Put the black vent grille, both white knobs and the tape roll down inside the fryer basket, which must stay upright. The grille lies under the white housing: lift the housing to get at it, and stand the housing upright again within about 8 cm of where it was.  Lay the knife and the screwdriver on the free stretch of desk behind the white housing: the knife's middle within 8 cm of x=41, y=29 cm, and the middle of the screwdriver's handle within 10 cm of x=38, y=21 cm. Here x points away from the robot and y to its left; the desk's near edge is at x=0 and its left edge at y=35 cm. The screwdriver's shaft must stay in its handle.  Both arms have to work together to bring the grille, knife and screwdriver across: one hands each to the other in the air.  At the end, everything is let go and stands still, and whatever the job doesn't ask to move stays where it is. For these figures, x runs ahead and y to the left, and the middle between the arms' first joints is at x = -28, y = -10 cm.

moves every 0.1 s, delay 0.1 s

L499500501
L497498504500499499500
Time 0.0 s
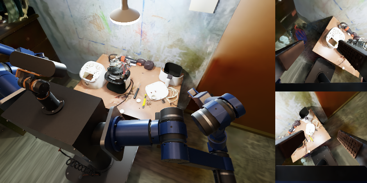C552 R568638342515582555556539427075 L338655433519581555592466518076

L495497506498498499500
L492496508497496500500
L490496510497496501500
L490495513497496500500
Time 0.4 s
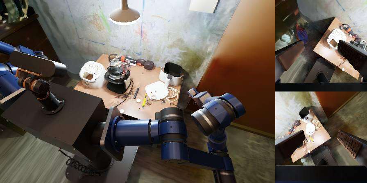C552 R568638342515582555556539427075 L335654436516584553591468525076

L490494515496494500500
L492493517495493500500
L495494518494493500500
L499496520493493501500
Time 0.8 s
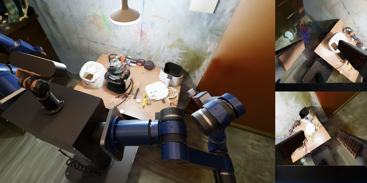C552 R568638342515582555556539427075 L331651442510587547588469537076

L503497523493493501500
L508500523492492501500
L514504523491492501500
L519510523491492500500
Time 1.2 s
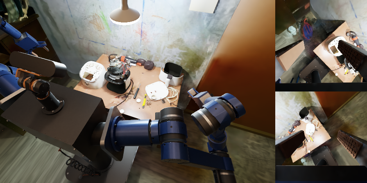C552 R568638342515582555556539427075 L334651451505592539583475550076

L524516523491491500500
L529522520490490501500
L534528517490490501500
L536535514490490501500
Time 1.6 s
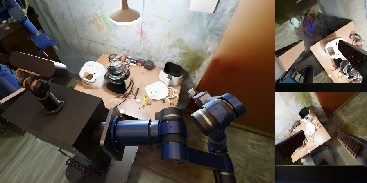C552 R568638342515582555556539427075 L345659460499597525574483565076

L537541509489490501500
L538545503489490501500
L538548498490490501500
L537550494490491501500
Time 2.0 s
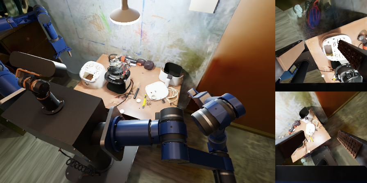C552 R568638342515582555556539427075 L363679462495600507561497580076

L535550489491491501500
L532549486492491501500
L528545484492492501500
L524540484493493502500
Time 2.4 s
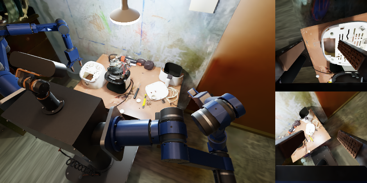C552 R568638342515582555556539427075 L376697457493600495550508586076

L521535484494494501500
L517528486495495500500
L511519491497496501500
L507511496
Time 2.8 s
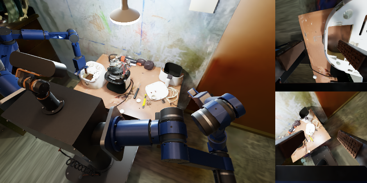C552 R568638342515582555556539427075 L384711449492599485542517589076

L503504500
L500500503
L500500504
L500500504
L500499503
L500499503
L501500502
hold
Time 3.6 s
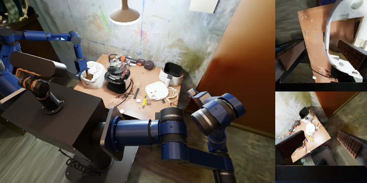C552 R568638342515582555556539427075 L386713448492598484542518589076

hold
hold
hold
L501503504500499500463
L502506507500499500463
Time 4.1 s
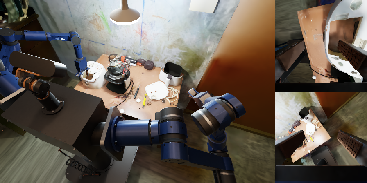C552 R568638342515582555556539427075 L386713449492598485541517590071

L502508507500500500473
L502508507499500500492
L501509503
L501510500
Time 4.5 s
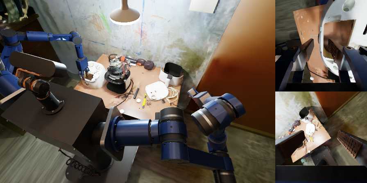C552 R568638342515582555556539427075 L386716452492598484540518590036

L500510499
L499510498
L499510498
L499510498
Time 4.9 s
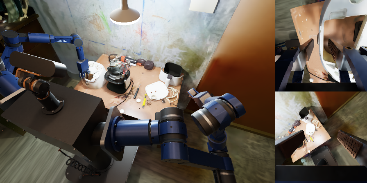C552 R568638342515582555556539427075 L387721451492598484540518590036

L499506499
L500502499500500500464
L500500500500500500464
L500500500500500500477
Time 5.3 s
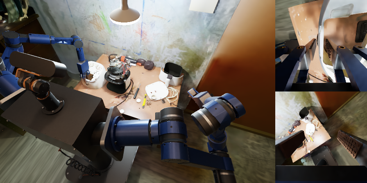C552 R568638342515582555556539427075 L386723451492598484540518590018

L500500500500500500489
L500500500500500500489
L500500500500500500489
L500496500
L500492500
L500485500
L500479501
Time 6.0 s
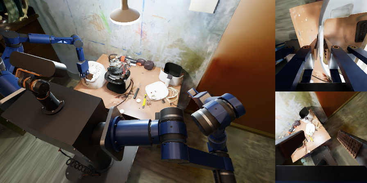C552 R568638342515582555556539427075 L386720451492598484541518590012

L501483501
L501489501
L500495500
hold
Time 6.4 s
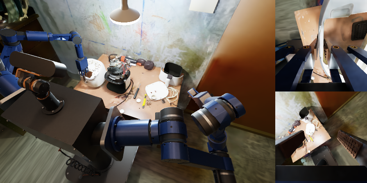C552 R568638342515582555556539427075 L386715451492598484541518590012

hold
hold
L498501496
L494504484
L489506469501500501490
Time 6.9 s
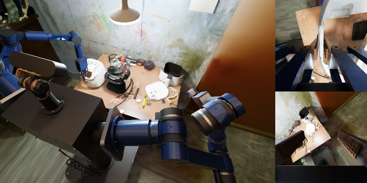C552 R568638342515582555556539427075 L386715449492598484540518590012

L485508456
L483507448
L482505443
L483503448
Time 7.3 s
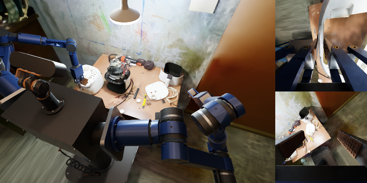C552 R568638342515582555556539427075 L380718429492598485540518590012

L487501455499501499490
L492500473
L496500491
hold
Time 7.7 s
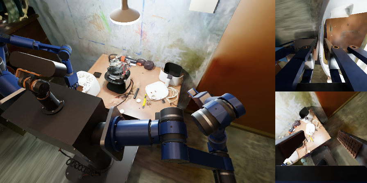C552 R568638342515582555556539427075 L375718414492598484541518589012

hold
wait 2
L501504501
L501508501
L500509500
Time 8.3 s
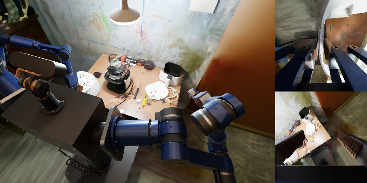C552 R568638342515582555556539427075 L375720414492598484541518590012

L500509499
L499507499
L499505499
L500502500500500500527
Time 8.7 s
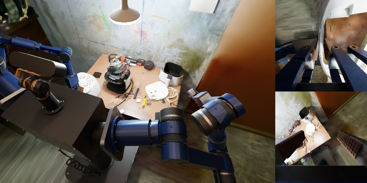C552 R568638342515582555556539427075 L375722414492598484541518590012

L500500500500500500527
L500500500500500500522
L500500500500500500506
hold
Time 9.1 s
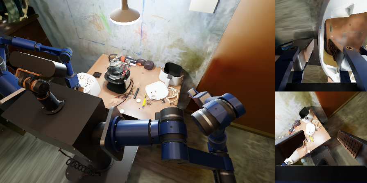C552 R568638342515582555556539427075 L375723414492598484541518590037

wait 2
L500494501
L501487502
L502476511501499500500
L502467518502499499500
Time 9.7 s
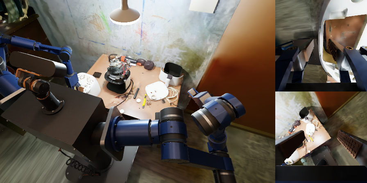C552 R568638342515582555556539427075 L375719415492598484540517590037

L503464529504498498510
L502464538505496498510
L502465541505496498513
L502466542505496498509
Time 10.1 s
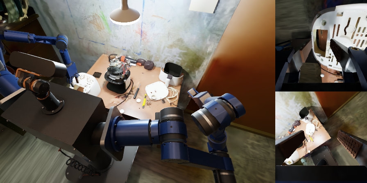C552 R568638342515582555556539427075 L376702430495599490537511592048

L502466542506496498512
L502465541506496498509
L502465541505496498512
L502466541505496498509
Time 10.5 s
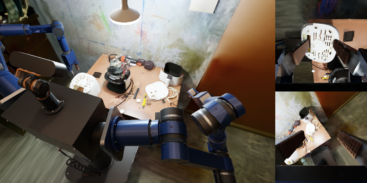C552 R568638342515582555556539427075 L376689446497600497532503595060

L502467540505496498512
L502468538505497498509
L501477527504498499507
L501485517502498499500
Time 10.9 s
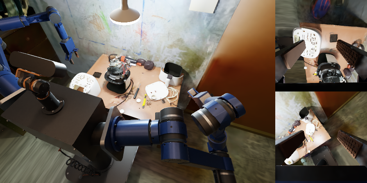C552 R568638342515582555556539427075 L376675464500600505525495597073

L501493508
L500498502
hold
hold
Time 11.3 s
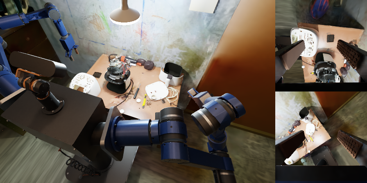C552 R568638342515582555556539427075 L376673466501600505524495597073

L504507506
L513528520501500500500
L521555533502499499500
L524579539502498499500
L522597537502499500500
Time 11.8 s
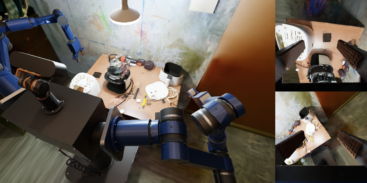C552 R568638342515582555556539427075 L384689477503600508523491597073

L517606527502500501500
L510603515501500501500
L505584505501501500500
L501553499
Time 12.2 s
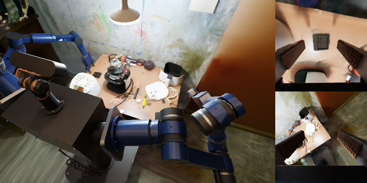C552 R568638342515582555556539427075 L391731489503599512523487597073

L499521497
L500504498
hold
hold
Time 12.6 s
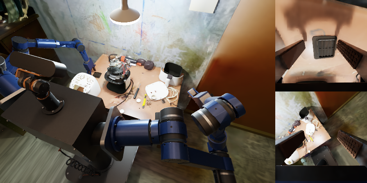C552 R568638342515582555556539427075 L390741488503599512523488597073

hold
L500500501
L500501502
L500502502
L500502502
hold
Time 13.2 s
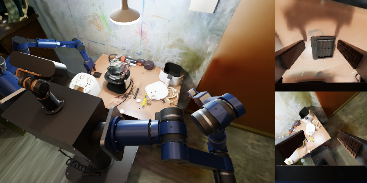C552 R568638342515582555556539427075 L390741489503599512523487596073

L500501501
L500501502
L500501502
L500502502
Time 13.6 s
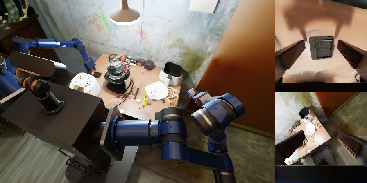C552 R568638342515582555556539427075 L391741490503599513523487596073

L499502502
L499502502
hold
L500501500
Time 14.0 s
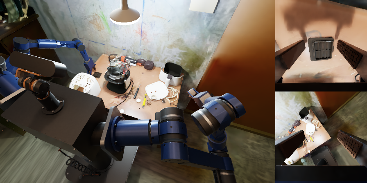C552 R568638342515582555556539427075 L390742491503599513523487596073

L500502500
L500503501
L500503500
L500502500
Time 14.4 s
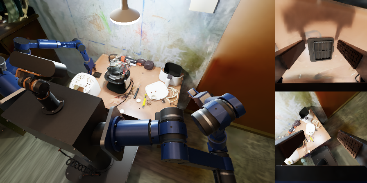C552 R568638342515582555556539427075 L390742491503599513523487596073

L500502500
L500502500
L500502500
L500502500
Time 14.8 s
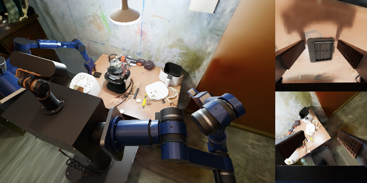C552 R568638342515582555556539427075 L390743491503599513523487596073

L500502500
L500503500
L500502500
L500502499
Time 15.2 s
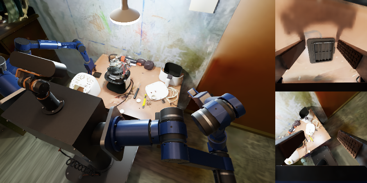C552 R568638342515582555556539427075 L390744491503599513523487596073

L501502500
L500502500
L500502500
L500502500
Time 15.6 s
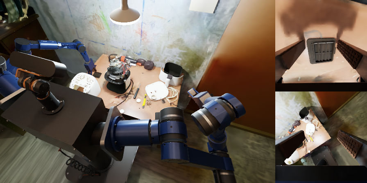C552 R568638342515582555556539427075 L390745491503599513523487596073

L500502500
L500502500
L500502500
L500502500
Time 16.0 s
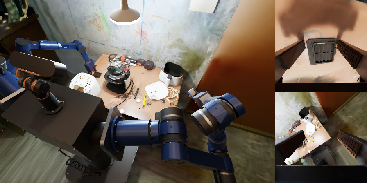C552 R568638342515582555556539427075 L391745491503599513523487596074

L500500500
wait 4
L501498503
L501497505
L501499506499500500500
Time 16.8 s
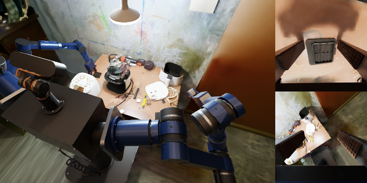C552 R568638342515582555556539427075 L391746491503599512523487596075

L502501507497500501500
L502502504495500502500
L502502501493500502500
L501502500494500501500
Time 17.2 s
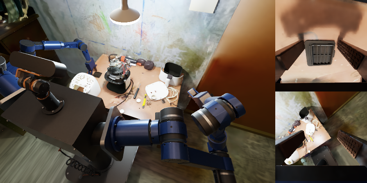C552 R568638342515582555556539427075 L390746494501600506524494597075

L502501499495500501500
L501501499497499501486
L501500500499499500486
L500500501500500500490
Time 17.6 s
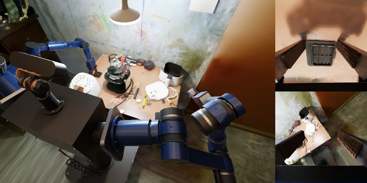C552 R568638342515582555556539427075 L391746493499600500523500597071

L501500501500500500491
L501500500500500500491
hold
L499494498
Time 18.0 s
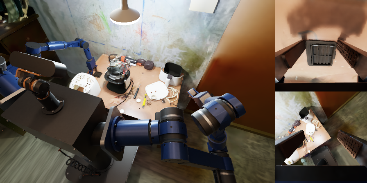C552 R568638342515582555556539427075 L391746493499600500523500597071

L499488497
L499482497
L499478496
L499486498
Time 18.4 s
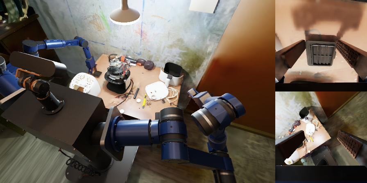C552 R568638342515582555556539427075 L391740491500600500523501597071

L500496501
hold
hold
L500492500500499498490
L500483500500498497490
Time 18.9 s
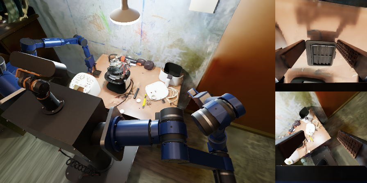C552 R568638342515582555556539427075 L391738491500600500523500597071

L501469497500495495490
L503458494500493493490
L508458483500493492490
L512461473500492492490
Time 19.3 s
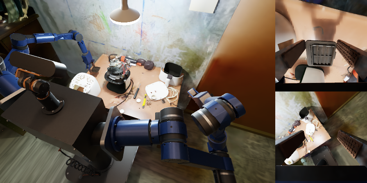C552 R568638342515582555556539427075 L392724488508600500515499599071

L514465465499493492490
L516466463500493492490
L516467462500492492490
L516467462500493492490
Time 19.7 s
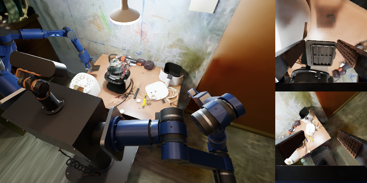C552 R568638342515582555556539427075 L400707471522598501501498600071

L516467462500493492490
L517467463500492492490
L517467462500493492490
L517466462500493492490
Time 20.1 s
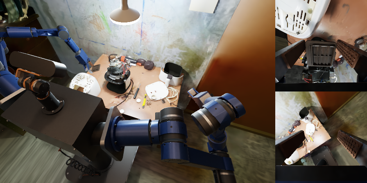C552 R568638342515582555556539427075 L407695456532595504490500599071

L517466463500493492490
L517467462500493492490
L518467462500493492490
L518467462500493492490
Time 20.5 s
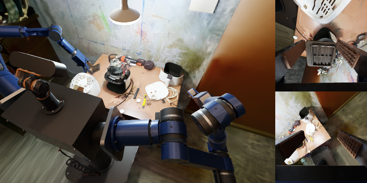C552 R568638342515582555556539427075 L416679437544589508476503597071

L517468464500493492490
L516469464501494492490
L512477475501495494490
L508485484501498496490
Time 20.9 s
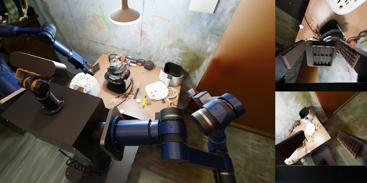C552 R568638342515582555556539427075 L422667422552584513467506594071

L504492492
L501498499
hold
hold
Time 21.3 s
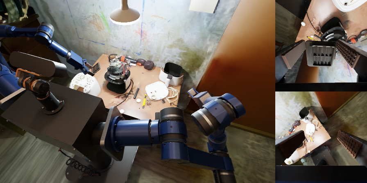C552 R568638342515582555556539427075 L423665420554583514466506594071

L500500492
L498501477
L497502476
L498501489
hold
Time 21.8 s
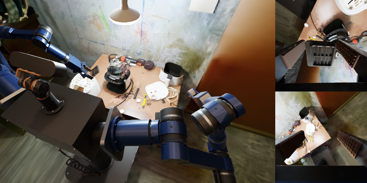C552 R568638342515582555556539427075 L422665413554583514466506594071

hold
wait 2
R500499501
R499497503500499499500
R497494506500497499500
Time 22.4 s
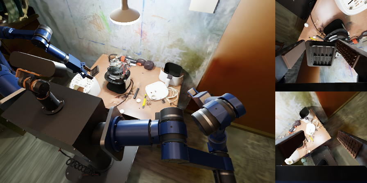C552 R568637342515582556556539427075 L422665413554583514466506594071

R496490509500496498500
R495487511500495498500
R492485514500493497500
R489483518500491497500
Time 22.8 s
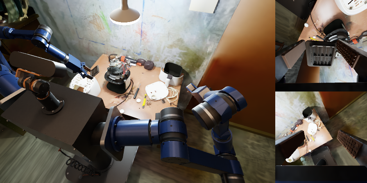C552 R565632348512581558563538433075 L422665413554583514466506594071

R486482522500490497500
R482482525500490497500
R477483528500488497500
R472485531499487497500
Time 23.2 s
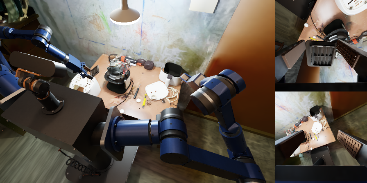C552 R558624358506580560574537443075 L422665413554583514466506594071

R467487534498486498500
R461490537498485499500
R455494540498484500500
R450499541498484501500
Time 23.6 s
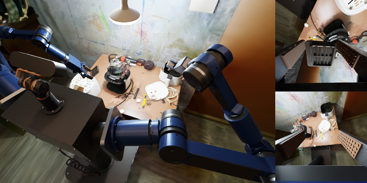C552 R539617376492580559586535464075 L422665413554583514466506594071

R445505541498484503500
R441510540497483504500
R438515538497484505500
R435520537497485506500
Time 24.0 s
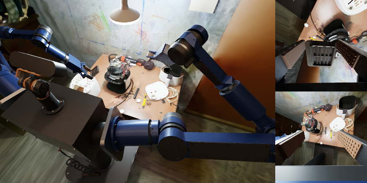C552 R517619392475580555590540484075 L422665413554583514466506594071

R433525534497485507500
R431528531497486509500
R433530526497487510500
R434531522497489511500
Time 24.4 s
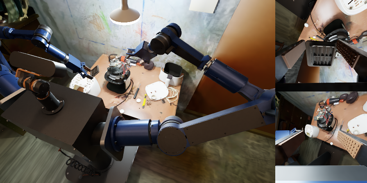C552 R483629408451575543585553504075 L422665413554583514466506594071

R435532519497491512500
R438531515498491512500
R443530512498493512500
R447529509497495511500
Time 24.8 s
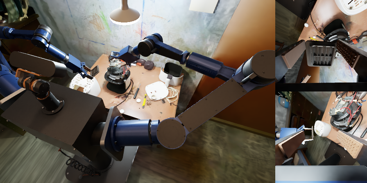C552 R459640416434567535574566513075 L422665413554583514466506594071

R452526506498496510500
R458523504498497510500
R463520502498498509500
R470518500498499507500
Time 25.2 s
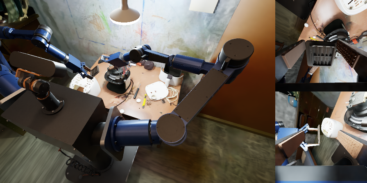C552 R440649419423556530562577515075 L422665413554583514466506594071

R477514499499499506500
R483509500499499504500
R491505500
R496503500
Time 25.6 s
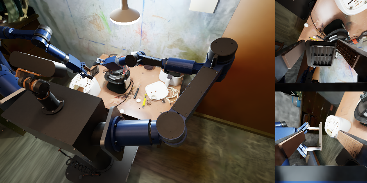C552 R431654419418551528556582514075 L422665413554583514466506594071

hold
hold
hold
hold
R500500500500500501460
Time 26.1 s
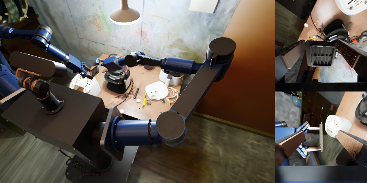C552 R430654419418550528555582514075 L422665413554583514466506594071

R500500500500500501460
R500500500500500500460
R500500500500500500460
R500500500500500500476
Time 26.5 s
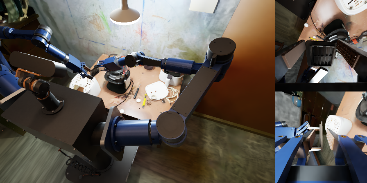C552 R430654419418550528555582514022 L422665413554583514466506594071

R500500500500500500492
hold
hold
hold
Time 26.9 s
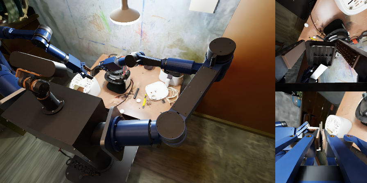C552 R430655419418550528555582514006 L422665413554583514466506594071

R500500500500500500505
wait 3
L500500500500500500514
L500500500500500500506
hold
hold
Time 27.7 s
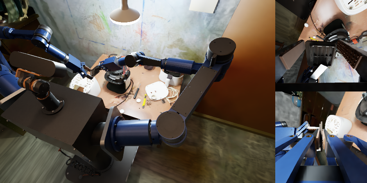C552 R430654419418550528555582514006 L422665413554583514466506594073

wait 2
L497495499
L494491498
L488482496
L481474493500501501500
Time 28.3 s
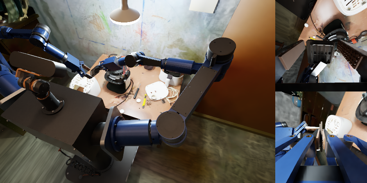C552 R430654419418550528555582514006 L419661412554583514466505594074

L476470489500503502484
L473469484500504503484
L473471483500505503472
L473472483499505503483
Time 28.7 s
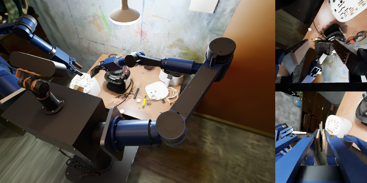C552 R430654419418550528555582514006 L407649406550586511472504596051

L482480489499503502488
L489488493500502501500
L495494496
L500498499
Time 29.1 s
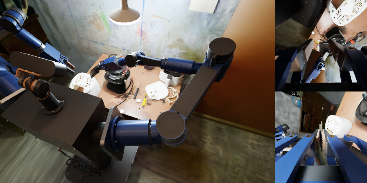C552 R430654419418550528555582514006 L401643402548587509475504597039

hold
hold
R515499516502503499500
R559495556508509494500
R619490597513517487500
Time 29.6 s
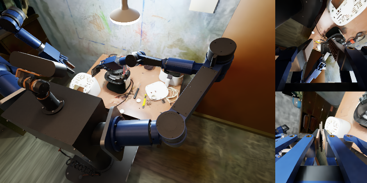C552 R436654425420551532557581515006 L401643402548587509475504597039

R584492565508512492500
R616490564508515489500
R593494548506512490500
R640489549506517487500
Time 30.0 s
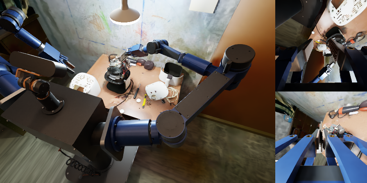C552 R488649460441556558574566510006 L401643402548587509475504597039

R606495532504512489500
R645489524503518487500
R607495513502512489500
R631490502502516490500
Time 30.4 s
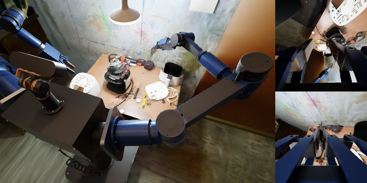C552 R543646471467562571586551495006 L401643402548587509475504597039

R658493487499517486500
R621491484499514490500
R542497491499506497500
R506500498
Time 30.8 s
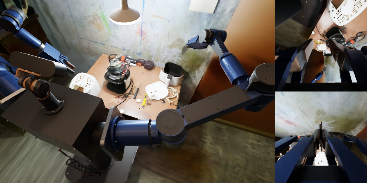C552 R587644466488566574590538480006 L401643402548587509475504597039

hold
hold
hold
R501504504
R503515514499501500500
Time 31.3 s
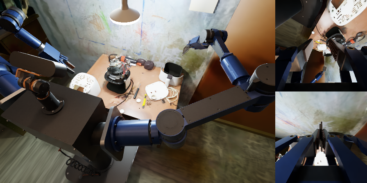C552 R588644466489566574590538479006 L401643402548587509475504597039

R504532525497503500500
R504548533496505499500
R502563536495505499500
R495577536494505499500
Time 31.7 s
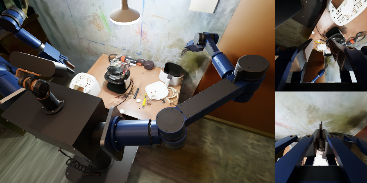C552 R590663480494570571589536471006 L401643402548587509475504597039

R491588531494505499500
R485593523494504499500
R482592514494505499500
R478585505495504499500
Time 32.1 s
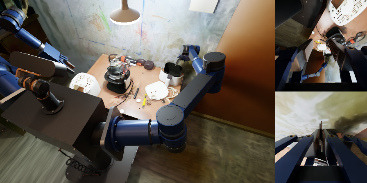C552 R587701491502576565587531461006 L401643402548587509475504597039

R479573499496503499500
R482556495496502499500
R488534496
R494513498
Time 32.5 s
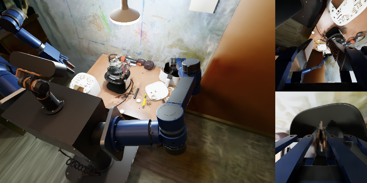C552 R580726489505579561586528457006 L401643402548587509475504597039

R498502499
hold
hold
hold
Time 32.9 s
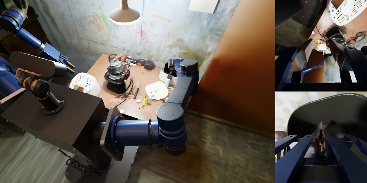C552 R580726489505579561586528457006 L401643402548587509475504597039

hold
R500500500500500500524
R500500500500500500524
R500499500500500500517
R500499499
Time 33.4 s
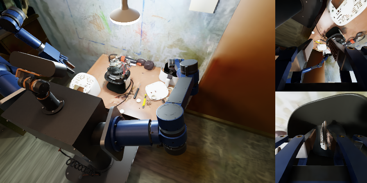C552 R580726489505579561586528457027 L401643402548587509475504597039

R499493494
R499487490
R501475481
R500465473
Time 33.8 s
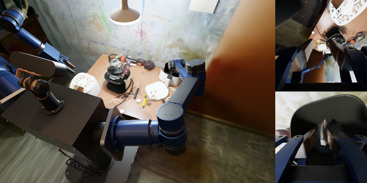C552 R578721484505579561585529456028 L401643402548587509475504597039

R496462470499496498509
R491462469498493497509
R483464469497489497522
R478466470497486496518
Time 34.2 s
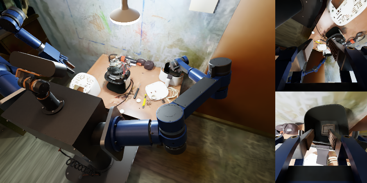C552 R574705471501581558591524465041 L401643402548587509475504597039

R482475478498490497516
R489483486498494498507
R495491494499497499500
R498497499
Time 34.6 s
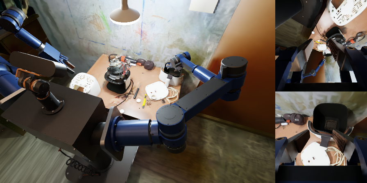C552 R568698465498583556595520475056 L401643402548587509475504597039

hold
hold
L499503502500501501500
L498510508501503504500
L496520516502505507500
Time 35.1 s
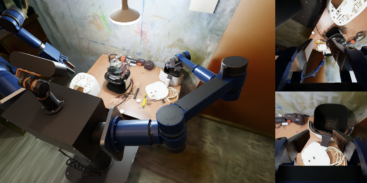C552 R568698464497583556595520475056 L401644403547588508477503597039

L494531521501508510500
L490542523500510513500
L487551523500512514500
L483559521499515515500
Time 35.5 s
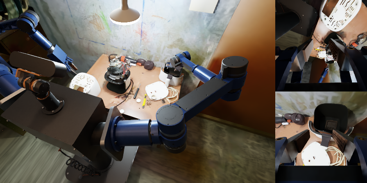C552 R567698464497583556595520475056 L397659412533594504491499600039

L479566517497516516500
L475570511496517516500
L473569504495518514500
L472566498494517512500
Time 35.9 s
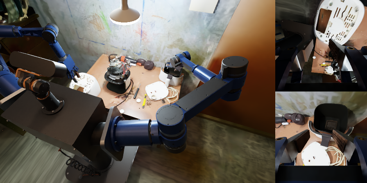C552 R567698464497583556595520475056 L387690419508599494521504598039

L472560493493516511500
L476549491493513508500
L481537491495510506500
L488521493497506504500
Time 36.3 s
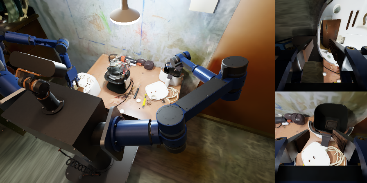C552 R567698464497583556595520475056 L377711417494599485539516591039

L496507496
hold
hold
hold
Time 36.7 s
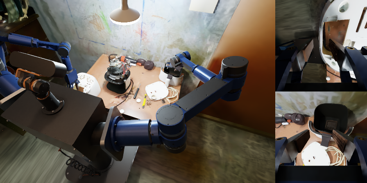C552 R567698464497583556595520475056 L376713416492598484540518590039

hold
L499505499
L499510498500501500500
L498512497
L498512497
L499512498
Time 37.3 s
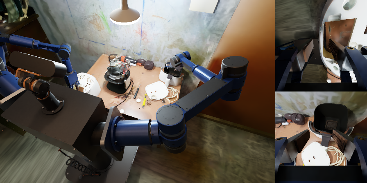C552 R567698464497583556595520475056 L375718415492598484541518589039

L499511498
L499506498
L499506498
L500509499
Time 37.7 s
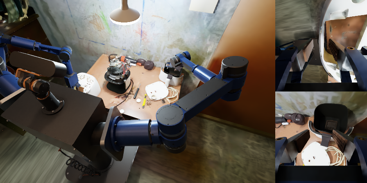C552 R567698464497583556595520475056 L375721414492598484542518589039

L500506499
L500502499500500500461
L500500500500500500461
L500500500500500500475
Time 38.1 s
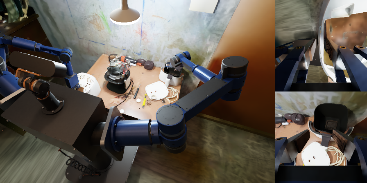C552 R567698464497583556595520475056 L375723414492598484542518589012

L500500500500500500489
L500500500500500500489
L500500500500500500489
L500496500
L500492500
L500485500
L500479501
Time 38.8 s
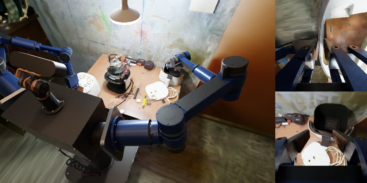C552 R567698464497583556595520475056 L375721414492598484542518589012

L501483501
L501489501
L500495501
hold
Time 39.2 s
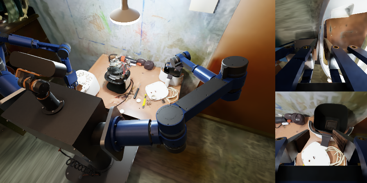C552 R567698464497583556595520475056 L375715414492598484541518589012

hold
hold
L502500506
L507503521
L512506538
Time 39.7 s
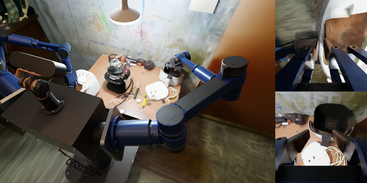C552 R567698464497583556595520475056 L376715418492598485542517589012

L514508548
L514508547500499500490
L511506539
L507504525
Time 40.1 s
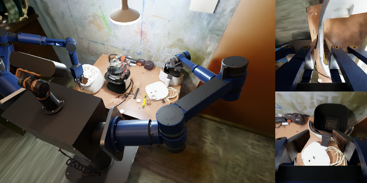C552 R567698464497583556595520475056 L381717436492599485541517589012

L503502509
hold
hold
hold
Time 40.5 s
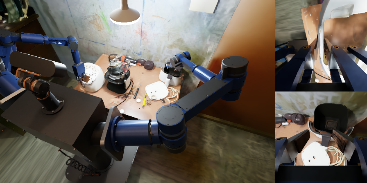C552 R567698464497583556595520475056 L382718440492599485541517590012

hold
L500504500
L501508501
L500509500
L500509499
L499507499
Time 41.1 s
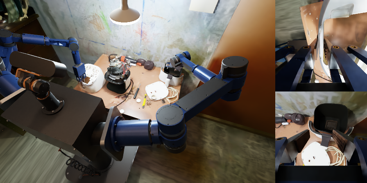C552 R567698464497583556595520475056 L382722440492598484541518589012

L499505499
L500502500500499500527
L500500500500499500527
L500500500500500500522
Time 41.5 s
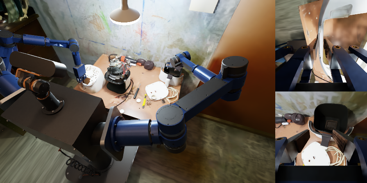C552 R567698464497583556595520475056 L382723440492598484541518590032

L500500500500500500505
hold
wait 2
L501493501
L501486502
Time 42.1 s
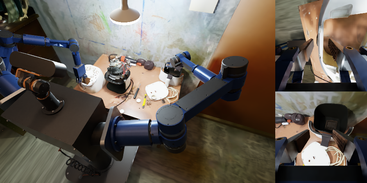C552 R567698464497583556595520475056 L382722440492598484541518590037

L506475497501501499513
L510466492502502498513
L510473490502503497517
L508483489502503497510
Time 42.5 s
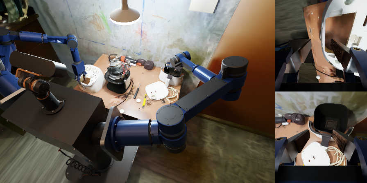C552 R567698464497583556595520475056 L385711437494599486544515589051

L504492494502501499506
L501498499
hold
hold
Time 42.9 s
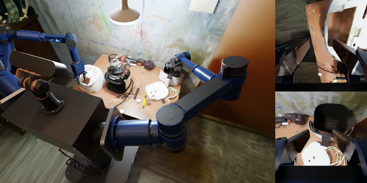C552 R567698464497583556595520475056 L386709435495599487544514589056

hold
R478517489496492497500
R422555458488473490500
R370584418482454485500
R414554442488470492500
R417545432490467493500
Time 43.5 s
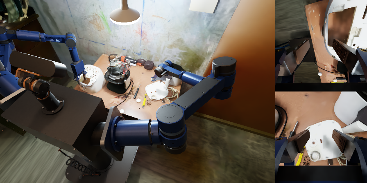C552 R534720444490592538599504515056 L386709435495599487544514589056

R399550403489454490500
R419534420491465494500
R471511469497487498500
R493502495
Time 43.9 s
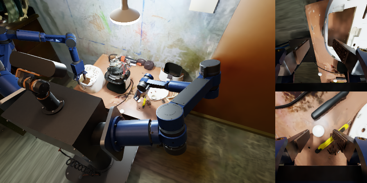C552 R501736413486597519579500561056 L386709435495599487544514589056

hold
hold
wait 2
R499504500
R497509500
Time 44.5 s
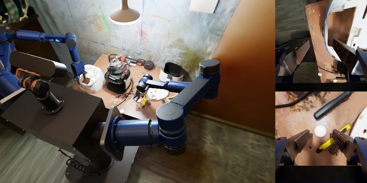C552 R501736413486597519579499561056 L386709435495599487544514589056

R497511500
R498510501
R498509501
R498509501
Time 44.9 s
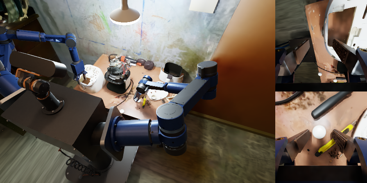C552 R500740413486597519579499561056 L386709435495599487544514589056

R499505501500500500472
R500501500500500500472
R500500500500500500481
R500500500500500500492
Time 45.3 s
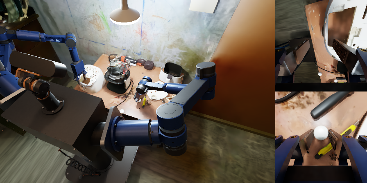C552 R500741414486597519579499561037 L386709435495599487544514589056

R500500500500500500492
R500500500500500500492
R501493500
R501487501
R511477507501504501490
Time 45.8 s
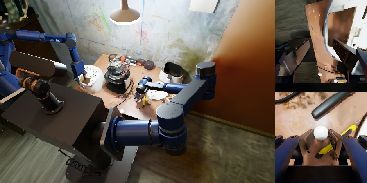C552 R500740413486597519579499561037 L386709435495599487544514589056

R520468513502507502490
R530465520503509503490
R537466523504511504490
R539466524504511504490
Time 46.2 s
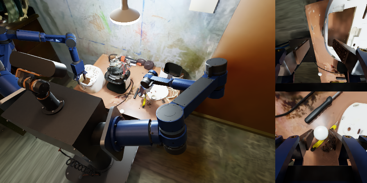C552 R509727419485596524585501552037 L386709435495599487544514589056

R540466525504511503490
R538467524505512503490
R538466523505512503490
R540466523504512504490
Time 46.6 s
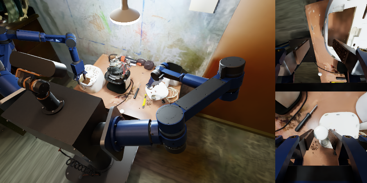C552 R525713429484593532593503537037 L386709435495599487544514589056

R539466524504512504490
R538467524504511503490
R537467523504511504490
R537467523504511504490
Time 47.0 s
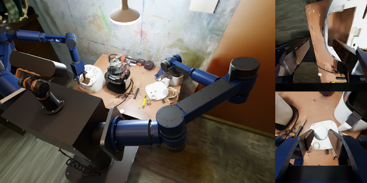C552 R543697441485590541598508518037 L386709435495599487544514589056

R536468522504511503490
R525477515503508502490
R516485510502504501490
R508493505
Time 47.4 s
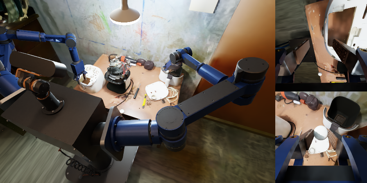C552 R555687448487587547599510508037 L386709435495599487544514589056

R502498501
hold
hold
R500501503500501501490
R502505510500503502490
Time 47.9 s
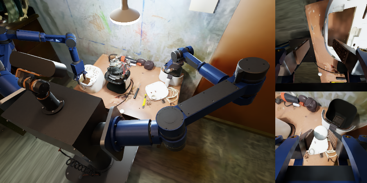C552 R556686449487587548599511506037 L386709435495599487544514589056

R506509518500504502490
R507513526501506502490
R509519532501508503490
R510524535501509504490
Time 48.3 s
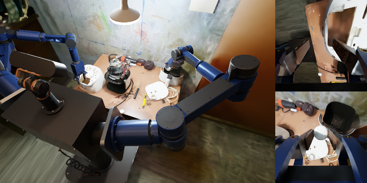C552 R561691460489586550599514497037 L386709435495599487544514589056

R513527538502511504490
R512531536502511504490
R512535535502512504490
R512537532502512504490
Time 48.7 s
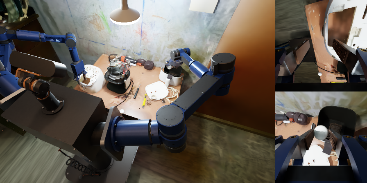C552 R566701475493584554596520482037 L386709435495599487544514589056

R510538527502511504490
R510537522501511503490
R508534517501510502490
R507532513502510502490
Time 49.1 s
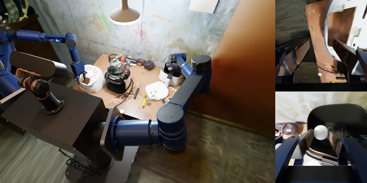C552 R572716486498582558591526466037 L386709435495599487544514589056

R506528508502509502490
R505523505502506501490
R504516503501504500490
R501510501500503500490
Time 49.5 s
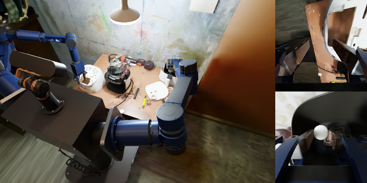C552 R576727490504580560585529456037 L386709435495599487544514589056

R499504500
hold
hold
hold
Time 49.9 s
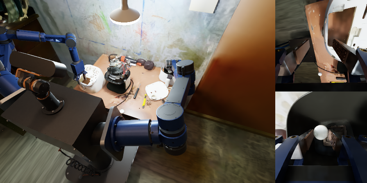C552 R575729490505580560584529455037 L386709435495599487544514589056

hold
R500500500500500500514
R500499500500500500512
R500499499500500500509
R500499499
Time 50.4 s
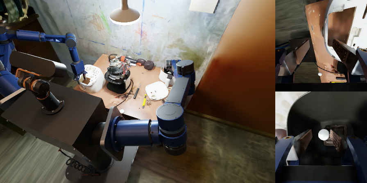C552 R575729490505580560584529455046 L386709435495599487544514589056

R501493495
R500487491
R502475482
R499466474
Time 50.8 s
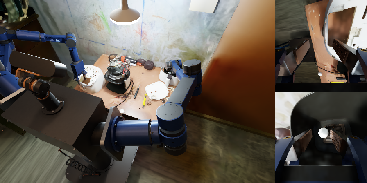C552 R574726486504580560584529455046 L386709435495599487544514589056

R497462472499499499500
R489462473498499499500
R479462476497499500506
R471463477495498500506
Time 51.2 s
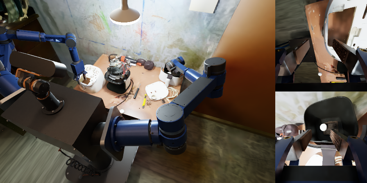C552 R570711475504582558584528454047 L386709435495599487544514589056

R468464479495498499509
R467465480495498499506
R475475485497498500505
R485483492499499500500
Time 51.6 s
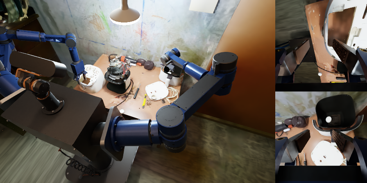C552 R555695466503586551586524456055 L386709435495599487544514589056

R493492496
R498497499
hold
hold
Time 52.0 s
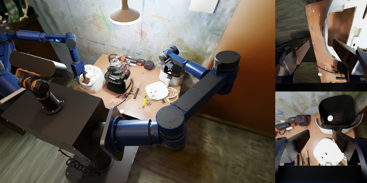C552 R554694464503586550586523455056 L386709435495599487544514589056

hold
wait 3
R487508495498499500500
R453529480492497501500
R414553457486496502500
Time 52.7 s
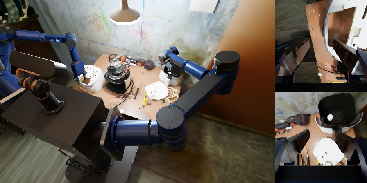C552 R550696462503588548586522454056 L386709435495599487544514589056

R385566432482494502500
R374568409480492500500
R426538443489495499500
R432530437490495499500
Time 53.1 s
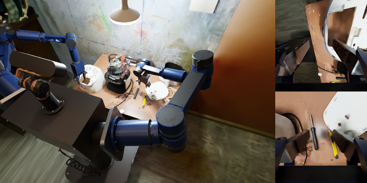C552 R505722433499597524589512456056 L386709435495599487544514589056

R413536404486495497500
R410531394487492497500
R436518416492493498500
R463509448496495499500
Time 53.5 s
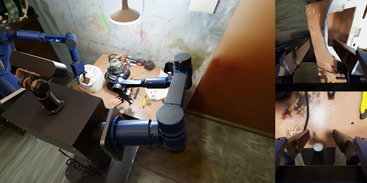C552 R473734396502600508593501462056 L386709435495599487544514589056

R487502481
R497500496
hold
hold
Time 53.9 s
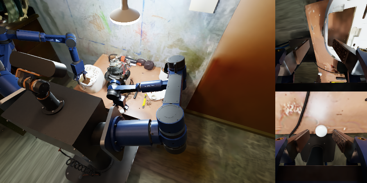C552 R467736387502600506594500465056 L386709435495599487544514589056

hold
R500505500
R501510500
R501511500
R500511500
R500510500
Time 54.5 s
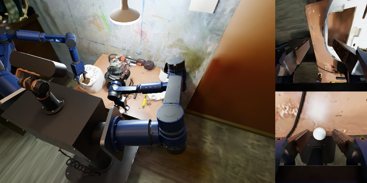C552 R468740388503600506593499464056 L386709435495599487544514589056

R500508499
R499504500499500500472
R499501500499500500472
R500500500500500500481
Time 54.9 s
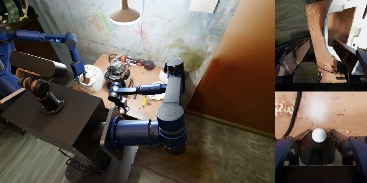C552 R468742388503600505593499464042 L386709435495599487544514589056

R500500500500500500492
R500500500500500500492
R500500500500500500492
R501493500
R502487501
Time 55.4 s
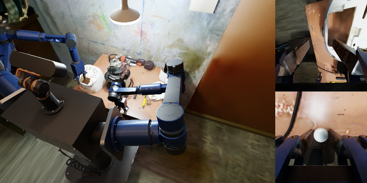C552 R468742388503600505593499464036 L386709435495599487544514589056

R511476507
R520467512
R531464520
R537465523
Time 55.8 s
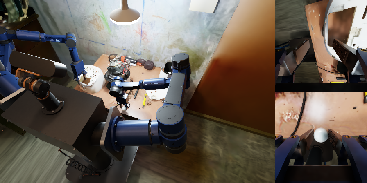C552 R474731390503600504593499464036 L386709435495599487544514589056

R539466523
R539465524
R540464525
R539466523
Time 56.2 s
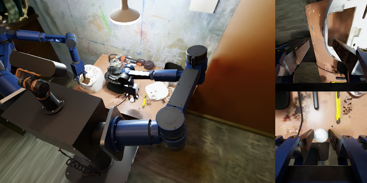C552 R492714401503600504593499464036 L386709435495599487544514589056

R539466523
R539465524
R539465523
R538465522
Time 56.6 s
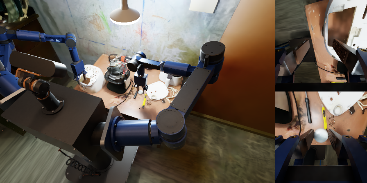C552 R508700410503600504594499465036 L386709435495599487544514589056

R538465524
R538466523
R537466522
R535468520
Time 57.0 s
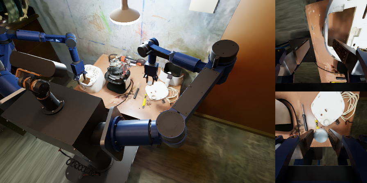C552 R523687419503600504594499465036 L386709435495599487544514589056

R526477515
R516485510
R507493505
R501498501
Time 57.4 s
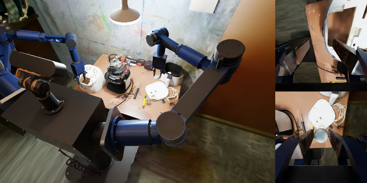C552 R534678425503600505593499463036 L386709435495599487544514589056

hold
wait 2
R502502506502501500490
R507509522505504499490
R515517540507507498490
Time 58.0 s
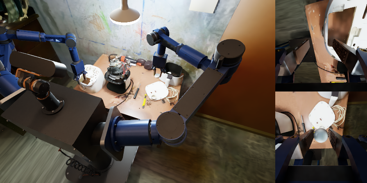C552 R534678427503600507593500462036 L386709435495599487544514589056

R523525555510509498490
R532533565513510496490
R540539569514511494490
R546544568515510493490
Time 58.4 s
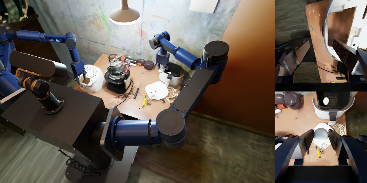C552 R547689453511596525586503450036 L386709435495599487544514589056

R550547562515508491490
R551548551514507490490
R547548540512504490490
R543546529510501489490
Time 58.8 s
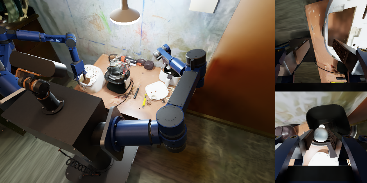C552 R569707480528585544580505441036 L386709435495599487544514589056

R536543518508500490490
R525540510506498491490
R519533504504498492490
R513526500502498494490
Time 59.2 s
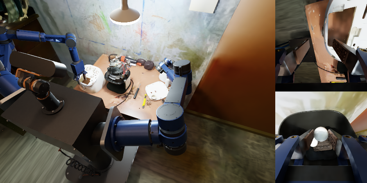C552 R584724488539574555581500442036 L386709435495599487544514589056

R506516499501498497490
R502507498
hold
hold
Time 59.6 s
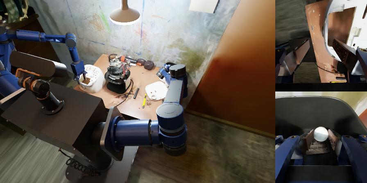C552 R587730487541572556582497443036 L386709435495599487544514589056

hold
hold
R499500500500500500514
R499499500500500500512
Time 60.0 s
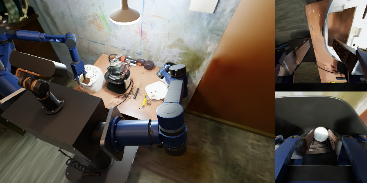C552 R587730488541572556582497443038 L386709435495599487544514589056

R500499500500500500509
R500499499
R496493495
R493488490
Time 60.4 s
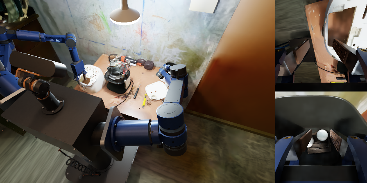C552 R585730487541572557583498444046 L386709435495599487544514589056

R490476482
R485467475
R483463470499498500507
R481463467497497502507
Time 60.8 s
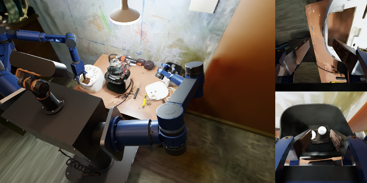C552 R579719478540572556583497444047 L386709435495599487544514589056

R482464466495496503515
R482466465493495503512
R487474475495496502511
R492482483497498502506
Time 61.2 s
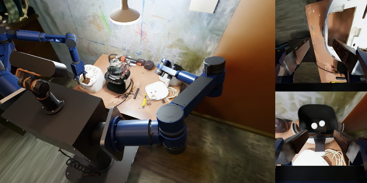C552 R570704464533578553587497450063 L386709435495599487544514589056

R496491492
R499497499
hold
hold
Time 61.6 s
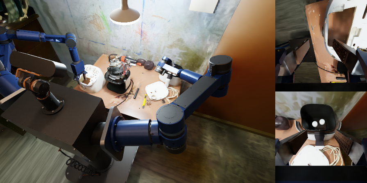C552 R569702461532580551587497451065 L386709435495599487544514589056

R477524479493495502500
R427573426479484509500
R394596381469477515500
R438554424481487509500
R465526454490492505500
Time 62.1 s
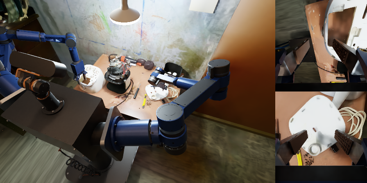C552 R537731427509596528597498475065 L386709435495599487544514589056

R479514471494495504500
R497504492
hold
hold
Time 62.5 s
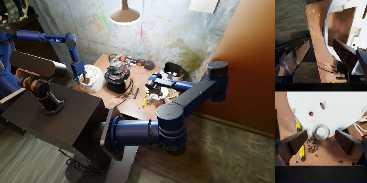C552 R532735420505597523598500478065 L386709435495599487544514589056

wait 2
R499504499
R498508499
R499509500
R500509501
R500509502
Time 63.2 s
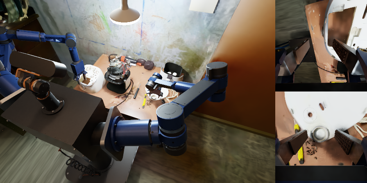C552 R533737421506597523598499478065 L386709435495599487544514589056

R500508502
R500504501500500500471
R500501500500500500472
R500500500500500499480
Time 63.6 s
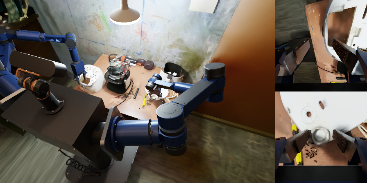C552 R533739421506597523597499478051 L386709435495599487544514589056

R500500499500500500493
R500501500500500500493
R501500500500500499493
R500493500
R501486501
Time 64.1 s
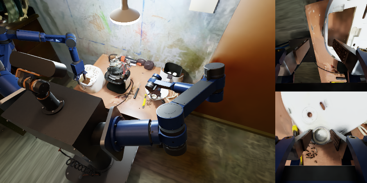C552 R533739421506597524598499478044 L386709435495599487544514589056

R506475508
R511464516
R515458525501501500490
R520458530
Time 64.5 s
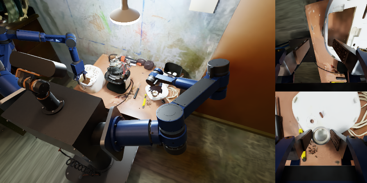C552 R536726427506597523598499478044 L386709435495599487544514589056

R521458531502501500504
R520458532
R520458531502501500490
R520457532
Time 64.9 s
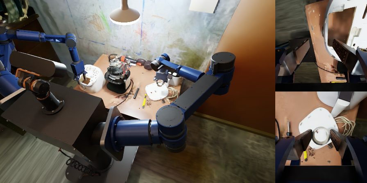C552 R545710438506597525597500477044 L386709435495599487544514589056

R520458531502501499504
R522458531
R518460529501500500490
R519461529
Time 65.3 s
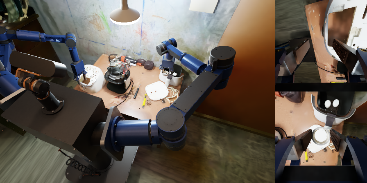C552 R556690453507596527597500476044 L386709435495599487544514589056

R512472521501501500504
R508482514
R503492506500500500490
R500498502
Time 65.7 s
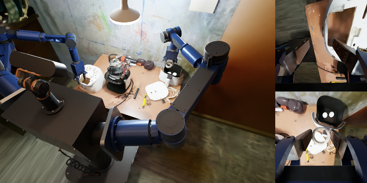C552 R559681459507596528597500475044 L386709435495599487544514589056

R500500500500500500504
hold
R500500500500500500490
R502505505501501500490
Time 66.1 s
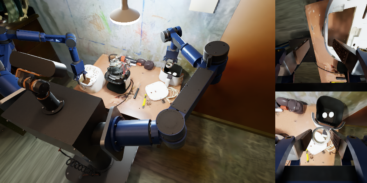C552 R560681460507596527597500475044 L386709435495599487544514589056

R508519519504504500504
R514536535507507500500
R520552541509509499490
R525563541511509499490
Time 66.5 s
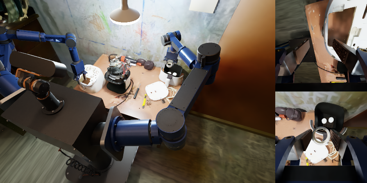C552 R564691471509593535595503468044 L386709435495599487544514589056

R527569535511508498504
R527567524509507497500
R522561514508505497490
R517548506506504498490
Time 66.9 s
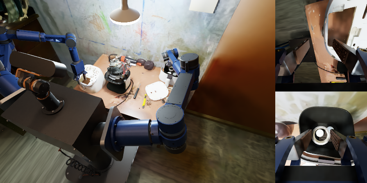C552 R577718486517585549591506458044 L386709435495599487544514589056

R509529500503502498504
R502512498
R500502500500500500490
hold
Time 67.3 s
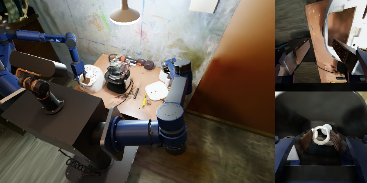C552 R581729486521583552589505455044 L386709435495599487544514589056

R499500500500500500504
hold
R500500500500500500490
R500500500500500500514
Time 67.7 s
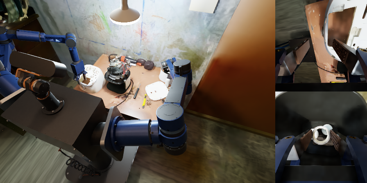C552 R581729486521583552589505455044 L386709435495599487544514589056

R500500500500500500512
R500499499500500500509
hold
R499493495
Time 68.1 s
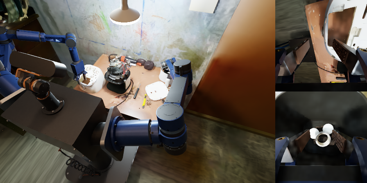C552 R579729486520583552590506456054 L386709435495599487544514589056

R496487492
R496474484
R494464477
R491460474500499500496
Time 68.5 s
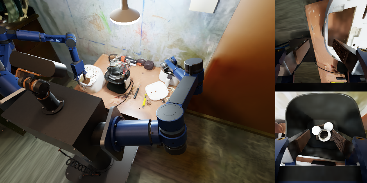C552 R577721481520583552589506456054 L386709435495599487544514589056

R486460472499499500500
R480463472498499500485
R475466472497498500487
R481475479498498501489
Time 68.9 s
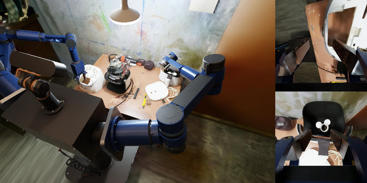C552 R567704467519585549590504457038 L386709435495599487544514589056

R489484488
R495492493
R499497498
hold
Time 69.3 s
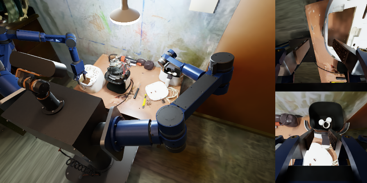C552 R564700464518585549591505458036 L386709435495599487544514589056

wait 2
R462533471490496502500
R384597396469487508500
R409573417477489506500
R405564387473486506500
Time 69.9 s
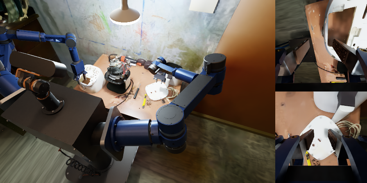C552 R539721441509595528594501466036 L386709435495599487544514589056

R432545410478490504500
R446529426484491504500
R474514457491495502500
R490504487497498501500
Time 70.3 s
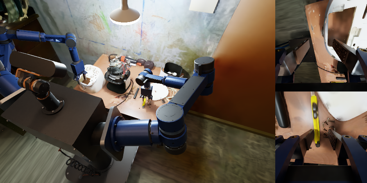C552 R512738406501600501598499480036 L386709435495599487544514589056

hold
hold
hold
hold
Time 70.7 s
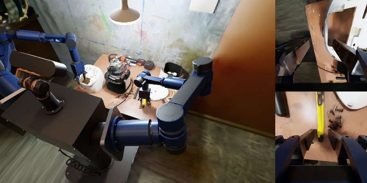C552 R511739404500600499598499481036 L386709435495599487544514589056

R500501500
R499502500
R499502501
R499502501
R499502501
R500502500
R500502500
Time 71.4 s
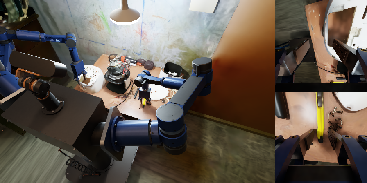C552 R511740405501600499598499480036 L386709435495599487544514589056

R500503500
R500503500
R500502500
R500502500
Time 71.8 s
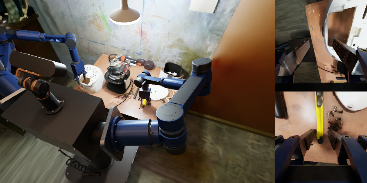C552 R512741405501600499598499480036 L386709435495599487544514589056

R500503500
R500503500
R500502500
R499502500
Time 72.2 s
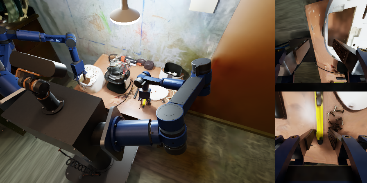C552 R512742405501600499598499480036 L386709435495599487544514589056

R499502501
R500502500
hold
hold
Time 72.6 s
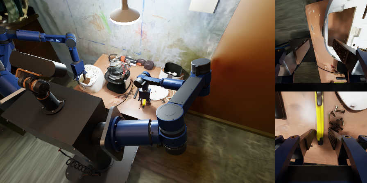C552 R511742405501600499598499480036 L386709435495599487544514589056

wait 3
R500497500
R500495500
R500497501500500500472
R500499500500500500472
R500500500500500500483
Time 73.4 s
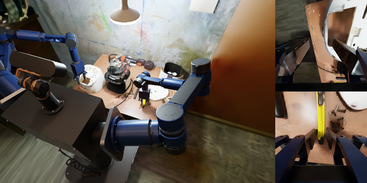C552 R511742405501600499598499481021 L386709435495599487544514589056

R500500500500500500493
R500500500500500500493
R500501500500500500493
R500496500
R500490500
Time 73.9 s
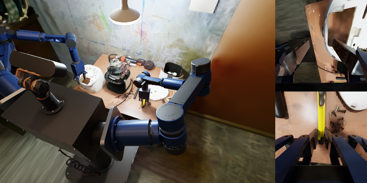C552 R511741405501600499598499481016 L386709435495599487544514589056

R496480500501498500490
R492472500502495500490
R483467499503490500490
R476464498504487500490
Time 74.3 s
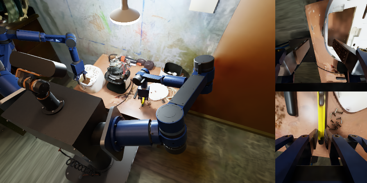C552 R507730404501600501599500489016 L386709435495599487544514589056

R472463498505485501490
R471462497506484501490
R471462497505484500490
R471462497505484500490
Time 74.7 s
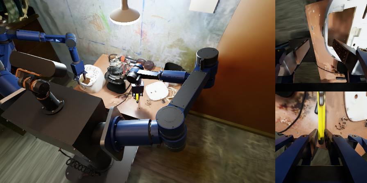C552 R496716403498600508600501510016 L386709435495599487544514589056

R472464497505485501490
R473466497505486501490
R485481500503493500490
R497495500
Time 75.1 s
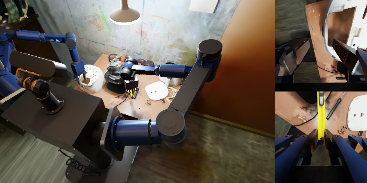C552 R485701402496599514596500530016 L386709435495599487544514589056

hold
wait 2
R487498505502494501490
R455492514506482501490
R422487518509470501490
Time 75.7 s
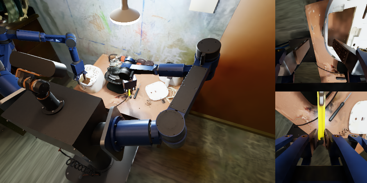C552 R479700403494599516592500538016 L386709435495599487544514589056

R405484513511464501490
R412485505511467501490
R442491499507478500490
R477498498502492500490
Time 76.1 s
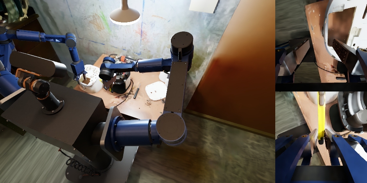C552 R443694407482595524564493576016 L386709435495599487544514589056

R495500498
hold
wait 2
L514495497501502499500
L548482487504506495500
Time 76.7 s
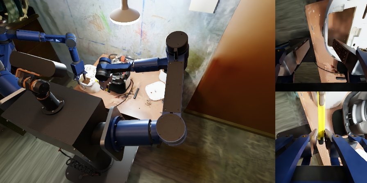C552 R439694407481595525561491579016 L388708435495599488545513588056

L579468472508509491500
L587461458510512490500
L573465454509513491500
L545477467506508494500
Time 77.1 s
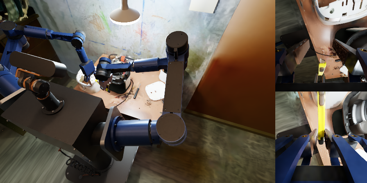C552 R439694407481595525561491579016 L422694420508600501558495581056

L517491486502503498500
L503498497
hold
hold
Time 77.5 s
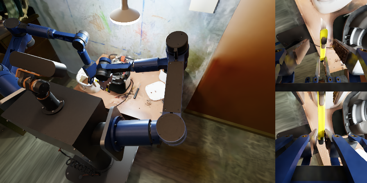C552 R439694407481595525561492579016 L426691416510599503560492579056

hold
L501500501500500500487
L502500501500500500487
L502500501500500500492
L502499502
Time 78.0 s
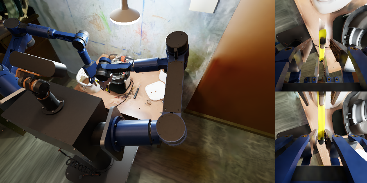C552 R439694407481595525561492579016 L426691417510599503560492579043

L502499502
L502500501
L501500500500500500466
L500500500500500500466
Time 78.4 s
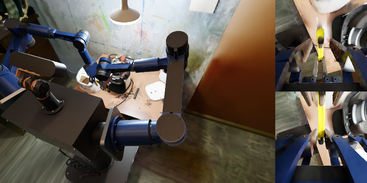C552 R439694407481595525561492579016 L427691418510599503560491579038

L500500500500500500477
L500500500500500500494
L500500501500500500494
L500500500500500500494
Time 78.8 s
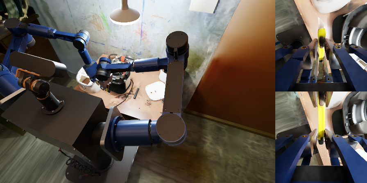C552 R440694407481595525561492579016 L427691417510599502560492579016

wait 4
R500500501500500500521
R500500500500500500521
R500500500500500500517
hold
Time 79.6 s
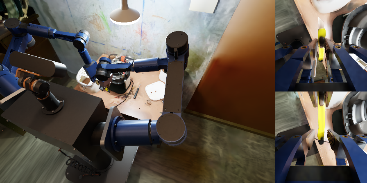C552 R440694407481595525561492579034 L427691417510599502560492579016

hold
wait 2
R504496496
R508491493
R518481490
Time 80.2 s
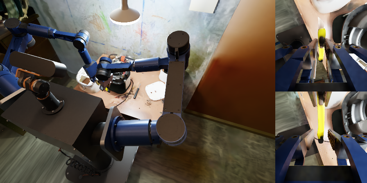C552 R441692406481595525561492579035 L427691417510599502560492579016

R526474487
R534469490500502500500
R540467493500503500500
R541466496501503500500
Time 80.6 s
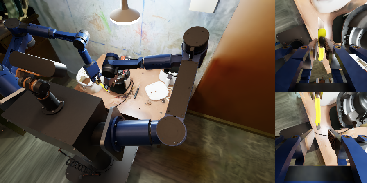C552 R452681401481595524562493578035 L427691417510599502560492579016

R540468496500503500500
R529477498
R518485500
R509493499
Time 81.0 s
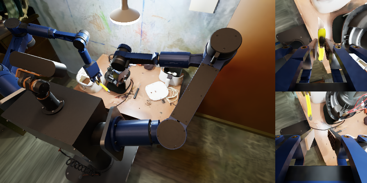C552 R467670399482595525564493576035 L427691417510599502560492579016

R502498500
hold
hold
L497498508500498500490
L488491528499493500490
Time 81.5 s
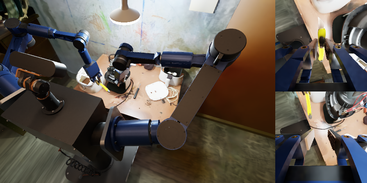C552 R468669399482595525565493576035 L427691418510599502560492580016

L475483550497486499490
L462478567495480498490
L448474576495477497490
L437472573495476496490
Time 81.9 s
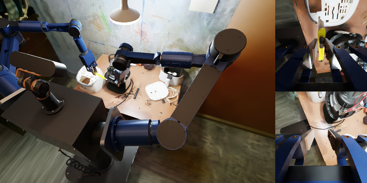C552 R468669399482595525565493576035 L414683440512599500541495591016

L431472565495477495490
L435476553496480494490
L446481538497484495490
L465489521498490497490
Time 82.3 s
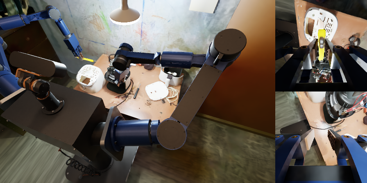C552 R468669399482595525565493576035 L384671468520598498507500600016

L487496508499496499490
L498499501
hold
hold
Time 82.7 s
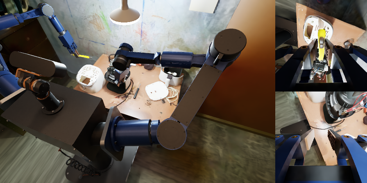C552 R468669399482595525565493576035 L381670469521598498504501600016

hold
L503505507500498499490
L513521526500490497490
L522542547500481496490
L525564562500476495490
L522581568501472495490
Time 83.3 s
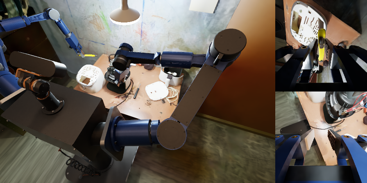C552 R468669399482595525565493576035 L388682485527596503483501599016

L513594565501470496490
L503597554502472497490
L494592542502476497490
L490574527502482498490
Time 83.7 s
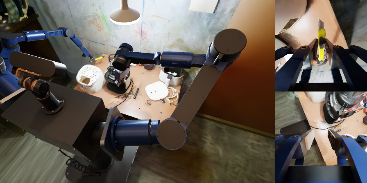C552 R468669399482595525565493576035 L393720513529594520442501582016

L492545513501489499490
L497518502500496500490
L499504499
L500500500
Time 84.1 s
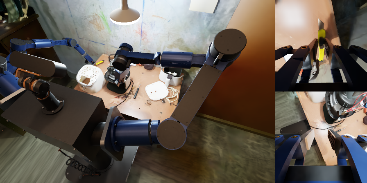C552 R468669399482595525565493576035 L390737518527593525431501573016

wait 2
L500504500
L499508500
L499510499
L499511499
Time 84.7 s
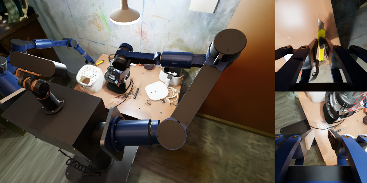C552 R468669399482595525565493576035 L390738518527593525431500573016

L501509499
L502506500
L501502501500500500520
L500500500500500500520
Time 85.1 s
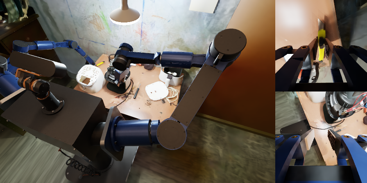C552 R468669399482595525565493576035 L390741518527593525431500573018

L499499500500501500516
hold
L500492500
L500485500
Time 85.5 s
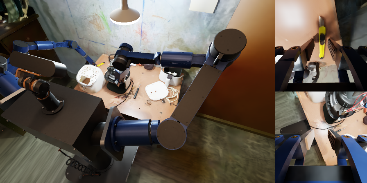C552 R468669399482595525565493576035 L390741518527593525432501573034

L500469501
L500456501
L501451497501499500505
L502450491501499500505
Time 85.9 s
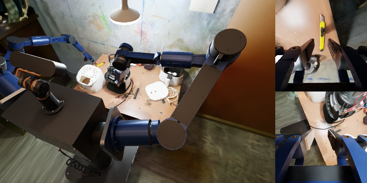C552 R468669399482595525565493576035 L390725517527593525431501572035

L506455480500501500519
L509461472500500500517
L507473477501500500515
L505482485501501500506
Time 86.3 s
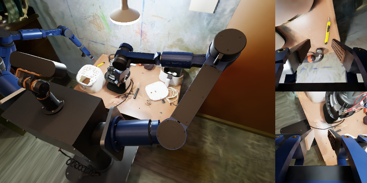C552 R468669399482595525565493576035 L393710508527593525431501573053

L503492492
L501498499
hold
hold
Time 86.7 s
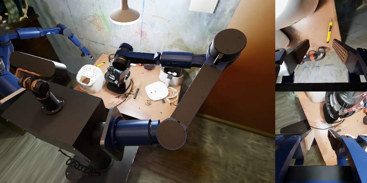C552 R468669399482595525565493576035 L394707505527593525432500573056

R500503504499504500500
R502512515497511502500
R505524528494519503500
R510538536491526503500
R515554539489532503500
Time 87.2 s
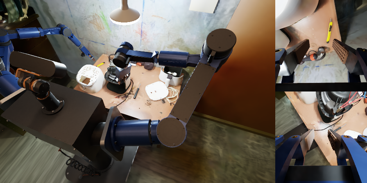C552 R471678411485596522584501555035 L394707505527593525432500573056

R521568537488536502500
R526578530488536500500
R529583519489536499500
R530581508490533497500
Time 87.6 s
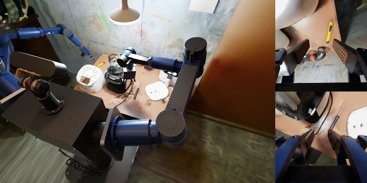C552 R481705425492599513600507507035 L394707505527593525432500573056

R528573497490528496500
R521556493493521497500
R512534493496512498500
R504512497498504499500
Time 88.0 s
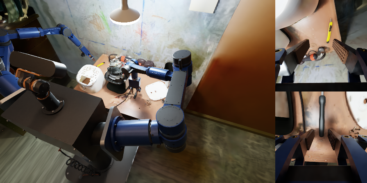C552 R493732424501600503595500469035 L394707505527593525432500573056

R500503499
hold
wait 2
R497503500
R495507500
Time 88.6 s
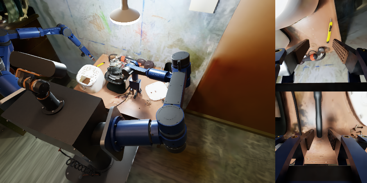C552 R493735423501600501594499467035 L394707505527593525432500573056

R496509500
R498509500
R499510500
R500510500
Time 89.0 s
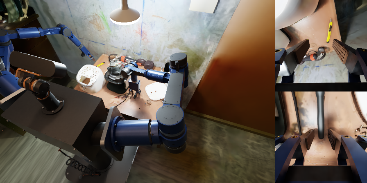C552 R492738424502600501594499467035 L394707505527593525432500573056

R500508499
R500505500
R500503500500499500474
R500501500500499500474
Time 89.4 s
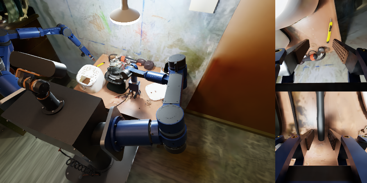C552 R492741424502600501595499467030 L394707505527593525432500573056

R500500500500500500484
R500500500500500500492
R500500500500500500492
R500500500500500500492
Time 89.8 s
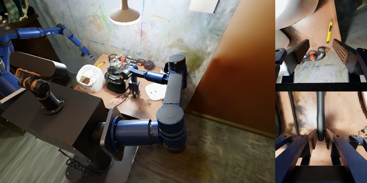C552 R492741424501600501595499468018 L394707505527593525432500573056

R500495500
R500490500
R500482497501498500490
R500475492502495500490
R499473484503490500490
R499473478504487500490
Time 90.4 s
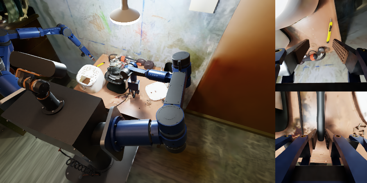C552 R490733420501600503597500474018 L394707505527593525432500573056

R498474473504485500490
R500474473505484500490
R500473473505484500490
R499473473504485500490
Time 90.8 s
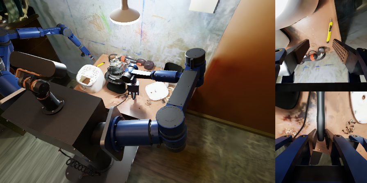C552 R490722408499600509600501497018 L394707505527593525432500573056

R499473473505484500490
R499474473505484500490
R499475475504485500490
R499476476504486500490
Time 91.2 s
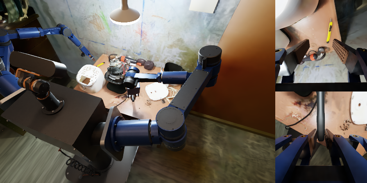C552 R489709395496599516597500525018 L394707505527593525432500573056

R500483483503491500490
R501489490502494500490
R500494496501497500490
hold
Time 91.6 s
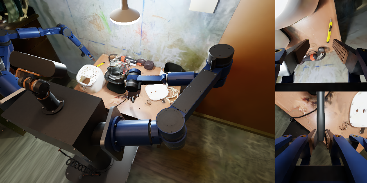C552 R488703390494598519594499535018 L394707505527593525432500573056

hold
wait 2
R494500504501497500490
R478499514502492500490
R457496525504485500490
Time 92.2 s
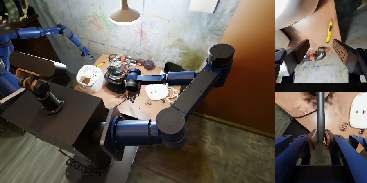C552 R486703392493598520592499538018 L394707505527593525432500573056

R439494530506479501490
R428494529506477501490
R425494524506477500490
R429495516507478499490
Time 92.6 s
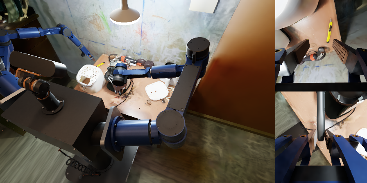C552 R456700406484595525573494568018 L394707505527593525432500573056

R443496509506483499490
R464498503503490500490
R486500500501496500490
R498500500
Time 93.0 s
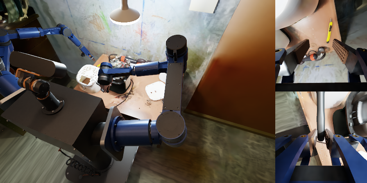C552 R439699408480594527560490579018 L394707505527593525432500573056

hold
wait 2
L510494491499503499500
L535477465498511498500
L559457432497520498500
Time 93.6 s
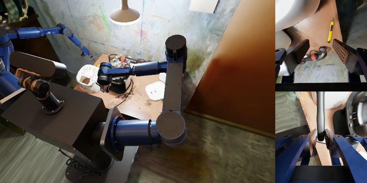C552 R438699408480594527560490579018 L397704501528593523435501576056

L568441403496528499500
L559434382497535501500
L536438375500537504500
L512449380502536506500
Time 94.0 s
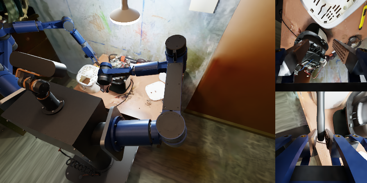C552 R438699408480594527560490579018 L422680457533594504474505596056

L492462398504532508500
L483476426505524507500
L487487458503515504500
L494496486501506502500
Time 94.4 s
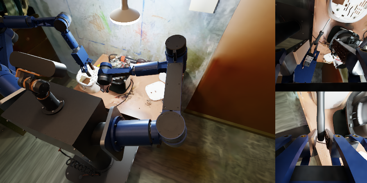C552 R438699408480594527560490579018 L418666416522598495518501598056

L499499498
hold
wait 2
L503509502502503501500
L508532506506512503500
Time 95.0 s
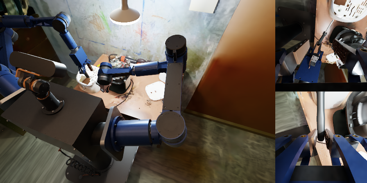C552 R438699408480594527560490579018 L418667416520598496521499598056

L513555506508522506500
L516566502509526507500
L515562495507524506500
L510542491503517504500
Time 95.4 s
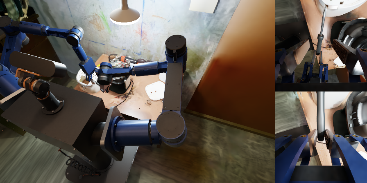C552 R438699408480594527560490579018 L424688418513599503550491586056

L504516496501506501500
L500503498
hold
hold
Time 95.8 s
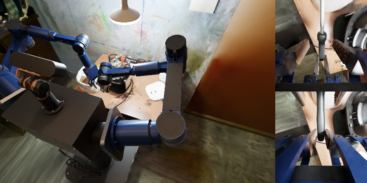C552 R438699408480594527560490579018 L426696416511599504559490580056

hold
L500500500500500500460
L500500500500500500460
L500500500500500500465
L500500500500500500485
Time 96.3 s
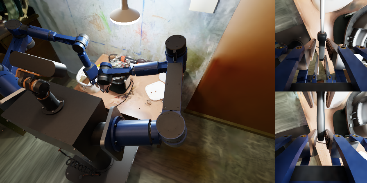C552 R438699408480594527560490580018 L426696417512599504559490580022

L500500500500500500492
L500500500500500500492
L500500500500500501492
hold
hold
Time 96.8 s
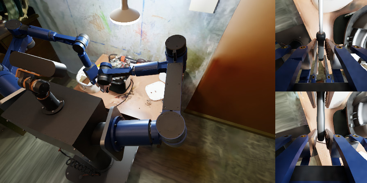C552 R438699408480594527560490580018 L426696417511599504559490580019

hold
hold
R500500500500500500521
R500500500500500500521
R500500500500500500516
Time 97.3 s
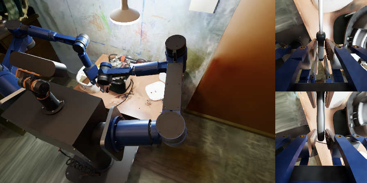C552 R438699408480594527560490580028 L426696417511599504559490580019

hold
hold
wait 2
R503496497
R506492494
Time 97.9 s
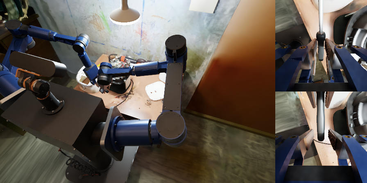C552 R439699408480594527560490580037 L426696417511599504559490580019

R514484489
R520478484
R522476483
R521475483
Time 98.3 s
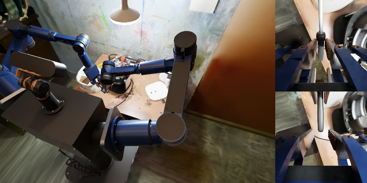C552 R446690401479594527560490580037 L426696417511599504559490580019

R515481489
R510488494
R505495497
R502498500
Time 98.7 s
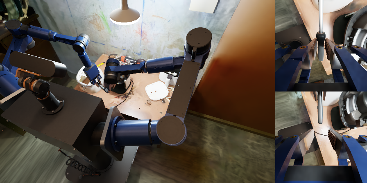C552 R450685397479594527560490580037 L426696417511599504559490580019

hold
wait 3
L496498510499497500490
L486493537496488501490
L470486567492476501490
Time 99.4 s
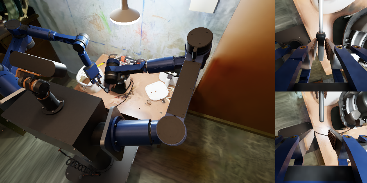C552 R451685397479594528560490580037 L425695421510599503556492583019

L452480586488468500490
L435475594486465497490
L424471590487465494490
L422470578489468493490
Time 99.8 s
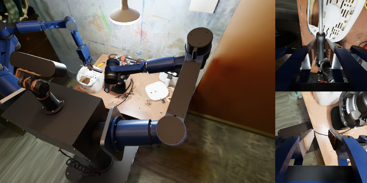C552 R451685397479594527560490580037 L402685456514598490513509599019

L432475557492475493490
L455483534496484495490
L482494513499494499490
L497499502
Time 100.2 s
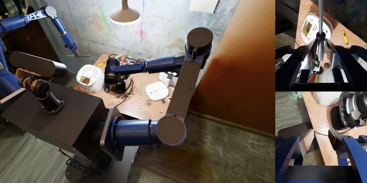C552 R451685397479594527560490580037 L378676477526595486482519597019

hold
hold
hold
L505506506501499499490
L518521523503495499490
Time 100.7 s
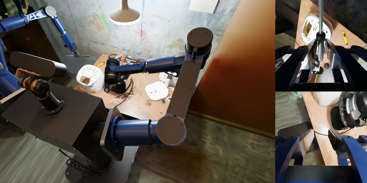C552 R451685397479594527560490580037 L379677478527595487482519597019

L532542540505492499490
L543561550506489498490
L548576552507487498490
L548585546507487498490
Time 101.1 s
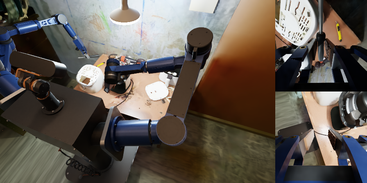C552 R451685397479594527560490580037 L393696497531595499469511594019

L544584535507489498490
L536578524507490498490
L526560513505492499490
L515538504503496500490
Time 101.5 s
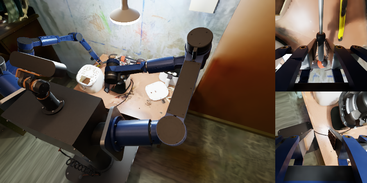C552 R451685397479594527560490580037 L411733513532593516452501588019

L506515499
L501503499
hold
hold
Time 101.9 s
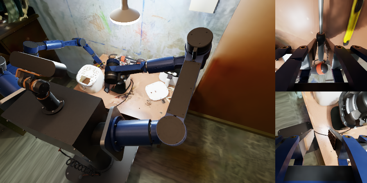C552 R451685397479594527560490580037 L413737513532593518451500587019

hold
hold
L499504499
L499508499
L499510500
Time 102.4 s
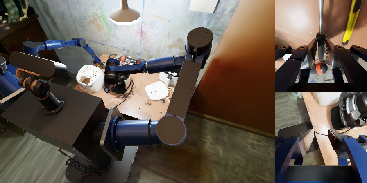C552 R451685397479594527560490580037 L413737514532593518451500587019

L499511499
L500508500
L502506501
L502503500500500500520
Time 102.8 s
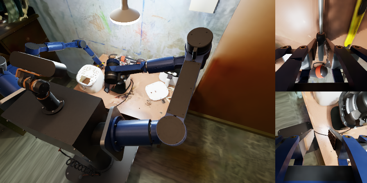C552 R451685397479594527560490580037 L412741514532593519451500587019

L500500499499500500520
L499499500500500500515
L499499500
L499494499
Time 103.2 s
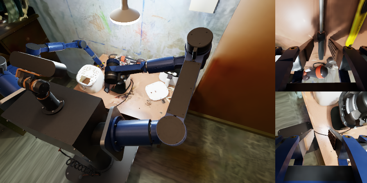C552 R451685397479594527560490580037 L413741513532593518451500587036

L499489499
L498479499
L497470499
L498464498
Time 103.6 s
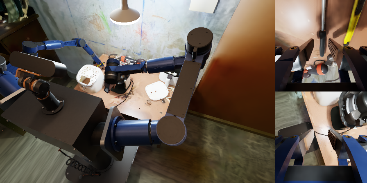C552 R451685397479594527560490580037 L412734512532593518451500587036

L497462498
L497463499
L497466500
L498476500
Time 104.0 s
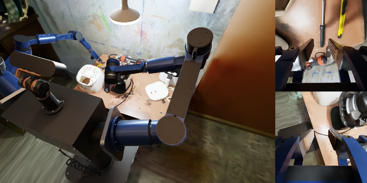C552 R451685397479594527560490580037 L411720511532593518451500587036

L499484500
L499492500
L500498500
hold
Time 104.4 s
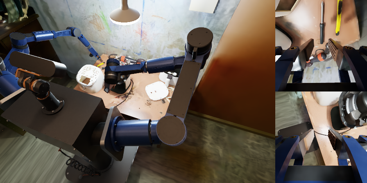C552 R451685397479594527560490580037 L410714511532593518451500587036

hold
hold
hold
hold
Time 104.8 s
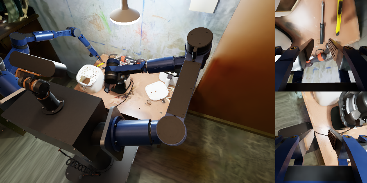C552 R451685397479594527560490580037 L410714511532593518451500587036

hold
hold
hold
hold
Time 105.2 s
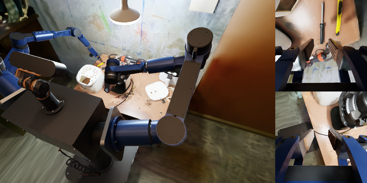C552 R451685397479594527560490580037 L410714511532593518451500587036

hold
hold
hold
hold
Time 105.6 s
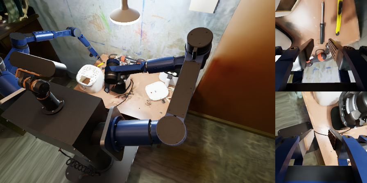C552 R451685397479594527560490580037 L410714511532593518451500587036

done
